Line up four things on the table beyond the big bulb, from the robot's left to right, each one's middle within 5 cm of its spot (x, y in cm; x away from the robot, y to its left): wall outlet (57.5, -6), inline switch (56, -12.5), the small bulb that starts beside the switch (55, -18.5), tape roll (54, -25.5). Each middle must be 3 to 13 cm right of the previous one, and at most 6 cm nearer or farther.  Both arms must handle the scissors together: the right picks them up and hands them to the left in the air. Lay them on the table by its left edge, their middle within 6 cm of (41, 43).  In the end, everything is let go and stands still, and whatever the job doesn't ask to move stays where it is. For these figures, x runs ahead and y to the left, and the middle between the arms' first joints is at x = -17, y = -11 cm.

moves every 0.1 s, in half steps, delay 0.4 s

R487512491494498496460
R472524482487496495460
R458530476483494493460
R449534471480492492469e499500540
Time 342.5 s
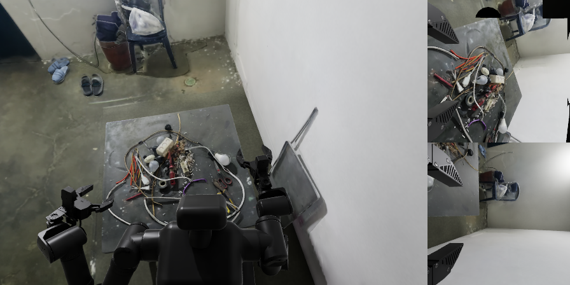C558 R542762414482525595598500519108e558793289 L378767359532557576592501461108e389772250

R450530473481492493485e512496534
R459528475483492493493
R466538474480494490500
R465542472477494489500
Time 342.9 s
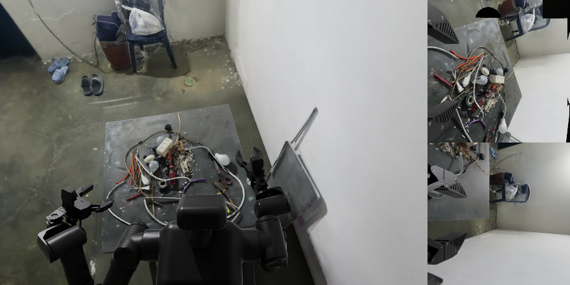C558 R536769409481537591598498521067e558793293 L378767359532557576592501461108e389772250

R455548466472492487500e552474568
R447552463470490488500e560468565
R447554463470490488500e563464559
R451560472474490488500
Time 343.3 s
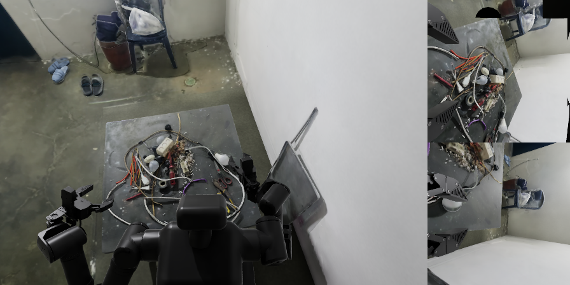C558 R527775404478547585596497526057e565791301 L378767359532557576592501461108e389772250

R454558478481492489500
R457552480483494493500e522480527
R472532487489494496500e538474524
R490530498496496495500
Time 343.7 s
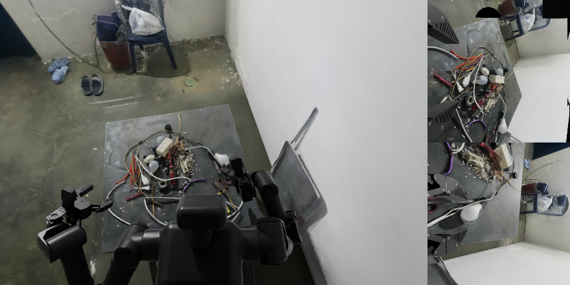C558 R518785398478564574595495532057e574786311 L378767359532557576592501461108e389772250

R490534502496498497500
R488536499495500498500e518488505
R490528498e528482509
R496522500498498496500
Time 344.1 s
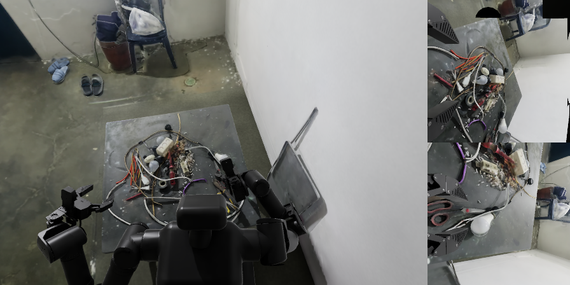C558 R511794395479571567593494536057e579782316 L378767359532557576592501461108e389772250

R496516500
R499514503
R499514503
R498516501e510494502
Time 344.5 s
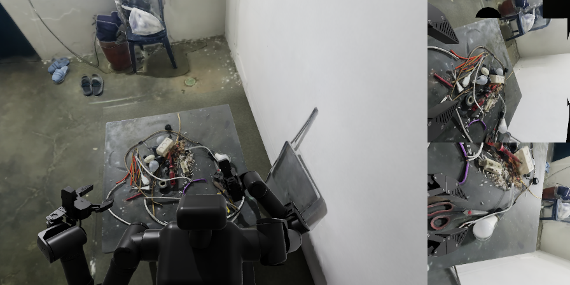C558 R509800395479573565593494536057e581781316 L378767359532557576592501461108e389772250

R496516502e511492504
R501512502
R500506500
hold
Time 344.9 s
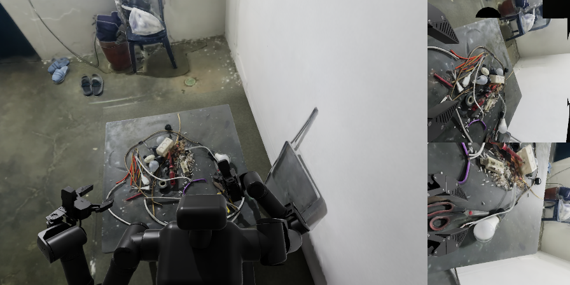C558 R508802395479573565593494537057e581781315 L378767359532557576592501461108e389772250

hold
hold
R497514508498500501487
R493524519500502500487
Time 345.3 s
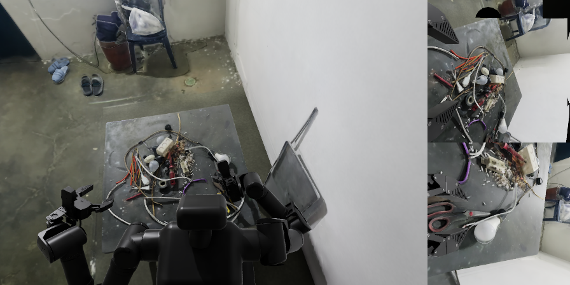C558 R508804396479573565593494537057e583780315 L378767359532557576592501461108e389772250

R491530524500502500491
R486530522
R491528522
R489526519503502501500
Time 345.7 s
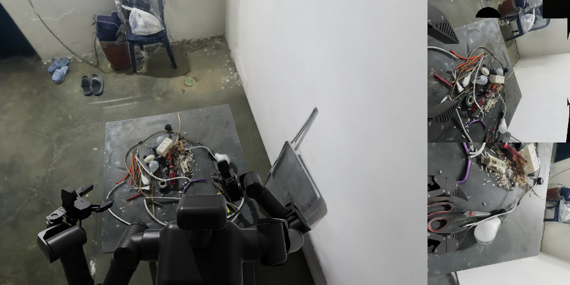C558 R508806397479573565593494537051e582781315 L378767359532557576592501461108e389772250

R492524515
R492524506
R496520506
R495518504
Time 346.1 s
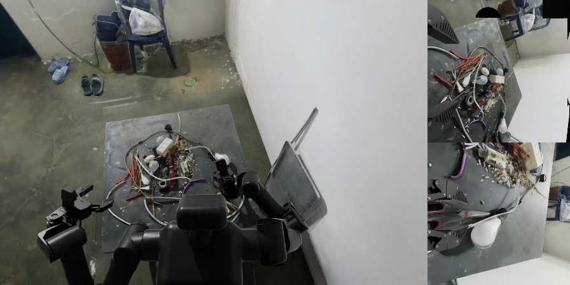C558 R506812403480573566593494535045e580782316 L378767359532557576592501461108e389772250

R498510501498500501460
R499504498498500501460
R498500501500500500466
R500500500500500500470
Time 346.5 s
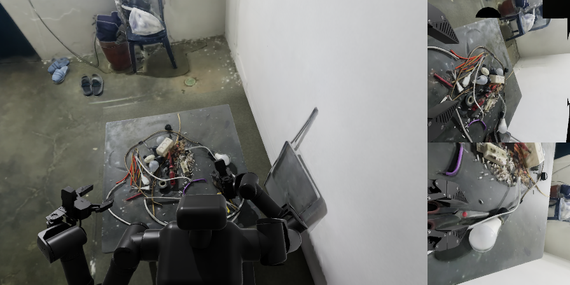C558 R505816404480572566593494535045e580782315 L378767359532557576592501461108e389772250

R500500500500500500470
R500500500500500500470
R495484494
R490468485
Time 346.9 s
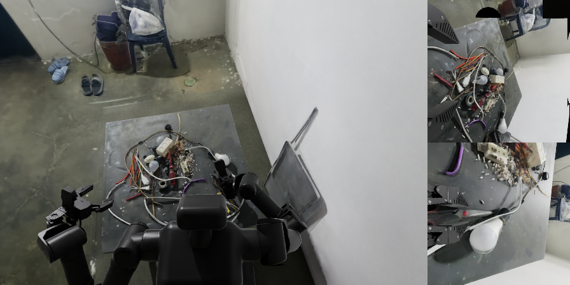C558 R505817404480573565593494535031e579782315 L378767359532557576592501461108e389772250

R479444488501490502490
R471432494501482502490
R463436502503474501490e496480548
R453450503501466502490
R452458501501462502490
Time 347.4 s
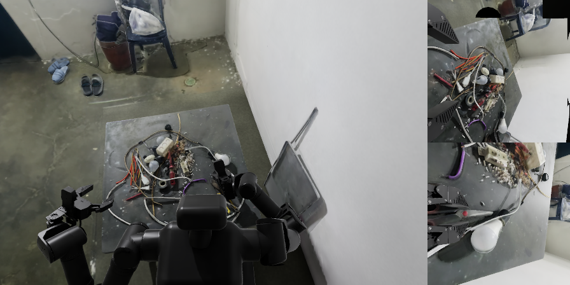C558 R503813401478574563592495538031e578782318 L378767359532557576592501461108e389772250

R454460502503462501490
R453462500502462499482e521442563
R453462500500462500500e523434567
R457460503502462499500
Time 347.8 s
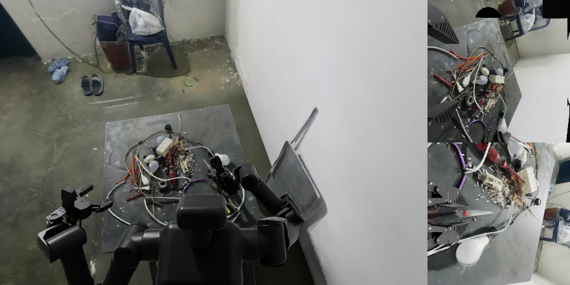C558 R493802399462574556580497559019e578777327 L378767359532557576592501461108e389772250

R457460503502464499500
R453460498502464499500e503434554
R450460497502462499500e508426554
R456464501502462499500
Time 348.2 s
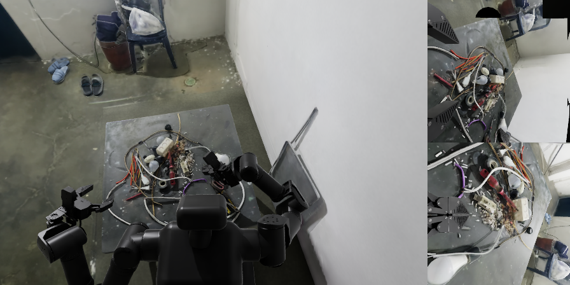C558 R483796398448574544563498578000e581768337 L378767359532557576592501461108e389772250

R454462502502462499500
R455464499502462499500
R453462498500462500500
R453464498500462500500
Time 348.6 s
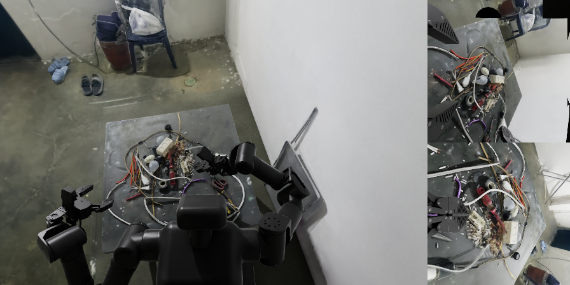C558 R473789396438574526538499592000e580756347 L378767359532557576592501461108e389772250

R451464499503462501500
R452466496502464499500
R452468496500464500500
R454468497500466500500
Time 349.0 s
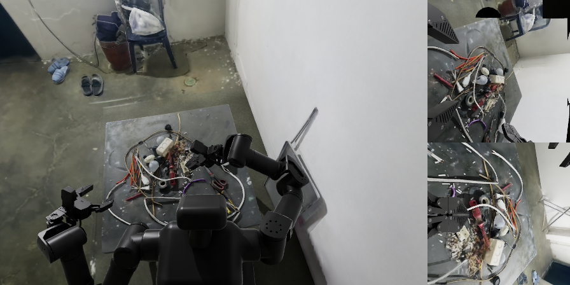C558 R462781395432573504507501600000e576743356 L378767359532557576592501461108e389772250

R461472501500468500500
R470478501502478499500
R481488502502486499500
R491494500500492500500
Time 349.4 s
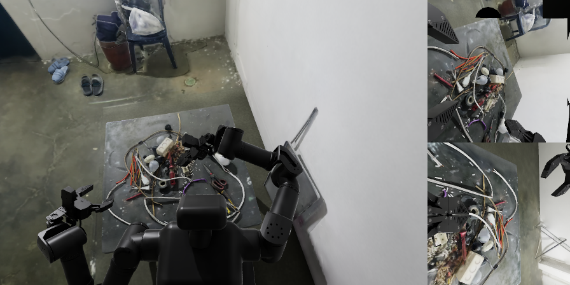C558 R452774393433572485479501598000e569734362 L378767359532557576592501461108e389772250

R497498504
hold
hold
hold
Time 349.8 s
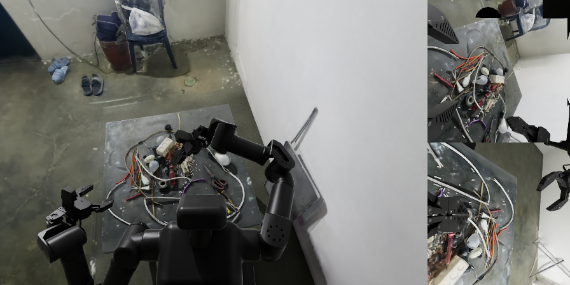C558 R447771393435572477468501595000e563730364 L378767359532557576592501461108e389772250

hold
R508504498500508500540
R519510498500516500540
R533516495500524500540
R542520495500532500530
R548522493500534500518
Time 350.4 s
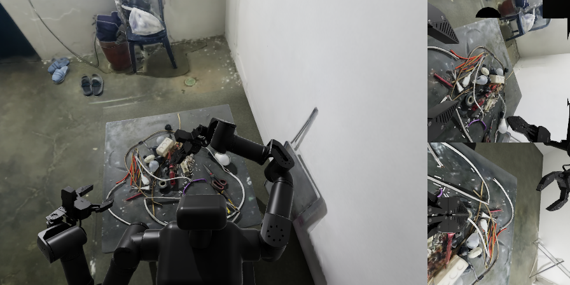C558 R447771393435572478469501595004e564730364 L378767359532557576592501461108e389772250

R549522492500534500509
R549522492498534501500
R548520493498534501500
R548522493498536501500
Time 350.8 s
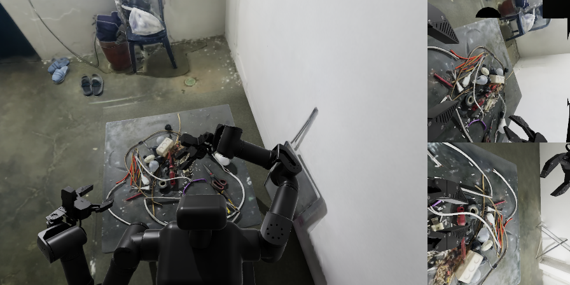C558 R454774393432573492489500599050e571735361 L378767359532557576592501461108e389772250

R548522493498536501500
R548524493498534501500
R546522494498534501500e532530465
R548524493498536501500e543514464
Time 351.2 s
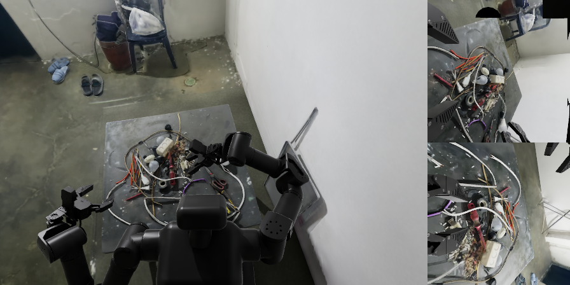C558 R465779393433573510515500599056e578744355 L378767359532557576592501461108e389772250

R554528497499536498500
R551530491499534498500
R549528490500534500500
R549528490498534501500
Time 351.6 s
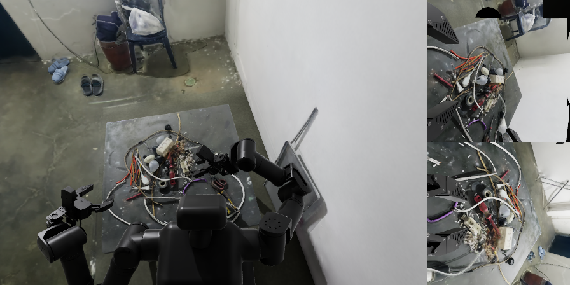C558 R474783392437573527541500591056e582753348 L378767359532557576592501461108e389772250

R550528489497536499500
R549528490497536499500
R548530488497534499500
R528522489497520499500
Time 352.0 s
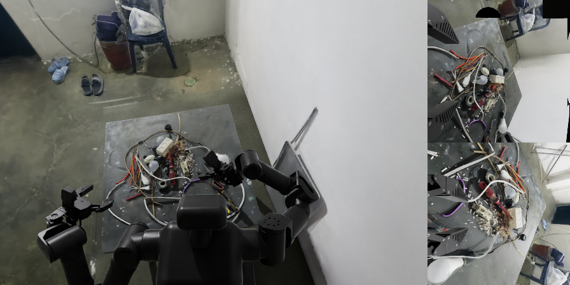C558 R486788392449573545566500575056e590758339 L378767359532557576592501461108e389772250

R516526492498508501500
R516530501500508500500
R520532500499510498500
R515524499498508501500
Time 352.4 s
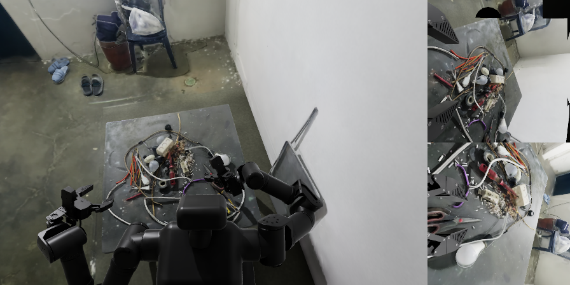C558 R494792391460574555580500560056e593761333 L378767359532557576592501461108e389772250

R513522498
R509512500
R506510499
R505512502502502499500
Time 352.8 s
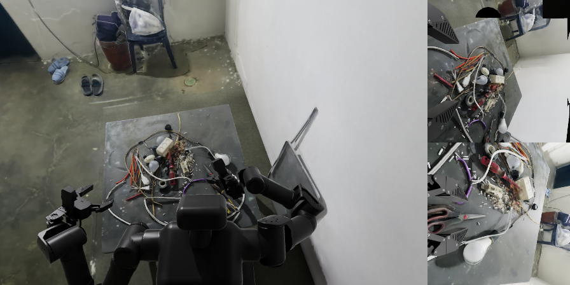C558 R497798392463574557584500555056e595763329 L378767359532557576592501461108e389772250

R505516502
R504516498
R504514500
R504508500
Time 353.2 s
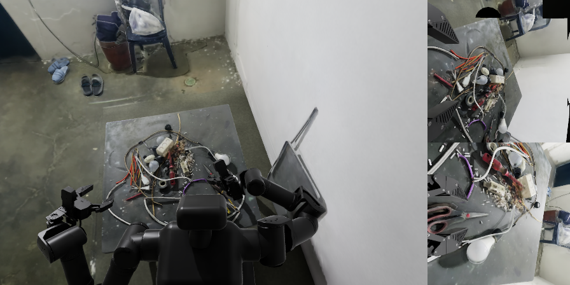C558 R499800392464574557585500553056e596764327 L378767359532557576592501461108e389772250

R502504499
hold
hold
R500508504495500503487
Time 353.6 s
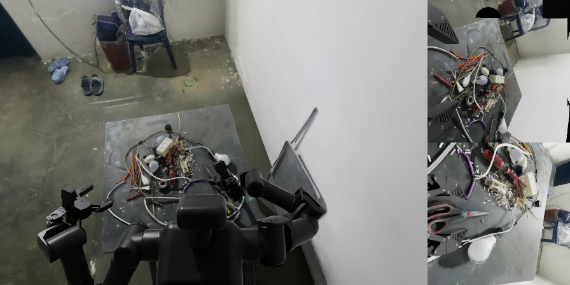C558 R499803392464573558585500553056e596764325 L378767359532557576592501461108e389772250

R497516508492498506487
R497516512491498509490
R500516513491498509500
R500518513490498507500
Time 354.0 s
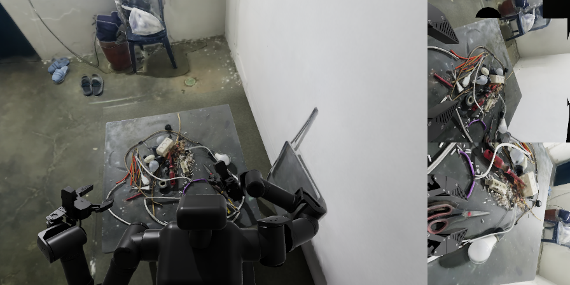C558 R499803392464574557585501553055e596764325 L378767359532557576592501461108e389772250

R500520513490498507500
R496518515491496509500
R496518515491496509500
R499518516492498506500
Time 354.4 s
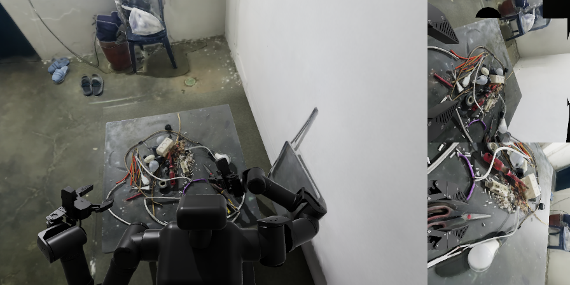C558 R498807394458575550583510555043e597764325 L378767359532557576592501461108e389772250

R496520515492498506500
R495520513495500504500
R496520511
R494520505
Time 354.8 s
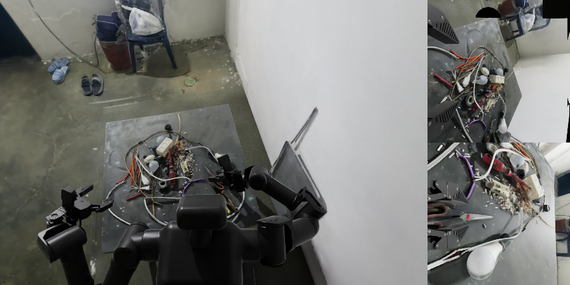C558 R496811396451576543580519557043e596764326 L378767359532557576592501461108e389772250

R494518505
R496510502498498501460
R497504499498498501460
R503502501500500500468
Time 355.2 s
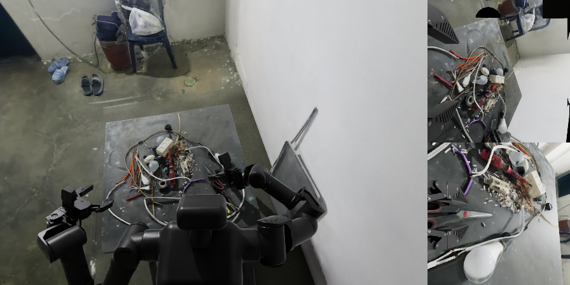C558 R495815399450576542580522556043e595764326 L378767359532557576592501461108e389772250

R503502501500500500470
R502502499500500500470
R502502499500500500470
R502484499
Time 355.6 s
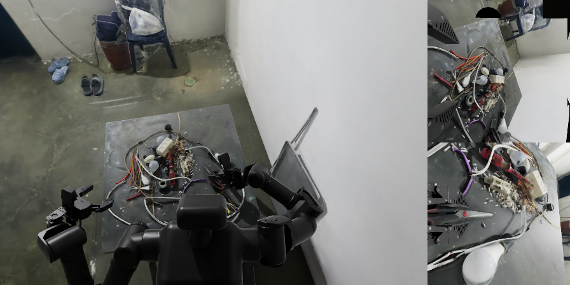C558 R495817399449576541579523557031e594765327 L378767359532557576592501461108e389772250

R500466500
R495450504512498492490
R494442507522496485490
R486450498522492485490
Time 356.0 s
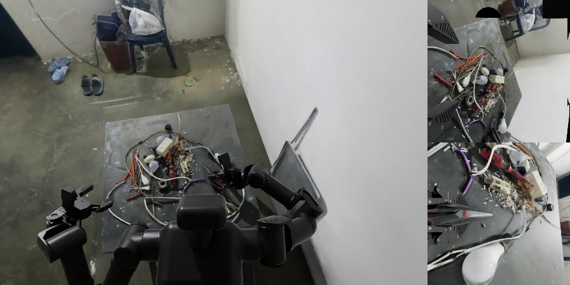C558 R495817399449576540579523557031e594765327 L378767359532557576592501461108e389772250

R486460498520492486490e482504518
R488472499513494490490e484506512
R489476501509496496490
R495484503506498499490
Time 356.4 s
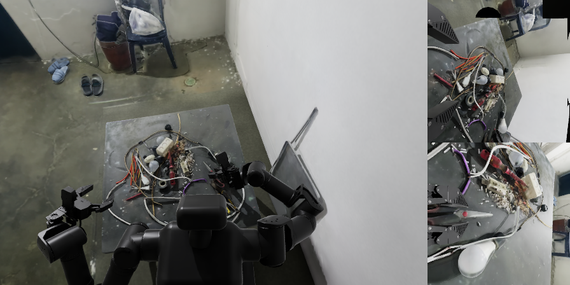C558 R495807399455576547580510560031e593764330 L378767359532557576592501461108e389772250

R496492502
R496496502
R498496501
R498496501
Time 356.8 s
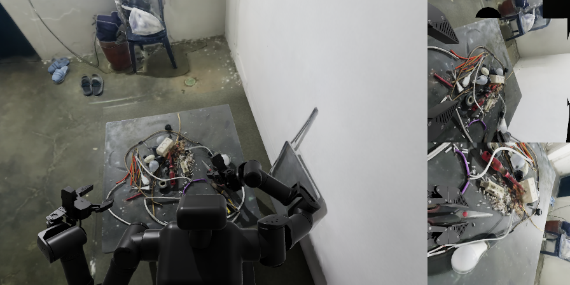C558 R494804399458575551578501562031e591764332 L378767359532557576592501461108e389772250

R498496501
R498496501
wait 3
R488492499500492500490
R477486498500484500490
R464474499502474499490
R454468497502466499490
R449462500502464499490
R449462500502464499490
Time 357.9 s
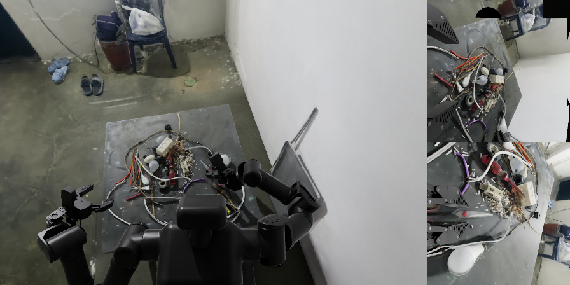C558 R491802398454574549574501567031e590762334 L378767359532557576592501461108e389772250

R449462500502464499490
R449462500502464499490
R449462500502462499490
R451464499502462499490
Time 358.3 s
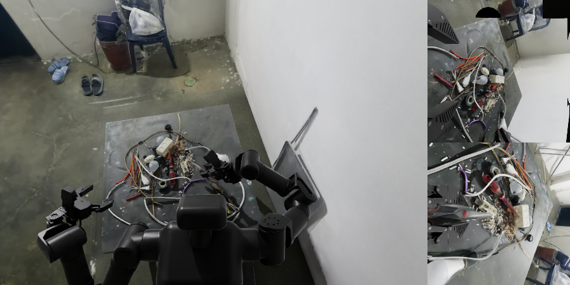C558 R482796397444574537556501583031e587758341 L378767359532557576592501461108e389772250

R451464499502464499490
R450464497502464499490
R450466497502462499490
R451468499502462499490
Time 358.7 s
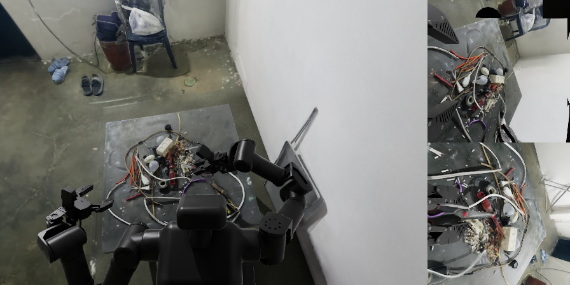C558 R471789396436574520531501595031e582750350 L378767359532557576592501461108e389772250

R451468499502464499490
R449468500502464499490
R453470500502466499490
R459474502502470499490
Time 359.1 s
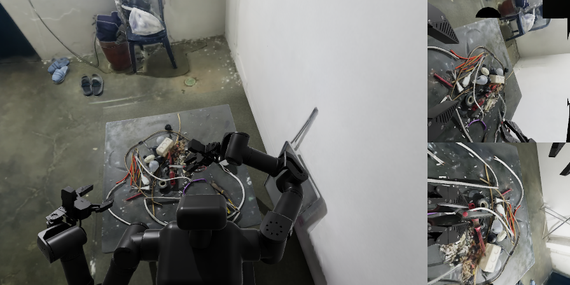C558 R460781394433574501502501600031e576740357 L378767359532557576592501461108e389772250

R470482503502480499490
R481490502502488499490
R492496502501494497490
hold
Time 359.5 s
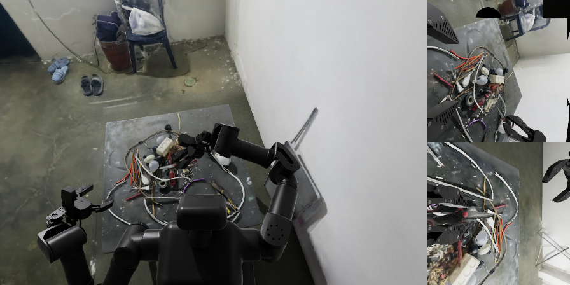C558 R450774392435574483476501597031e567732363 L378767359532557576592501461108e389772250

hold
hold
hold
hold
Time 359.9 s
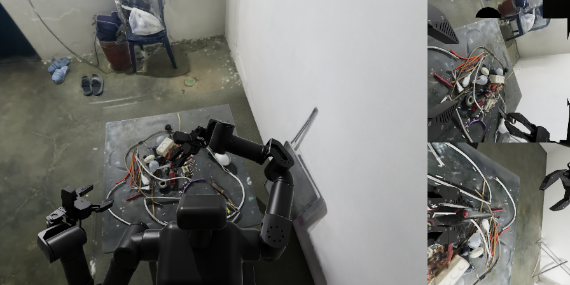C558 R447772392437574478468500595031e562728365 L378767359532557576592501461108e389772250

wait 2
L504498505500502500500e495498503
L515494517501510502500e481492511
L529488537503518505500e462484522
L545482552503526507500e447474532
L562480561503534507500e435462544
L577482565502540508500e427452557
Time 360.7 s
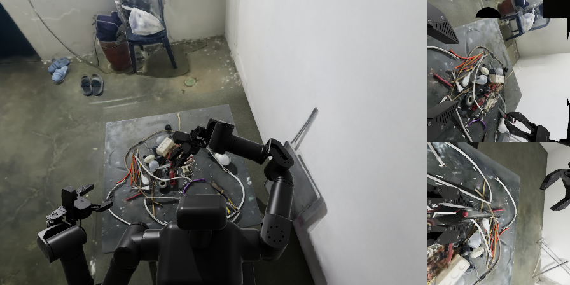C558 R447772393437575479468500595031e562728365 L379766360533557575591501459108e387771251

L590484564500542509500e425442566
L599488559500544509500e427432575
L603496553497544508500e432422581
L606506545493540508500e442414587
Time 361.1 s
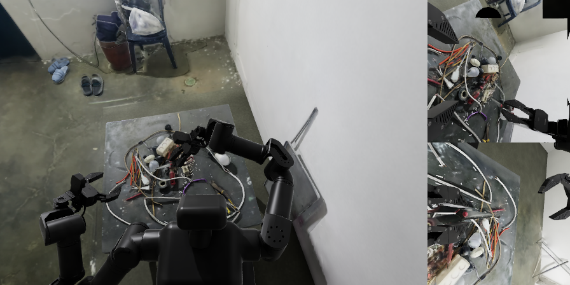C558 R447772393437575479468500595031e562728365 L390762370545557569580507441108e376765259

L601514536491536509500e452410589
L594520526488532508500e465408590
L585526520486528509500e479410585
L571530515486522509500e489414580
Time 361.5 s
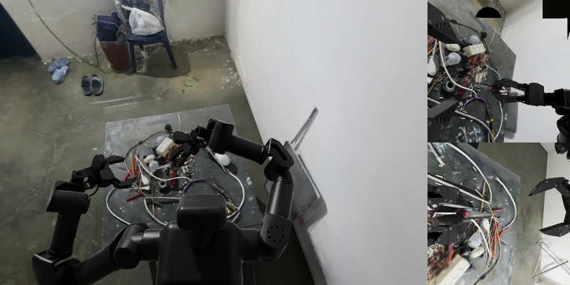C558 R447772393437575479468500595031e562728365 L411760382561561551558510419108e362750274

L556530511488516508500e498422570
L544532508488512508500e504432560
L532528507490508507500e509444551
L520522506494504505500e508456536
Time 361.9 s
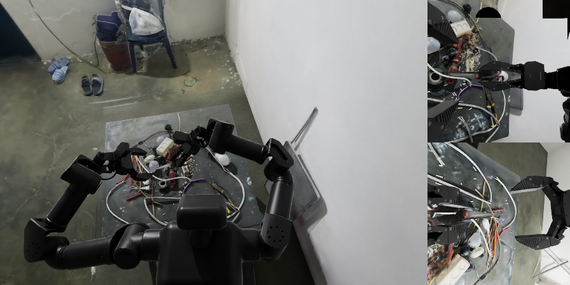C558 R447772393437575479468500595031e562728365 L430764387567568531537506407108e355732292

L510512506498502505500e505474520
L504504503e502490510
hold
hold
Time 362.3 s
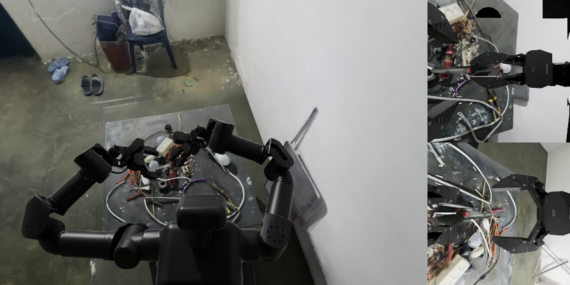C558 R447772393437575479468500595031e562728365 L439769389565573521529501404108e355719304

hold
hold
R500498500 L498500501500500500460
R501496502 L498500501500500500460
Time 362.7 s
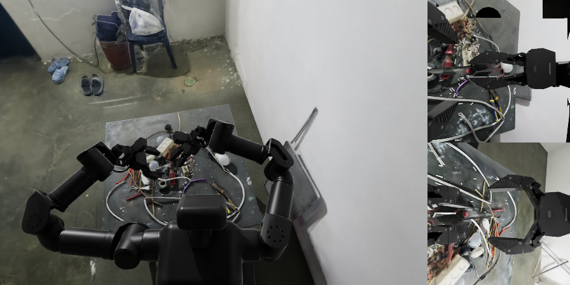C558 R447772393437575479468500595031e562728365 L440770389564574520529501404108e356716306

R503494501 L500500500500500500460
R503494501 L500500500500500500460
R503492501 L500500500500500500463
R503492501 L500500500500500500474
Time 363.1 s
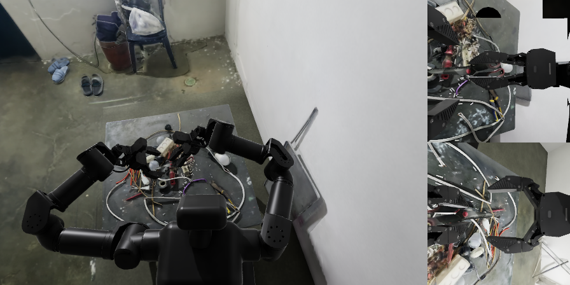C558 R447772393437575479468500595031e562728365 L440770389564574520529501404090e356716306

R500492500 L500500500500500500485
R502494499 L500500500500500500495
R502492499
R503492501
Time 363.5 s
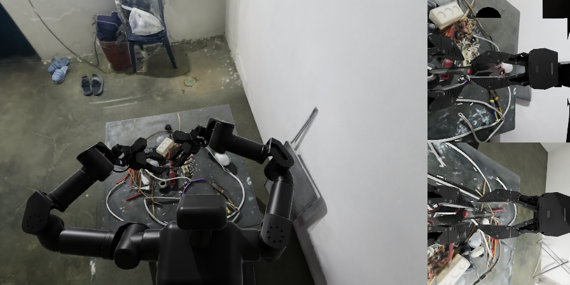C558 R447771393437575479468500595031e562727365 L440770389564574520529501404046e356716306

R503492501
R503492501
R503492501
R500494500 L500500500500500500463
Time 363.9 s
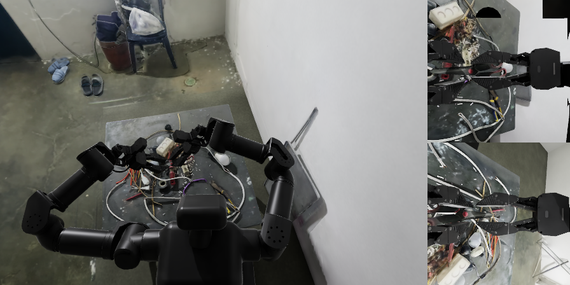C558 R448770393437575479468500595031e562727365 L440770389564574520529501404037e356716306

L500500500500500500463
L500500500500500500473
R499498503501500502468 L501500497497500499486
R499498503501500502468 L501500497497500499486
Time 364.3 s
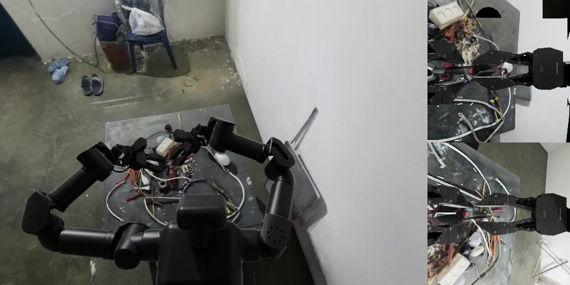C558 R448769393437575479468500595031e563726365 L440770389564574520529501404032e356716306

R499498503501500502468 L501500497500500500486
hold
hold
hold
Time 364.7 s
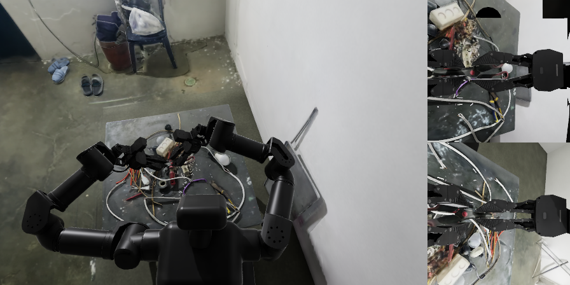C558 R448769393437575478467500595034e563726365 L440770390564574520529501404015e356716306

hold
R501498502500502500524
R501500502500502500524
R501500502500500500520
R503504496497498499508 L497500504
R502504495 L497500504
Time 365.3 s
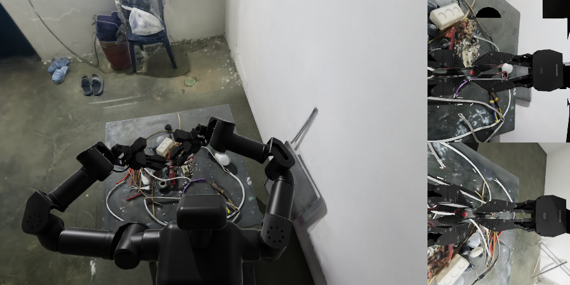C558 R448769393437574478467500595034e563727365 L440770390564574520529501404015e356716306

R500504496 L497500504
R500502496
hold
R510478502
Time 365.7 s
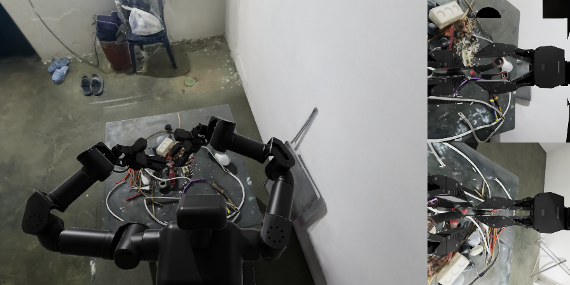C558 R448769394436574479468500595055e563726365 L440770389564574520529501404014e356716306

R520456506
R523438507503516501500
R521434499503530501500
R514440487501534502500
R508450485501536502500
R504460480501532502500
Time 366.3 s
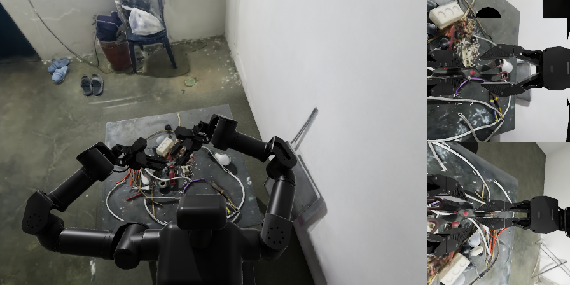C558 R451764394437574479470501595056e564724365 L440770389564574520529501404014e356716306

R500462480500530504500
R498472486500522504500
R497480488497512504500
R498490496498506501500e503490501
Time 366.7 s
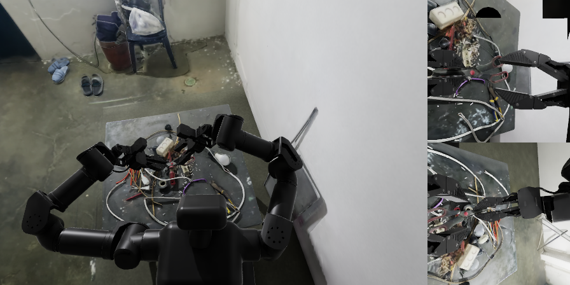C558 R454754392434575497496500600056e566724364 L440770389564574520529501404014e356716306

R497494499e513482500
R505500506
hold
hold
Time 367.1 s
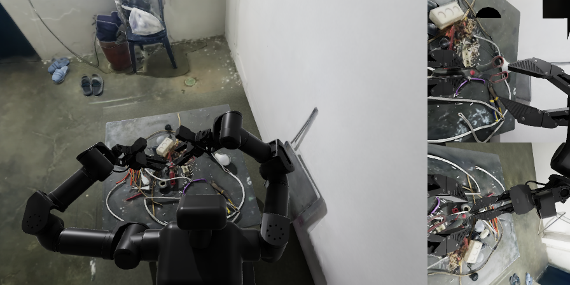C558 R453749389433574506510501599056e560729365 L440770389564574520529501404014e356716306

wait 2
L479500521502492499490e498504496
L414502572506468499490e496520482
L331510625513440498490e493544466
L257528642514420496490e494568459
L217564621508410494490e500586462
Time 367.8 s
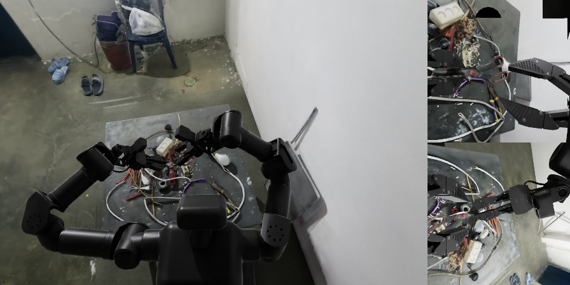C558 R454749390433574507511500599056e561727365 L439770390564574521530501405014e356717305

L217604584499410494490e510604480
L239638557494412492490e520614500
L306654526487430491490e526598517
L386624508488454494490e524568522
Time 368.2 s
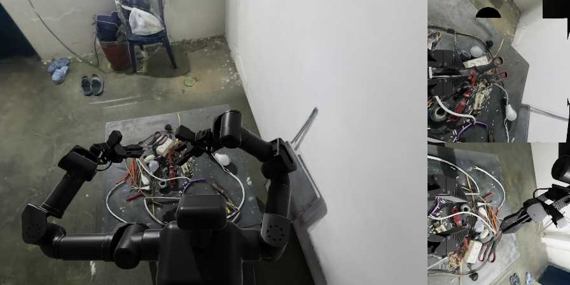C558 R454749390433574507511500599056e561727365 L402775414548570552568508427014e355727299

L444576504494474496490e517540516
L483528501496490497490e506516508
L496500502
L499492503
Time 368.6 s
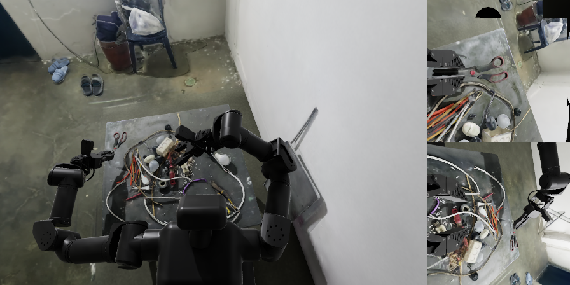C558 R454749390433574507511500599056e561727365 L353806423515573567597502477014e358746299

L499494503
L499496503
L499496503
hold
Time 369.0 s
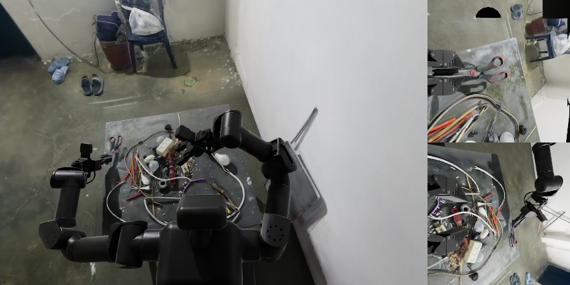C558 R454749390433574507511500599056e561727365 L350810423513574566598500481014e360750300

hold
L500510500
L500522500
L504526498
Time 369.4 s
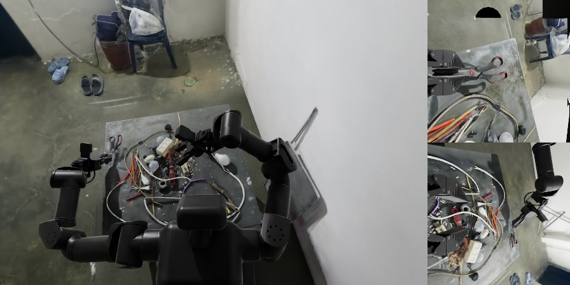C558 R454749390433574507511500599056e561727365 L350809423512574566598500481014e360750300

L504524498
L502520499
L502520499
L503510501500502500526
L503502501502502499526
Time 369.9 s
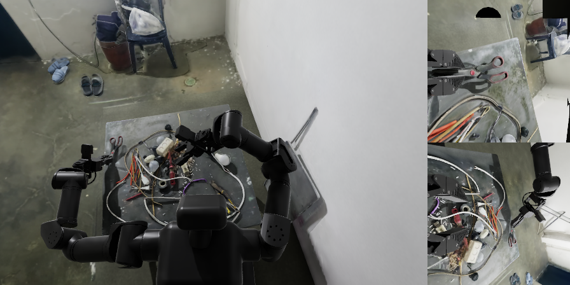C558 R454749390433574507511500599056e561727365 L350813423512574566598501481014e361751301

L501498502502500499522
L500502500500500500509
hold
hold
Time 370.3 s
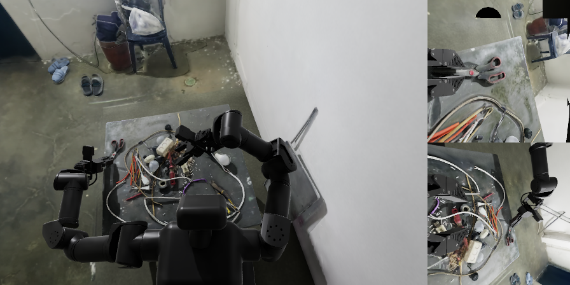C558 R454749390433574507511500599056e561727365 L350816423512574566598501481023e361753301

hold
hold
L498480492
L498458486
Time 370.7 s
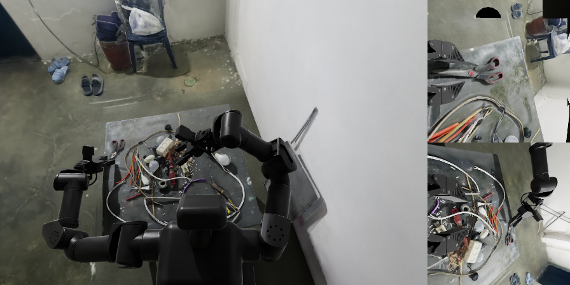C558 R454749390433574507511500599056e561727365 L350816423513574566598501481038e361752300

L517430481504496500526
L542418476506494499526
L568422476511494499520
L584428482515490499508
L585440484513492498500
L576438488513494498500
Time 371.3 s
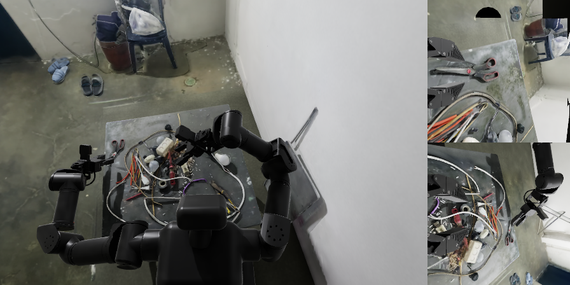C558 R454749390433574507511500599056e561727365 L352806420511573568599500483051e360750296

L554454492511496499500
L538466495509498500500
L517482499
L507492501
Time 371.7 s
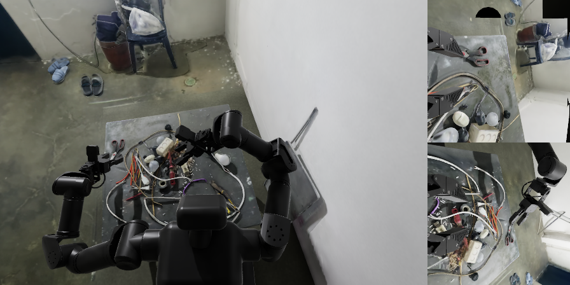C558 R454749390433574507511500599056e561727365 L369792416506566575600500491064e363758288

hold
hold
hold
R494508501e500504500
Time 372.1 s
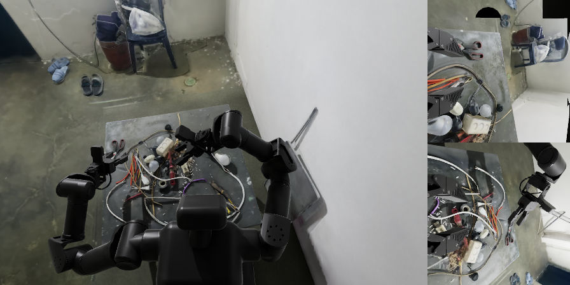C558 R454749390433574507511500599056e561727365 L374788415505564577600501492064e366762287

R478530504501504502500e497514499
R456562505502508504500e492528497
R444596498501510502500e488540497
R439620487500512500500e482546495
R438634476498516501500e480552492
R449644467497518499500e481554489
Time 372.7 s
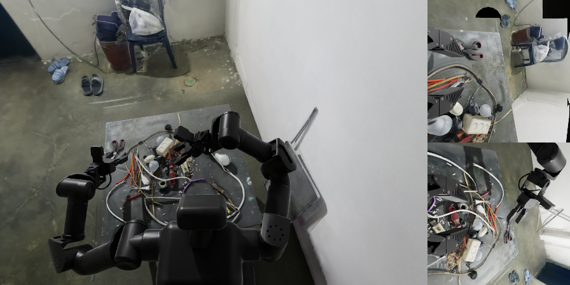C558 R450752392432573511514499599056e561729365 L374788416505564577600501492064e366762287

R464646457494520496500e483554488
R477638451494520496500e486550485
R490620451494518496500e489544485
R499594456493514494500e492534488
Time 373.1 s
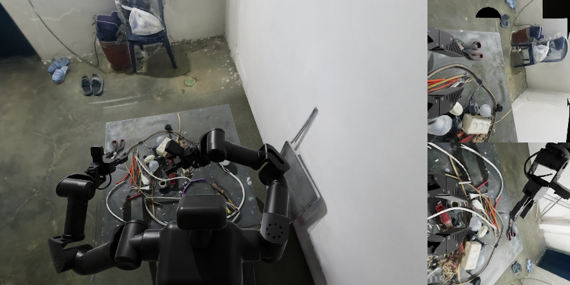C558 R438775392432571521526497596056e558737363 L374787416505563577600501492064e366762287

R501558469496508495500e494520492
R499524483e496508497
R499506494
R498500496
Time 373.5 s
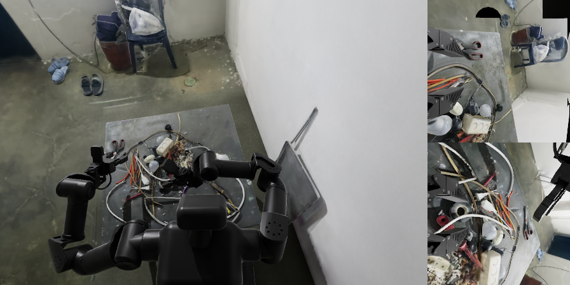C558 R434799385438573528541499591056e556746361 L374787416505563577600501492064e366762287

R498500496
R498500496
R498500496
R498500496
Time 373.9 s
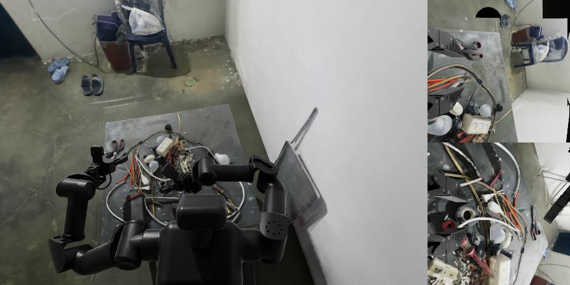C558 R434805382439574529543500590056e555748360 L374787416505563577600501492064e366762287

R498500496
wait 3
R488508499498500501480
R475518499498500501480
R469526499500500500485
R468528498500498500494
R471528499
R472528502
R481526502
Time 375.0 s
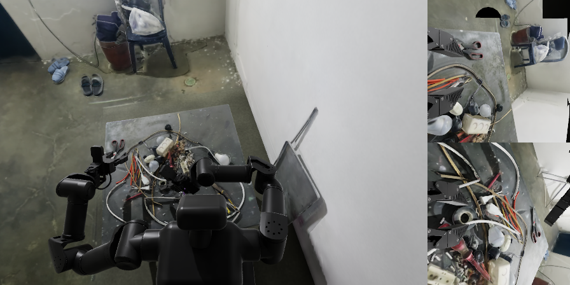C558 R431807382439574528543501590039e552749360 L374787416505563577600501492064e366762287

R489526501
R495524504
R496522502
R499512503500502500465
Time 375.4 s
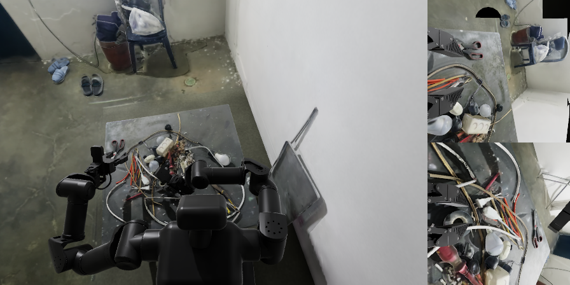C558 R425812381438574528542501591036e546752359 L374787416505563577600501492064e366762287

R501504502500500500465
R501502502500500500475
R504502503502500499481
R504502503502500499481
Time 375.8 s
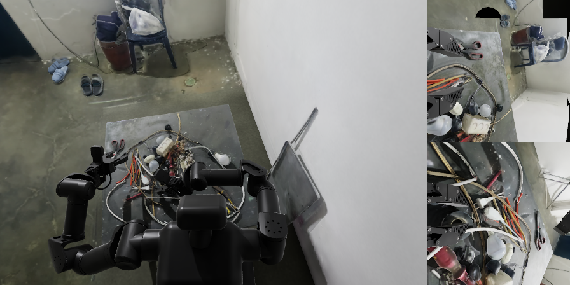C558 R423816381438574528542501591031e545753358 L374787416505563577600501492064e366762287

R504502503499502498481
R504500503497502499490
R502498499493500499490
R501498497491500500490
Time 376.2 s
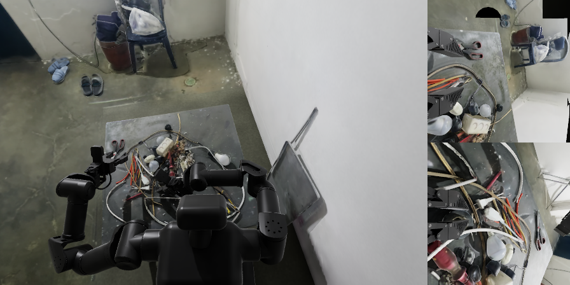C558 R423816381438574528542501591021e545753358 L374787416505563577600501492064e366762287

R501496497491500500490
R500496496490500498490
R499496494490500498490
R499496485493500499490
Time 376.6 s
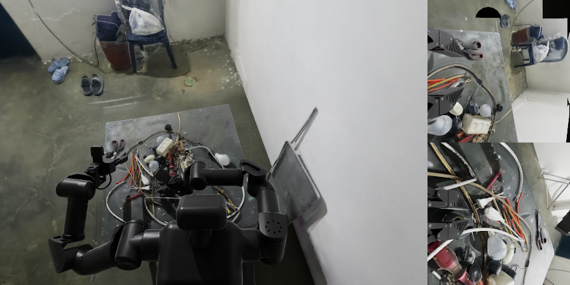C558 R423816381439574526542503591021e545753359 L374787416505563577600501492064e366762287

R499496474
R497482470501498502490
R497466475504498503490e505486506
R502432490510502502490e507470514
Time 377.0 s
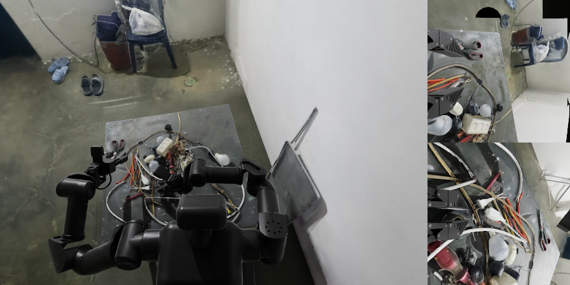C558 R424815381439576522543508590021e544752359 L374787416505563577600501492064e366762287

R509404505518502500490
R527402525512504501490
R548414541505510502490
R556432553505512502490
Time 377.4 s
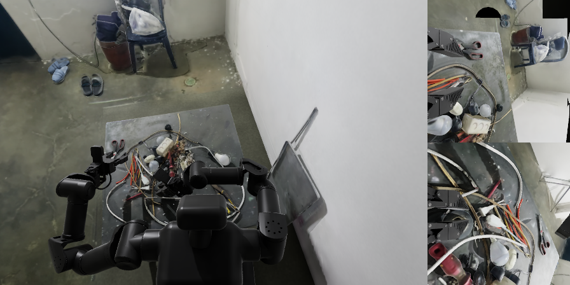C558 R424811376439576523543507590021e545751360 L374787416505563577600501492064e366762287

R551444542503510501490
R537460531501508502490
R524468522501506502490
R511482508
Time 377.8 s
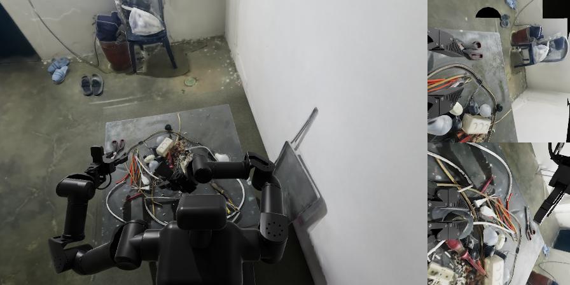C558 R432795381441575531547501588021e551744362 L374787416505563577600501492064e366762287

R502488504
R498494501
R498494501
R498494501
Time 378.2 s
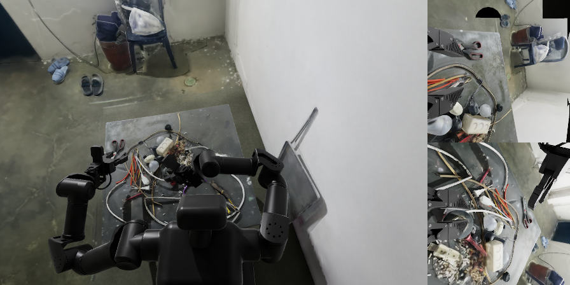C558 R439788386442574534551501586021e557741363 L374787416505563577600501492064e366762287

R498494501
hold
hold
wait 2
R502502510e502500499
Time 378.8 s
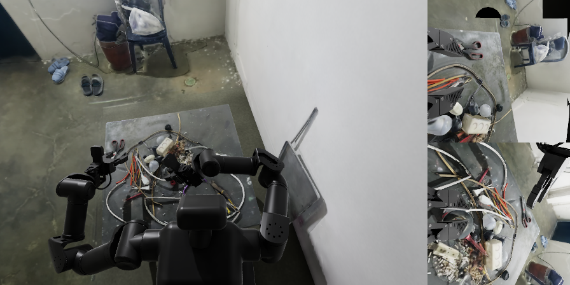C558 R439787387442574534552501586021e557740363 L374787416505563577600501492064e366762287

R508504540501506502490e508500498
R521508585500512504490e516502497
R539514623501516506490e524502495
R562522654503522505490e532502493
R588528671502524504490e534502493
R616532679502524504490e538502491
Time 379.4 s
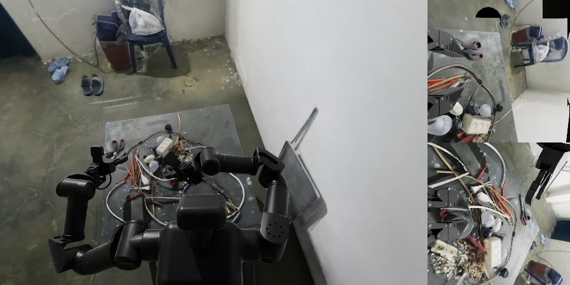C558 R439788392442573535553501585021e558740363 L374787416505563577600501492064e366762287

R647536678501526502490e541502489
R669542665499526498490e539500488
R681542644498522496490e536500487
R686542617497520495490e534500488
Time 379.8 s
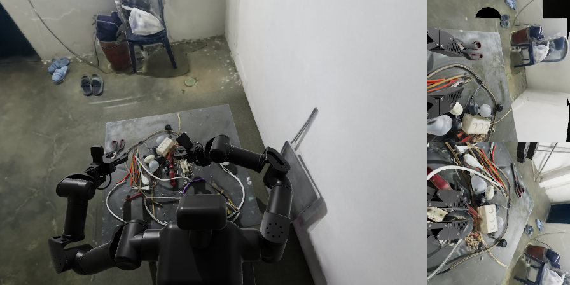C558 R453791423444570544564502577021e563740362 L374787416505563577600501492064e366762287

R678542590497520493490e532500487
R654536562497516493490e524500491
R618528539496512495490e520500491
R574518520496508497490e513500494
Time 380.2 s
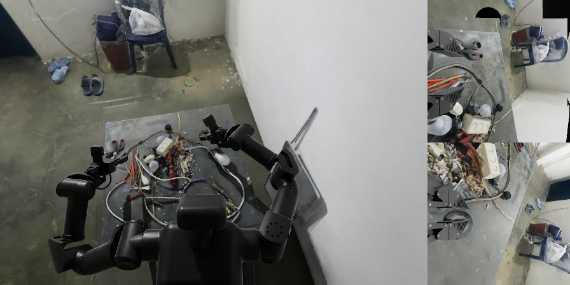C558 R486799455452571552574502567021e571740360 L374787416505563577600501492064e366762287

R530508508e505502497
R504504500
hold
R499504498
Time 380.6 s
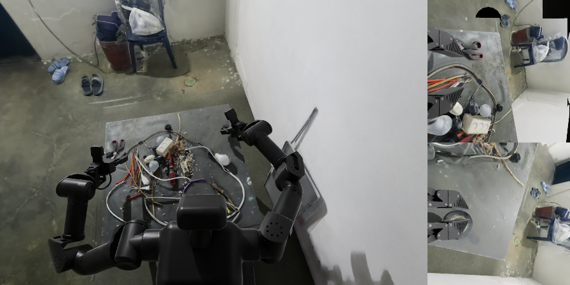C558 R514805467460574554581500559021e575740358 L374787416505563577600501492064e366762287

hold
hold
R501514497
R501526497
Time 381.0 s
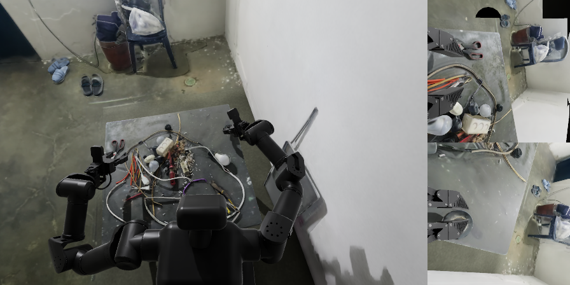C558 R516805468461574554581500558020e576740358 L374787416505563577600501492064e366762287

R501532497
R501532497
R499526498
R501522497
R499514498500500500515
R502506499500500500515
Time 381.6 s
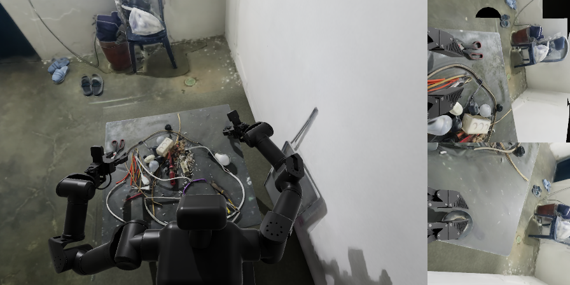C558 R516810468461574555581500558020e575742357 L374787416505563577600501492064e366762287

R502504499500500500513
R502502499500500500506
hold
hold
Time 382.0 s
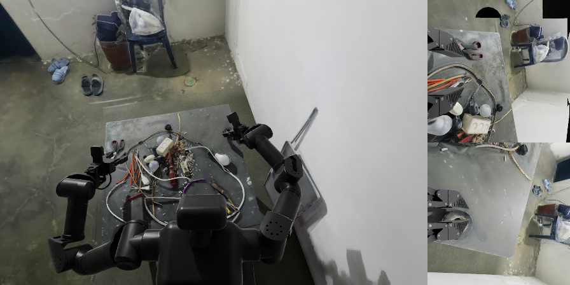C558 R516813467461574555581500558025e574743357 L374787416505563577600501492064e366762287

hold
hold
R502482499
R503464496
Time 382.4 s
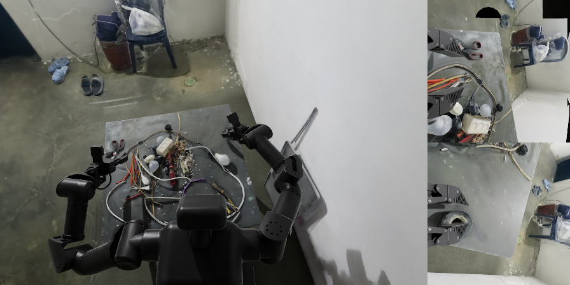C558 R516813467461574555581500558034e575743357 L374787416505563577600501492064e366762287

R515432489503500501526
R525414479503502501526
R544416468503506501519
R551422458503506501507
R558432450503506501500
R557434448503506501500
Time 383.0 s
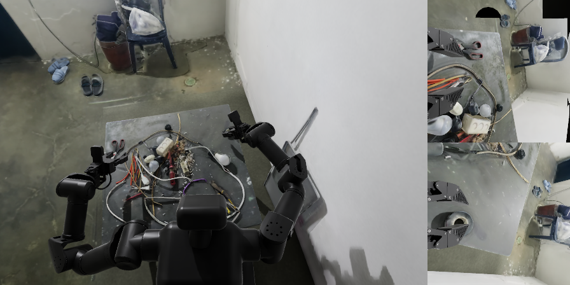C558 R518805464461574554581500558047e580740355 L374787416505563577600501492064e366762287

R552442455501506502500
R545448463
R532464474503502501500
R523472483
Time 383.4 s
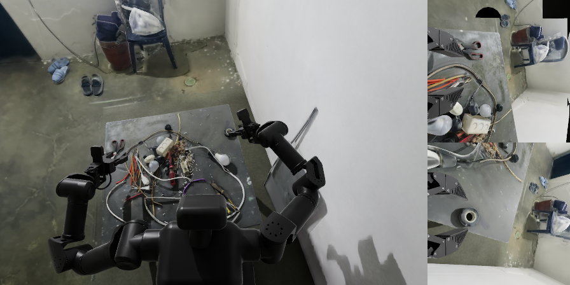C558 R529790455463574557584500554060e593736348 L374787416505563577600501492064e366762287

R509486491
R504494498
hold
hold
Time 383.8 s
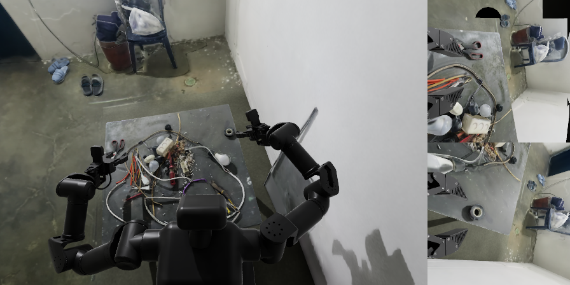C558 R537781448464573558585500552060e601732341 L374787416505563577600501492064e366762287

L515512499e504506500
L556540498499500503500e516524497
L611570492501502502500e532546489
L656574483503504501500e547558482
L669562473505502497500e550558480
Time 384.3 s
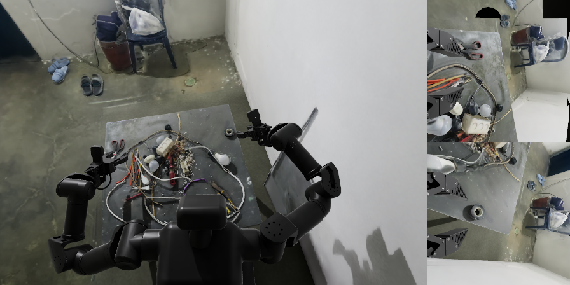C558 R538781447464573558585500552060e602732340 L374788416505563577600501493064e367764287

L654536471506502493500e546548480
L603520475503502492500e532530487
L548504488e513512494
L511502495
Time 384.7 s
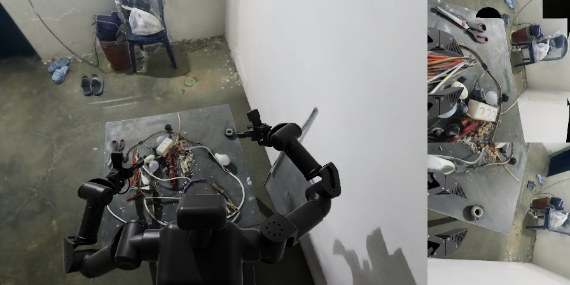C558 R538781447464573558585500552060e602732340 L400800414503561579600503494064e373772285

hold
hold
hold
L503512505500502500500
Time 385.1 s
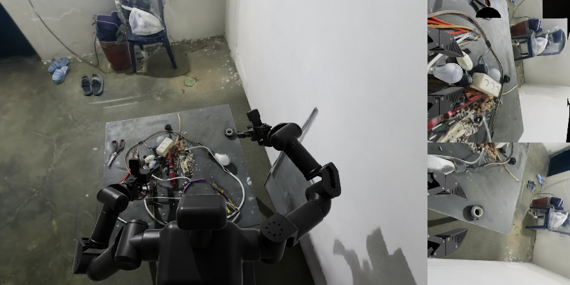C558 R538781447464573559585500552060e602732340 L413802410505560580600500493064e378777283

L503522512500506500500
L502524510498506501500
L501522511498506501500
L504522514500508500500
L502524514
L503524512498504501500
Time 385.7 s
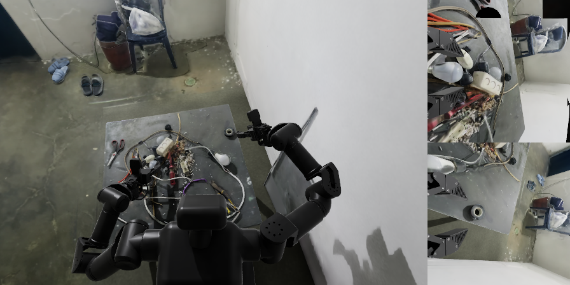C558 R538781447464573559585500552060e602732340 L413805412508560580600500490064e377776283

L504526514500506500500
L501516511
L501518506
L500516509
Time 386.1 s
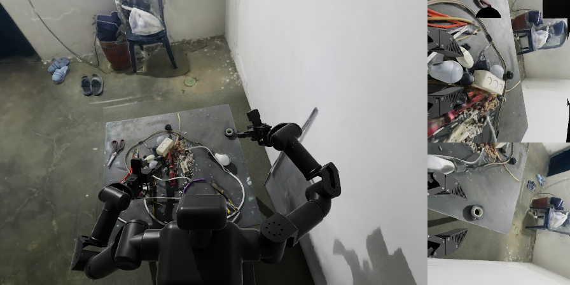C558 R538781447464573559585500552060e602732340 L414809414511560579599500487064e376776284

L502520508
L502518508
L503510505500502500460
L501504502500502500460
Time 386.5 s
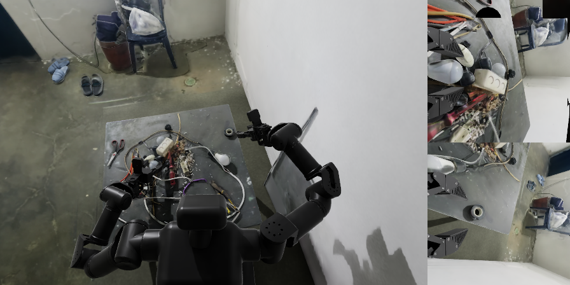C558 R538781447464573559585500552060e602732340 L415813416512560579599501485064e376776286

L498500501500500500460
L498500501498500501460
L498500501498500501460
L498500501500500500460
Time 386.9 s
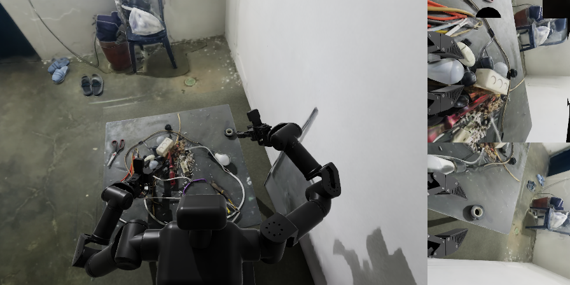C558 R538781447464573559585500552060e602732340 L415815417513560579599500484054e377776286

L504488505
L513474509
L514442511
L511420508
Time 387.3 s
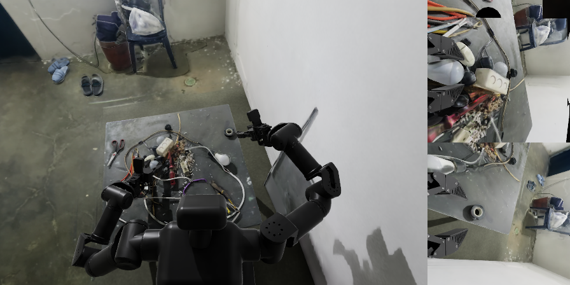C558 R538781447464573559585500552060e602732340 L415815417513560579599500484051e377776287

L513400518503502501490
L520394528503504501490
L535398545504510500490
L547410557504512500490
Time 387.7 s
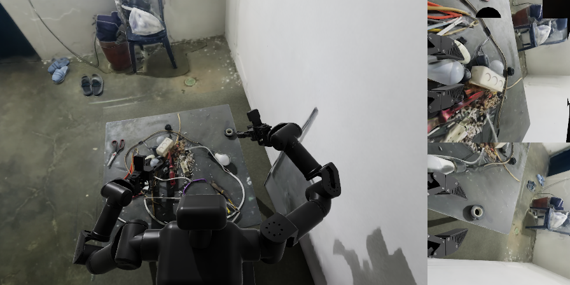C558 R538781447464573559585500552060e602732340 L417809418513561578599500484051e377776291

L553420561503512501490
L556420562503514501490
L548426555501512502490e503448590
L543436548500510500490e498444574
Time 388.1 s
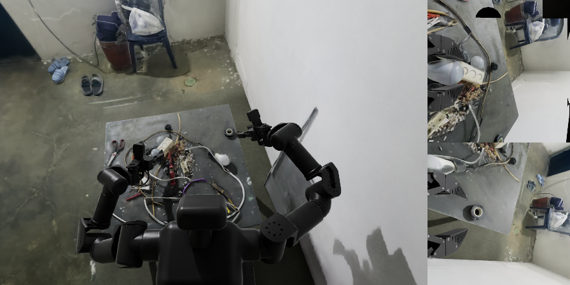C558 R538781447464573559585500552060e602732340 L423790424516560578598500479051e377774305

L526456536501508502490
L520468524500506500490
L511486510
L505494502e492488502
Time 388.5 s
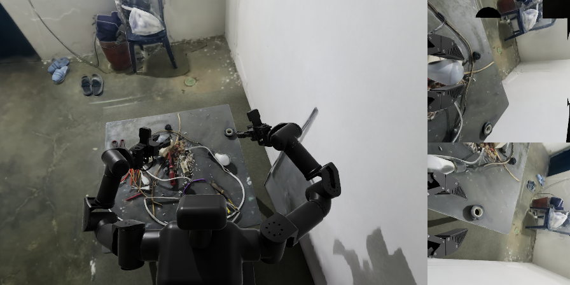C558 R538781447464573559585500552060e602732340 L433776435523560576596500471051e380768323

Le489490496
hold
hold
hold
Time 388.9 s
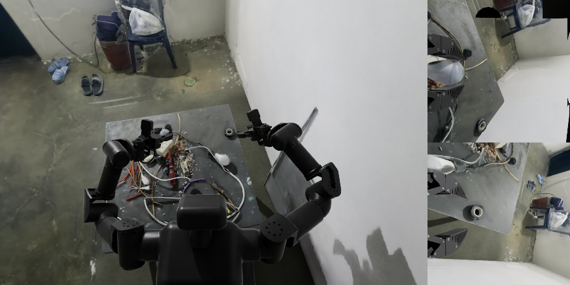C558 R538781447464573559585500552060e602732340 L437770439526560576595500468051e380763330

hold
hold
hold
hold
L504504505e503502501
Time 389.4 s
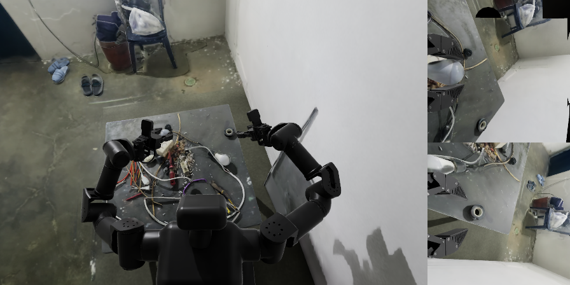C558 R538781447464573559585500552060e602732340 L437770439526560576595500468051e380762330

L520516519497500495490e514504511
L546530540496500486490e530510526
L570544555491500482490e547512538
L592558563489500481490e561508549
L610568569490502483490e570504555
L623576568490504487490e581498559
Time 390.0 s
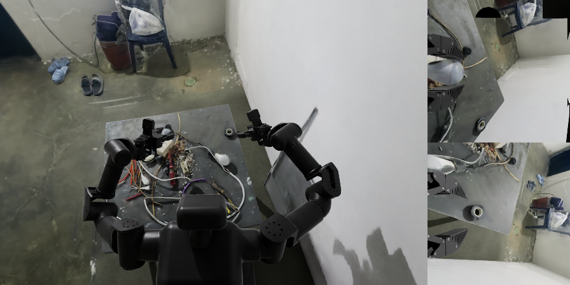C558 R538781447464573559585500552060e602732340 L439772442527560575595497468051e382762332

L633578561493506494490e590492559
L635574556498508501490e595484555
L631566546501508506490e595478550
L616556540506510513490e591472543
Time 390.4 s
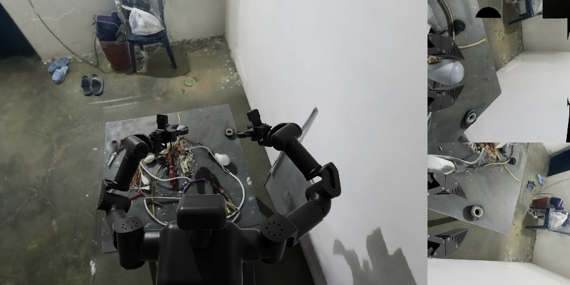C558 R538781447464573559585500552060e602732340 L459784456535561571593483468051e394764342

L602542533510512515490e585468535
L582530528510510517490e575470527
L562516524512510516490e562472519
L544508519510508513490e545478512
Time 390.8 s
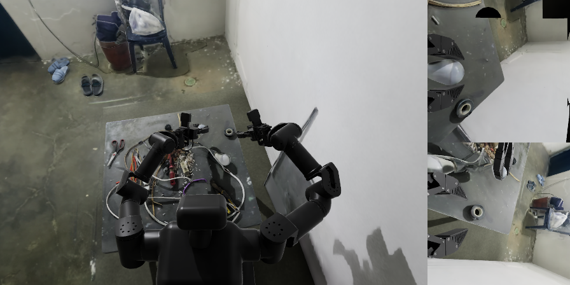C558 R538781447464573559585500552060e602732340 L486798467538562569592484463051e413761352

L523504511506504508490e528488507
L511500504e510496502
hold
hold
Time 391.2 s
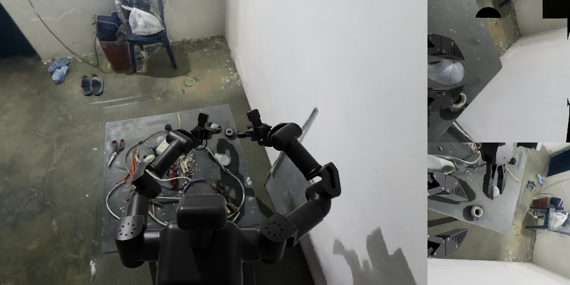C558 R538781447464573559585500552060e602732340 L503804472536560571589498455051e428755358

hold
hold
hold
hold
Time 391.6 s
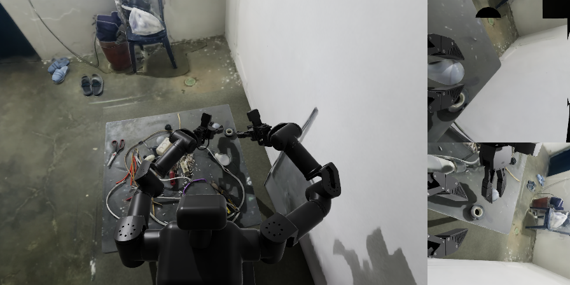C558 R538781447464573559585500552060e602732340 L504804473536560571589500455051e431754358

hold
L500510500
L500520500
L499530498
L499536498
L499532498
L499528498
L499524498
L499522498
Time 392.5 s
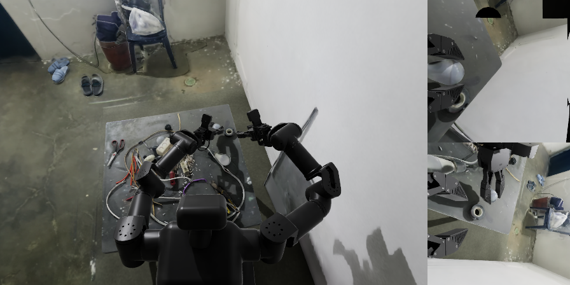C558 R538781447464573559585500552060e602732340 L505807473536560572589500455051e432755358

L497514499501500502514
L499508498501500502512e495496503
L499504498500500500509e493494503
L492502502
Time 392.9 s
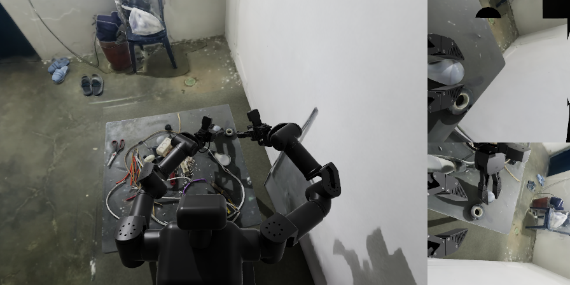C558 R538781447464573559585500552060e602732340 L505811473536560571589500455051e434755357

L492502502
hold
hold
L494482492
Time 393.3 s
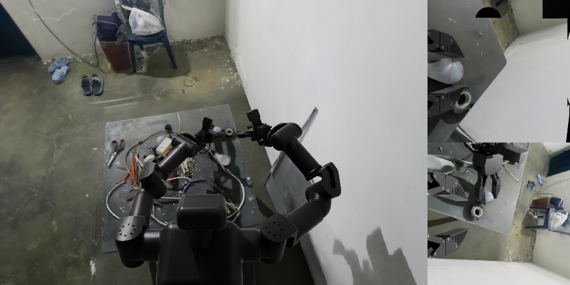C558 R538781447464573559585500552060e602732340 L505813473537560571589500454060e434755357

L493462486
L480434476500504500494
L465418464500508500494
L443414463500510500495
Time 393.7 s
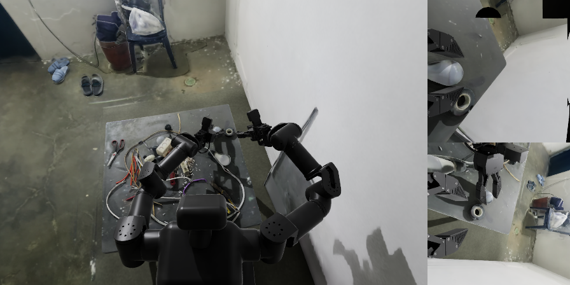C558 R538781447464573559585500552060e602732340 L504812472536560571589501455061e430755357

L436420459500512500500
L429424458499512503500
L430424456498512501500
L433422457500514500500
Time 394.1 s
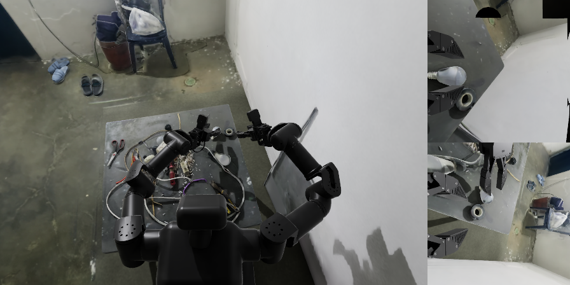C558 R538781447464573559585500552060e602732340 L498801467537561569588501452057e418754357

L429426458499514503500
L428428457499512503500
L429426458498512501500
L435434462498510501500
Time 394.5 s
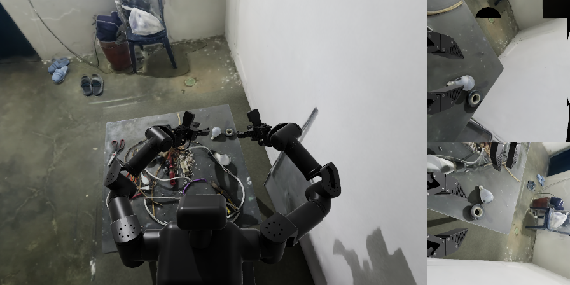C558 R538781447464573559585500552060e602732340 L483787458543563565583500445056e400749353

L443438468501508502500
L461456474501508502500
L474470483
L489486492
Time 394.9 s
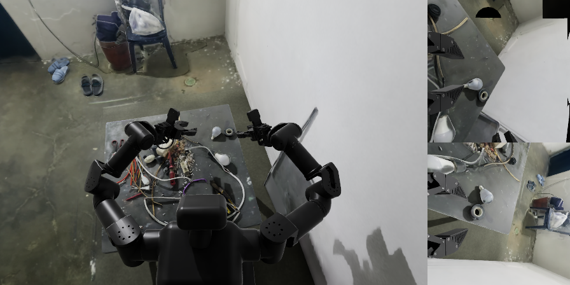C558 R538781447464573559585500552060e602732340 L466772448547566559578500437056e385740348

L496494497
L503498496
hold
hold
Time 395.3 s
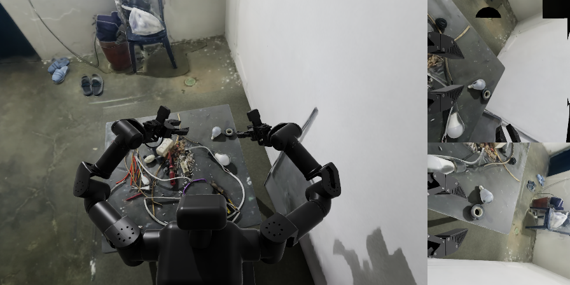C558 R538781447464573559585500552060e602732340 L460766444548566558576501435056e379736344

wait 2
L496502502e500496500
L483512510498500496500e492496493
L463526520499500494500e483498484
L437542526500498496500e475498474
L419556521503500496500e468498466
L402566513503502496500e462498458
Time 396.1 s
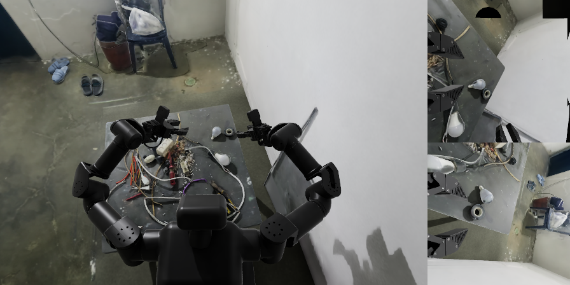C558 R538781447464573559585500552060e602732340 L459766444550565557575500434056e378736343

L388576498502504499500e462496454
L380584480501508502500e463496449
L376586457500514504500e464496446
L375586438499516507500e465494446
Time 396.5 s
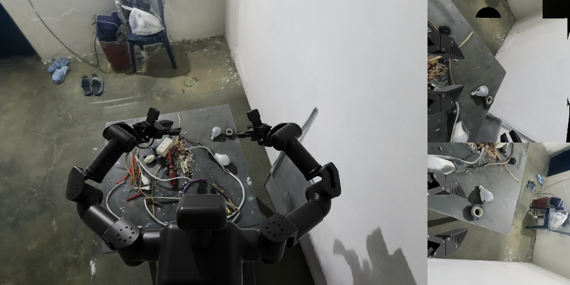C558 R538781447464573559585500552060e602732340 L447773448554562558574498433056e373735338

L383582422496518511500e471494448
L397576414494518510500e475496452
L417562418493516508500e480496458
L437552428492512506500e487498468
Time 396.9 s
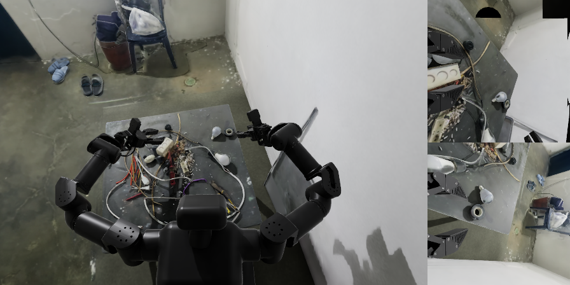C558 R538781447464573559585500552060e602732340 L420791440559562552566500425056e365734326

L463532455495508504500e493498481
L484516481e497500493
L496504495
hold
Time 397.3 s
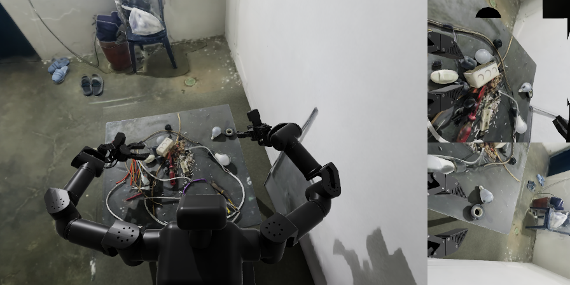C558 R538781447464573559585500552060e602732340 L404802425561567543557501418056e360733318

hold
hold
L508512503
L514520507
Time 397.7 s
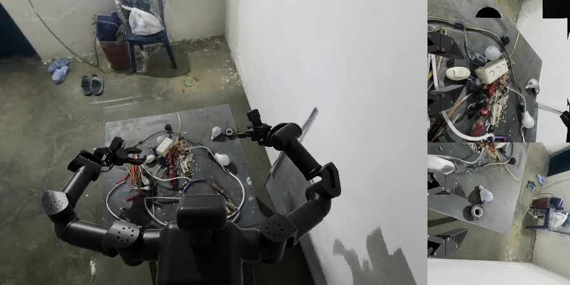C558 R538781447464573559585500552060e602732340 L401805421561568541556500417056e360733316

L514520507
L512522506
L514524507500498500500
L516524506
L516524506
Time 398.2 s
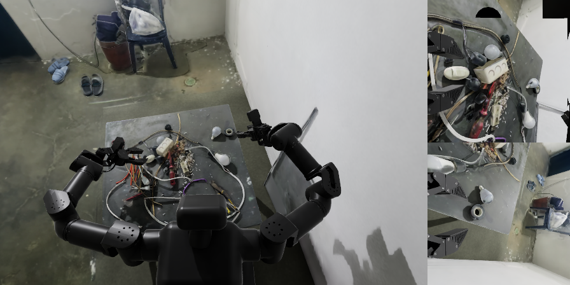C558 R538781447464573559585500552060e602732340 L403807422561568541555501417056e360734317

L515526508
L511520504
L506518504
L507520506
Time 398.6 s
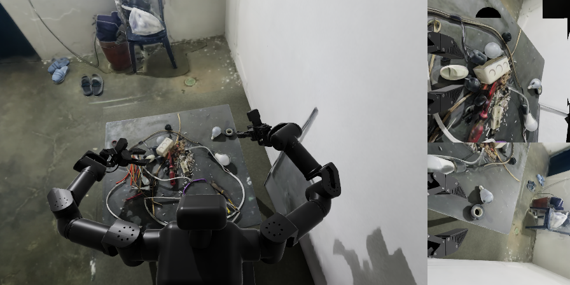C558 R538781447464573559585500552060e602732340 L405811423561568541556501417056e361735319

L509522505
L506520504
L502512504499498498460
L501506502499498498460
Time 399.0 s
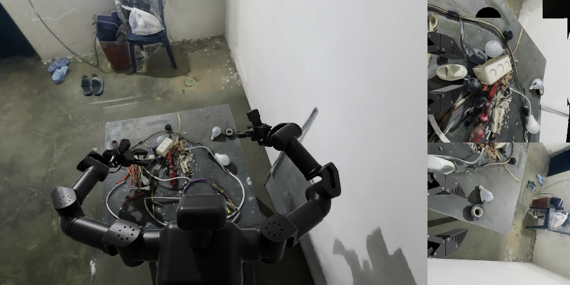C558 R538781447464573559585500552060e602732340 L408815425561568541556501417056e363737322

L500504500500498500460
L500502500500500500466
L502502499500500500466
L500502500500500500466
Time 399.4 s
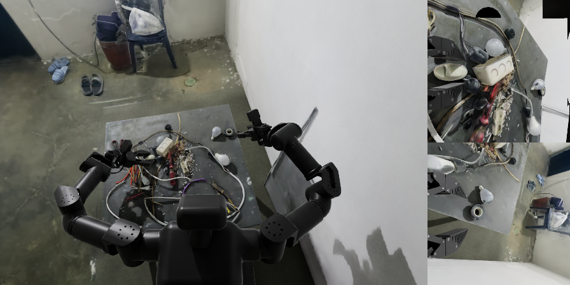C558 R538781447464573559585500552060e602732340 L408817425561568541556500417041e364738323

L502480499
L502456499
L504416505
L510390511502498499490
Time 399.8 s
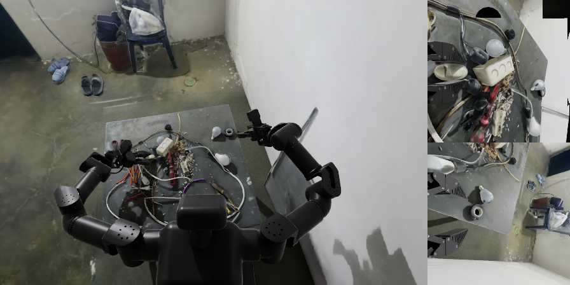C558 R538781447464573559585500552060e602732340 L408817425561568542556500417035e363738323

L531386527504488498490
L552396540504480500490
L569406543504478500490
L573410547504476498490
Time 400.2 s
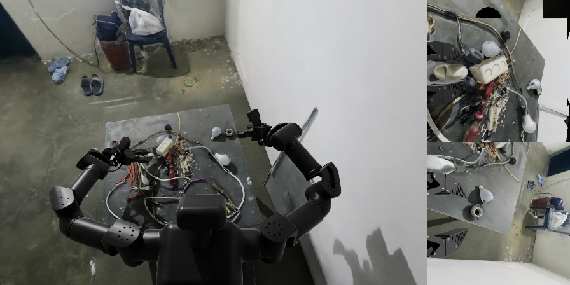C558 R538781447464573559585500552060e602732340 L408808425560569541557499418035e362734321

L570422544502478499490
L561428540503480501490
L543446530503486501490
L530460521502492499490
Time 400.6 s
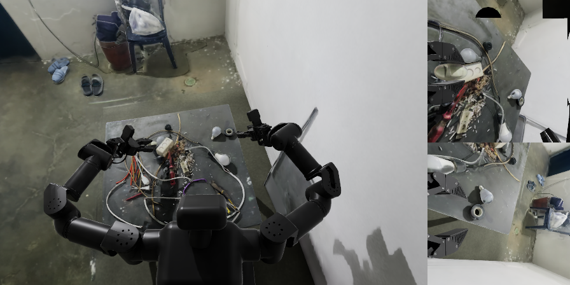C558 R538781447464573559585500552060e602732340 L420787434551568552572500430035e361729322

L511480510
L503488505
L497496504
L497496504
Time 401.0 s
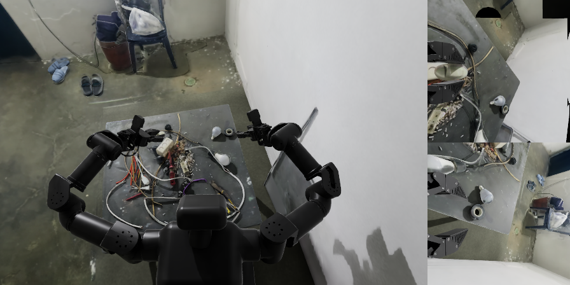C558 R538781447464573559585500552060e602732340 L429777440545568558579500439035e364726327

L499496503
L501496502
L501496502
L500496500
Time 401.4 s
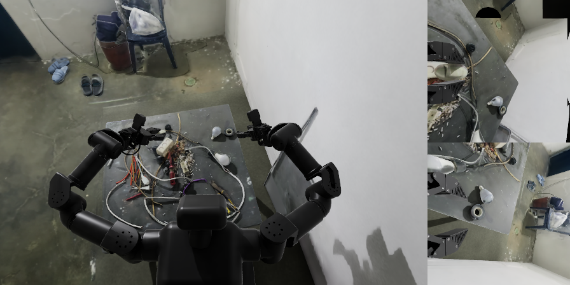C558 R538781447464573559585500552060e602732340 L430776440545568558579500439035e365726328

hold
hold
hold
hold
L504504505e503502505
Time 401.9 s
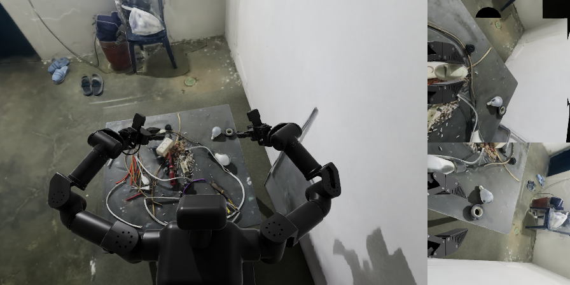C558 R538781447464573559585500552060e602732340 L430776441545567559579500439035e365726328

L523516520498498496490e516504524
L549536539495498494490e532508549
L571558551492496493490e551514566
L585568562491494495490e568518578
L597584565489492496490e584520584
L604588566492490497490e599520583
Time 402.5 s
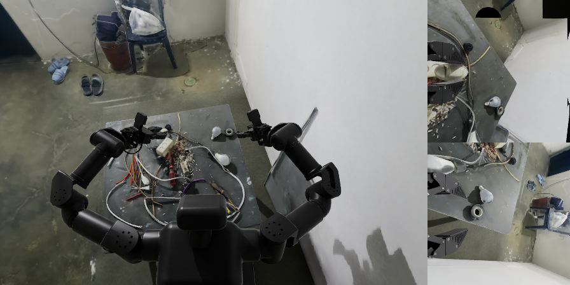C558 R538781447464573559585500552060e602732340 L433777444546567558580498440035e367727332

L603590564495490503490e611522576
L600584561498488505490e619522565
L597570556501488506490e621520553
L585556548504488509490e618516539
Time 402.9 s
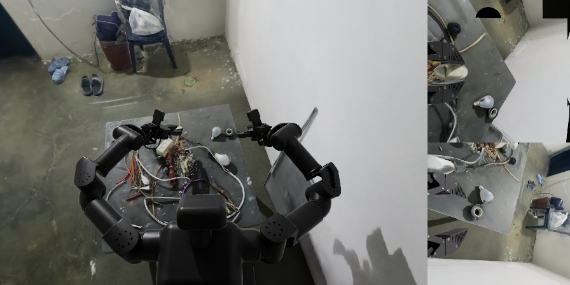C558 R538781447464573559585500552060e602732340 L453790457546568557582491444035e382730347

L576538544507488510490e608514526
L563524534508492507490e592512516
L547512524507494506490e568508508
L521510517504494505490e539506503
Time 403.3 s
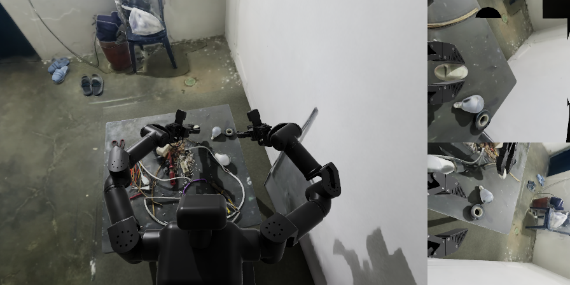C558 R538781447464573559585500552060e602732340 L477806470538569561587494452035e408734361

L508506507e516504501
L496504502
L496504500
hold
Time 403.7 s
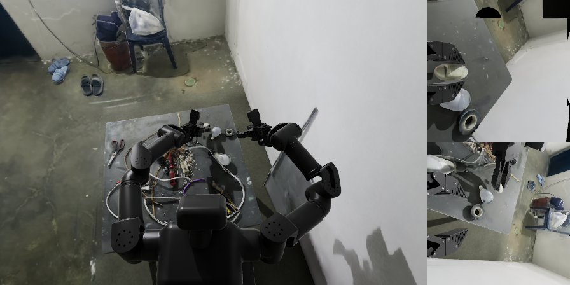C558 R538781447464573559585500552060e602732340 L488808475533568565590500455035e422735364

hold
hold
L500514500
L500526500
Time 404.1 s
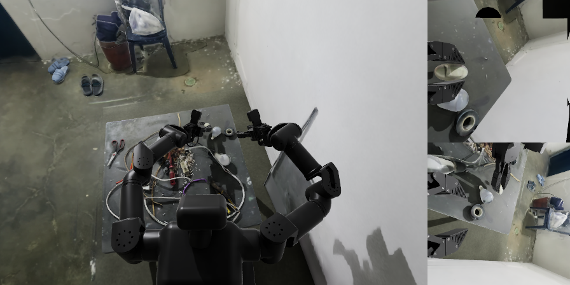C558 R538781447464573559585500552060e602732340 L488808476532568566590500456035e424736364

L499532498
L499530498
L500522500
L502520499
L500510500501502502514
L500504500501502502511
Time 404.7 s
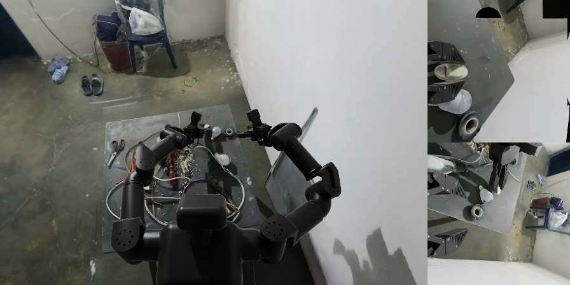C558 R538781447464573559585500552060e602732340 L488813476532568566590500457035e426738363

L500504500500500500509
hold
hold
hold
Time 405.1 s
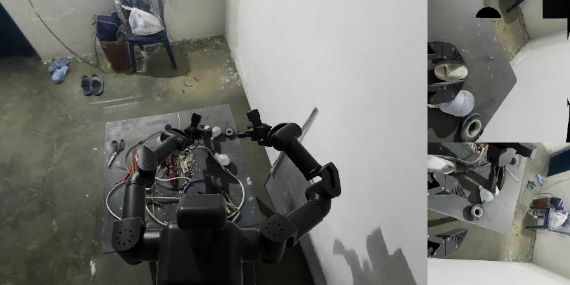C558 R538781447464573559585500552060e602732340 L488816476532568566590500456038e427740363

hold
L497476493
L493456486
L484428470500490500508
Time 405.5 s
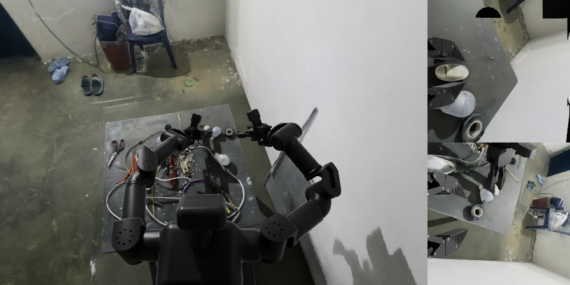C558 R538781447464573559585500552060e602732340 L488816476532568566590500456044e425739363

L481416451498480501508
L482420438497474499506
L483428435499468498500
L481436432499466498500
L481438432496468497500
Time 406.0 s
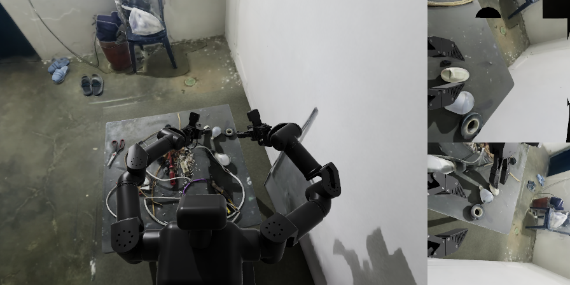C558 R538781447464573559585500552060e602732340 L483807471526568568593501463047e416735363

L479440432496466497500
L476438436497464499500e480508490
L481446441497470499500e488506493
L481452447499472498500
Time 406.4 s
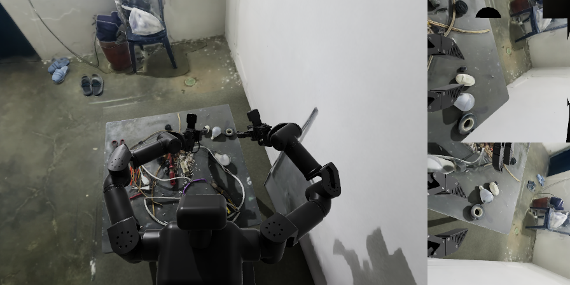C558 R538781447464573559585500552060e602732340 L477793459508570571599501488051e403731360

L484466461499480498500
L493478472497488499500
L493490486498492501500e499482503
L502496495e501482502
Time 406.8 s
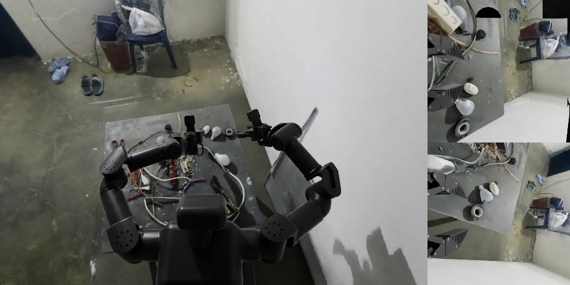C558 R538781447464573559585500552060e602732340 L471781447490571570599501514051e399731358

hold
hold
hold
hold
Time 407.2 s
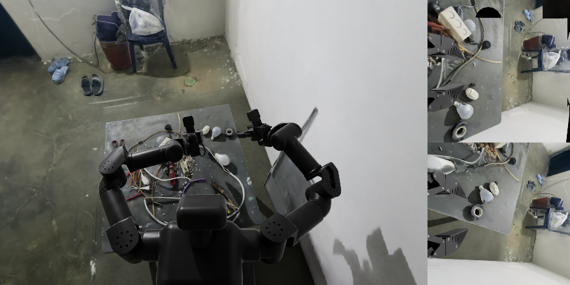C558 R538781447464573559585500552060e602732340 L469777442484571568597501523051e398730358

L503502496e500498500
L510510489e503496501
L520520477501502497500e506494504
L527530463e509490505
L526540452e512486507
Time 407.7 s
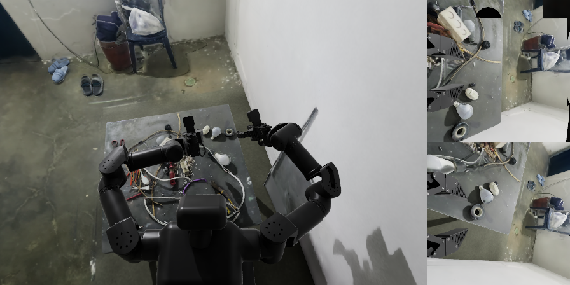C558 R538781447464573559585500552060e602732340 L469777442484571568597501522051e399729358

L522550443500498500500e515484508
L509556436497496499500e514482507
L495560429496496502500e512480506
L481558432498496501500e512478506
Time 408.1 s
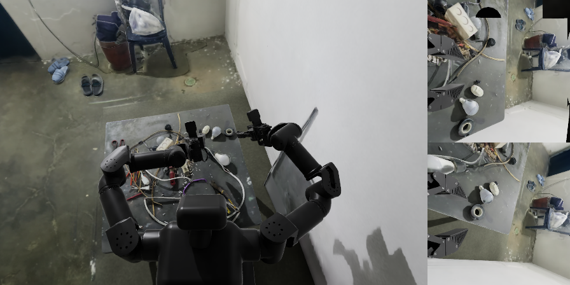C558 R538781447464573559585500552060e602732340 L474783435486571569597498522051e400727359

L467558431496494502500e511476504
L454552436495490504500e511476504
L448546441495490504500e511478504
L444538447497490504500e507480501
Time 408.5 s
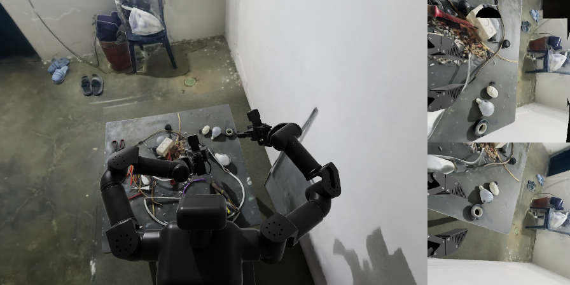C558 R538781447464573559585500552060e602732340 L474793424484572567597497526051e403724360

L447528459497490504500e505484502
L459518469497494504500e504486500
L474508483e502490499
L488504494e500498500
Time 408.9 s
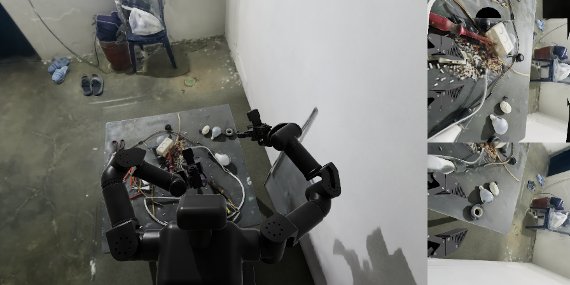C558 R538781447464573559585500552060e602732340 L465803411479574564594499533051e405720361

hold
hold
hold
hold
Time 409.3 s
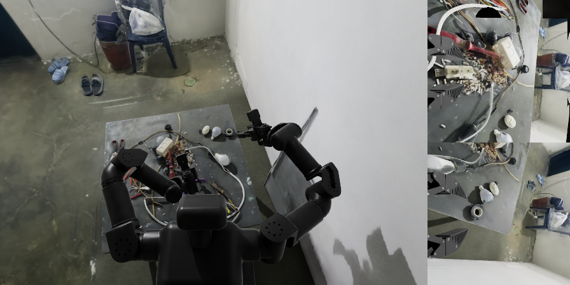C558 R538781447464573559585500552060e602732340 L458806406475574562593501536051e406717361

L496510506500498500500
L495518513
L493522514e523496507
L493524514e526494508
L493518519503498501500
L492520515
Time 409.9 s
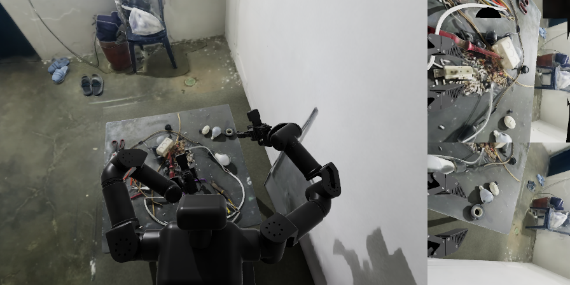C558 R538781447464573559585500552060e602732340 L458807407475574562593500537051e406717361

L495524509
L495526509e515508504
L496526506e516508506
L496520506
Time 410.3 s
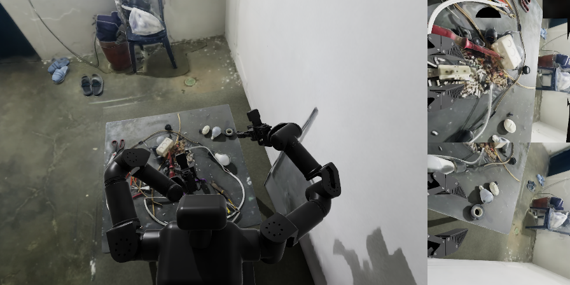C558 R538781447464573559585500552060e602732340 L457811410475574562593500538051e409717362

L497512504501500502460
L500506500501500502460
L500502500500500500460
L500502500500498500466
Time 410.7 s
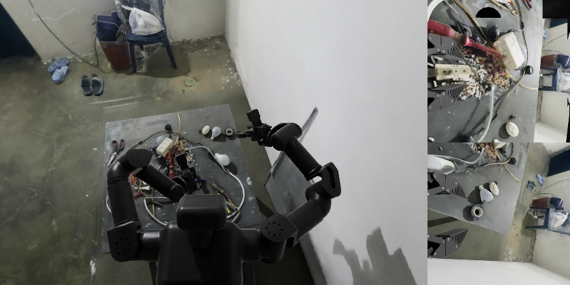C558 R538781447464573559585500552060e602732340 L456816412475574562593500538051e410719363

L499502498498500501466
L499502498498500501466
L499482498
L499462498
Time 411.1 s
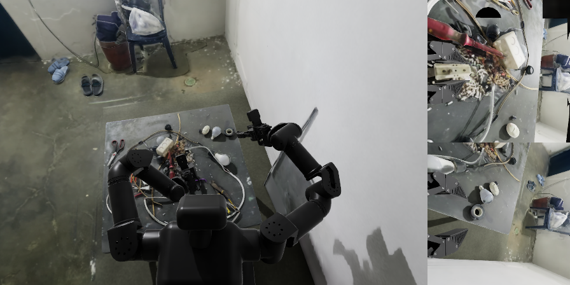C558 R538781447464573559585500552060e602732340 L456816412474573563593500538035e411720363

L504430514502504499490
L505410524502506499490
L507408552502512499490
L510416573502520499490
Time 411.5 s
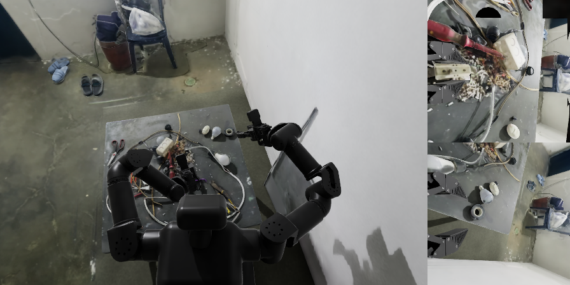C558 R538781447464573559585500552060e602732340 L456815412474574562592501538035e410718362

L505420584504520498490
L504422589504522498490
L502434579504518498490
L499440572504514500490
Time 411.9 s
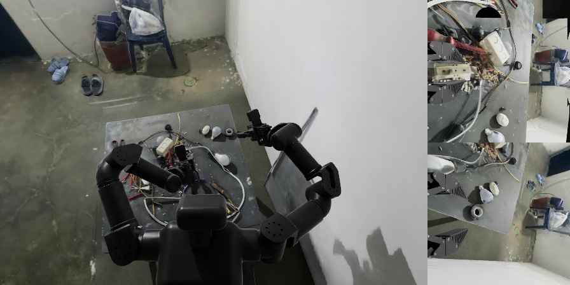C558 R538781447464573559585500552060e602732340 L457799420480575563596502529035e402706358

L501458548503512501490
L499466536502508499490
L500482518
L498488510
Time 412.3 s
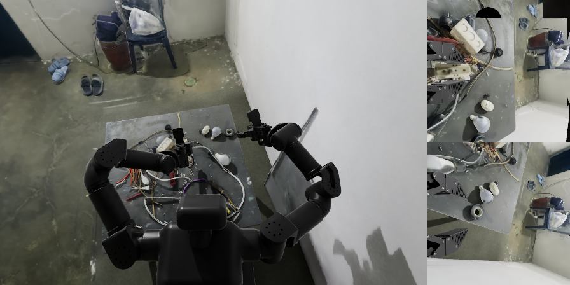C558 R538781447464573559585500552060e602732340 L458788433489574566599501516035e397698354

L501496502
L501496502
L501496502
L501496502
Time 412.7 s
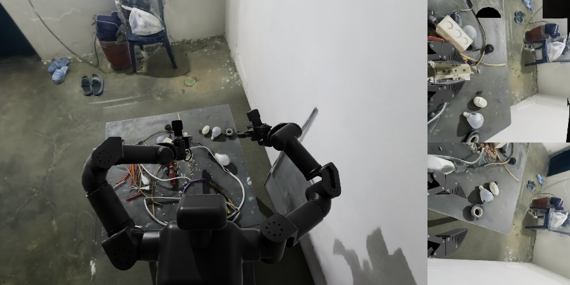C558 R538781447464573559585500552060e602732340 L458783439492574567599501511035e397695352

hold
hold
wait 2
L501500506e504502503
L507502519502502499490e508508507
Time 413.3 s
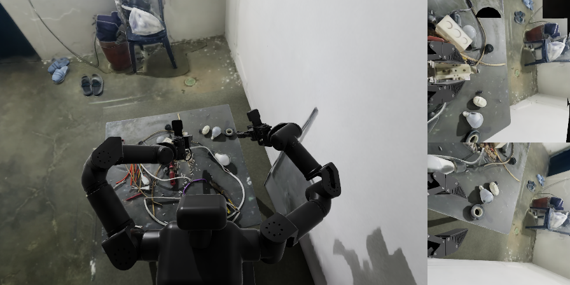C558 R538781447464573559585500552060e602732340 L458783439492574567599501511035e397695352

L514508538504506500490e515516513
L520516552504510500490e523524520
L522520565504510500490e529530524
L522524574504510500490e533536527
L523530576504512500490e537542527
L521534576504512503490e539548526
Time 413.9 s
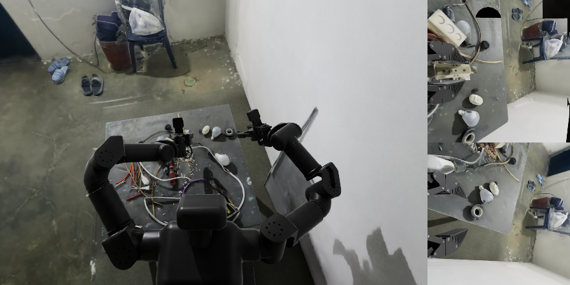C558 R538781447464573559585500552060e602732340 L460783445495573569600500508035e399697354

L516540572502512504490e542552524
L514544566500512500490e542554522
L508548558498510501490e542554518
L503552549496508502490e543556515
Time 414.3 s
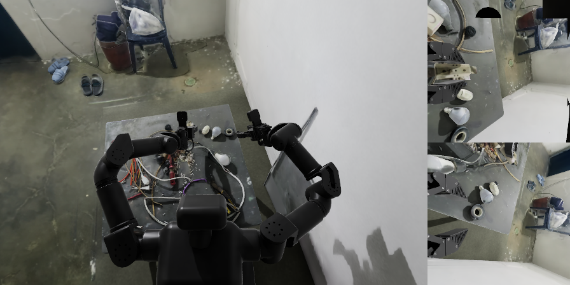C558 R538781447464573559585500552060e602732340 L465788460501570571600500498035e405704359

L501552539496506502490e541554512
L494550529496504502490e535548508
L493548519494504501490e531542505
L493542512494504501490e526536503
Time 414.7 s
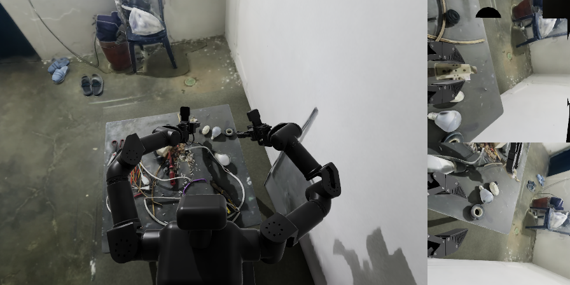C558 R538781447464573559585500552060e602732340 L469797474508571570599500488035e415716363

L493530508e519528502
L495520504e511516499
L500512500e507508501
L501506497
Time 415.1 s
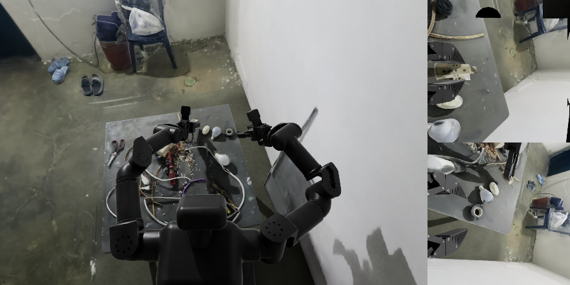C558 R538781447464573559585500552060e602732340 L468805478510573567599500485035e421723365

L501504497
L504504498
L502504499
hold
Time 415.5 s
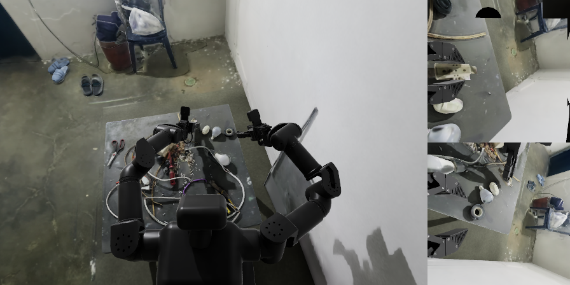C558 R538781447464573559585500552060e602732340 L467808479510574567599500484035e423726365

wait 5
L500512500
L500524500
L501530497
L499526498
L498520501
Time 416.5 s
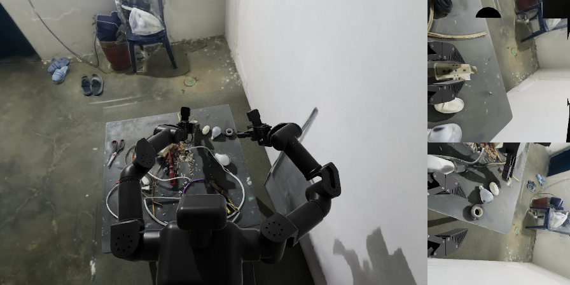C558 R538781447464573559585500552060e602732340 L467809479510574567599501484035e423727365

L498518501
L500510500500500500514
L500504500498500501512
L499504498498500501509
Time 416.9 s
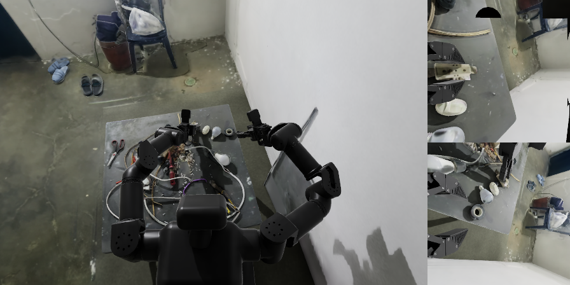C558 R538781447464573559585500552060e602732340 L467814479510574567599500484035e425730365

Le495508498
hold
L501504497
hold
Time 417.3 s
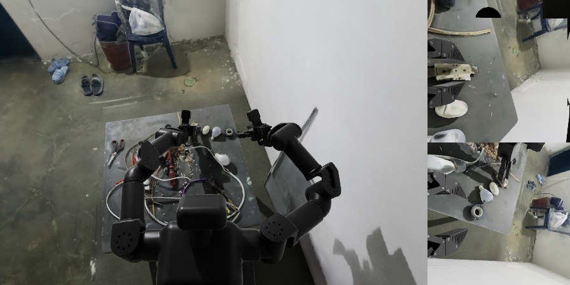C558 R538781447464573559585500552060e602732340 L467815479510574567599501484044e426732364

L497478493
L496456486
L487426473502502499526
L478410459502502499526
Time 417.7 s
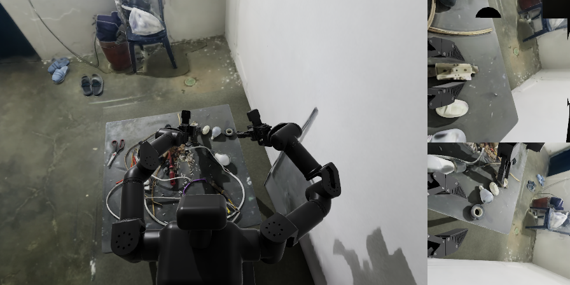C558 R538781447464573559585500552060e602732340 L467816479510574566599500485044e425732364

L463408449502502499519
L460410444501502497507
L460422448
L465428455
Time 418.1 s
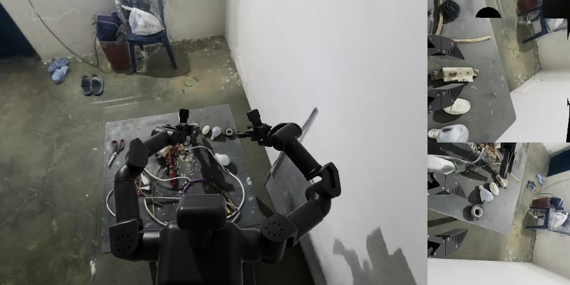C558 R538781447464573559585500552060e602732340 L464807474509575566599501485056e415724363

L477448466
L483460479
L497478488
L500486500
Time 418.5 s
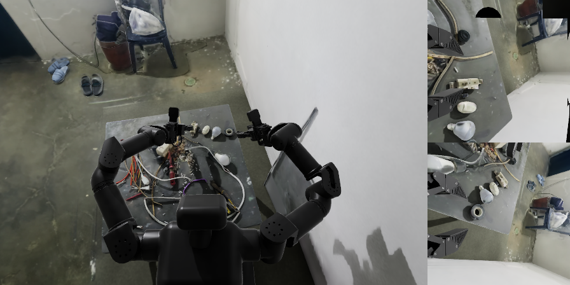C558 R538781447464573559585500552060e602732340 L453790462510575565599500485069e396712356

L504492503
L504492503
L504492503
L502492504
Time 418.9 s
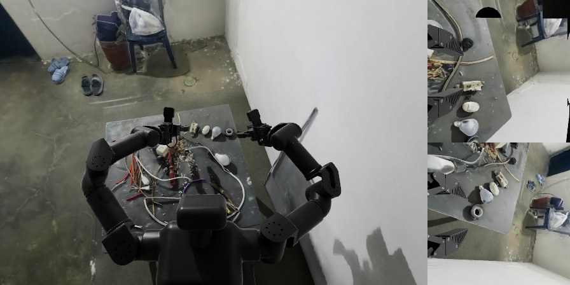C558 R538781447464573559585500552060e602732340 L451786459510575566599500485069e390709353

L501496502
hold
hold
hold
hold
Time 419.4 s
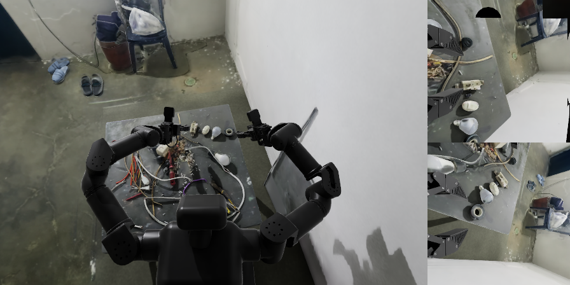C558 R538781447464573559585500552060e602732340 L451785459510574566599500485069e390709353

hold
hold
hold
hold
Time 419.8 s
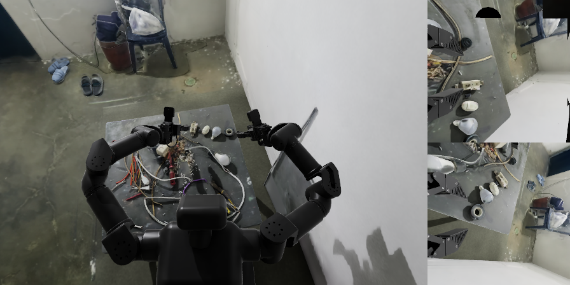C558 R538781447464573559585500552060e602732340 L451785459510574566599500485069e390709353

hold
hold
hold
hold
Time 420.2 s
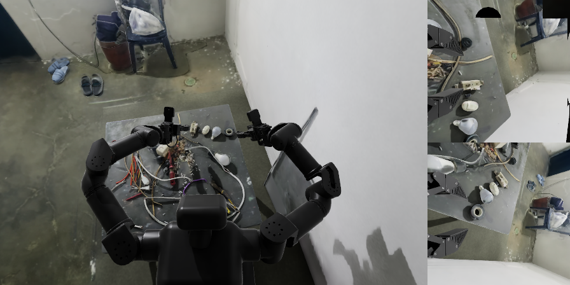C558 R538781447464573559585500552060e602732340 L451785459510574566599500485069e390709353

hold
hold
hold
hold
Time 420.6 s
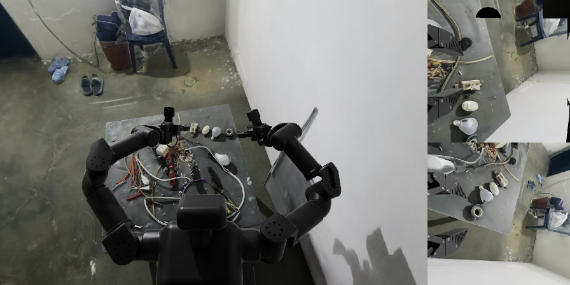C558 R538781447464573559585500552060e602732340 L451785459510574566599500485069e390709353

done
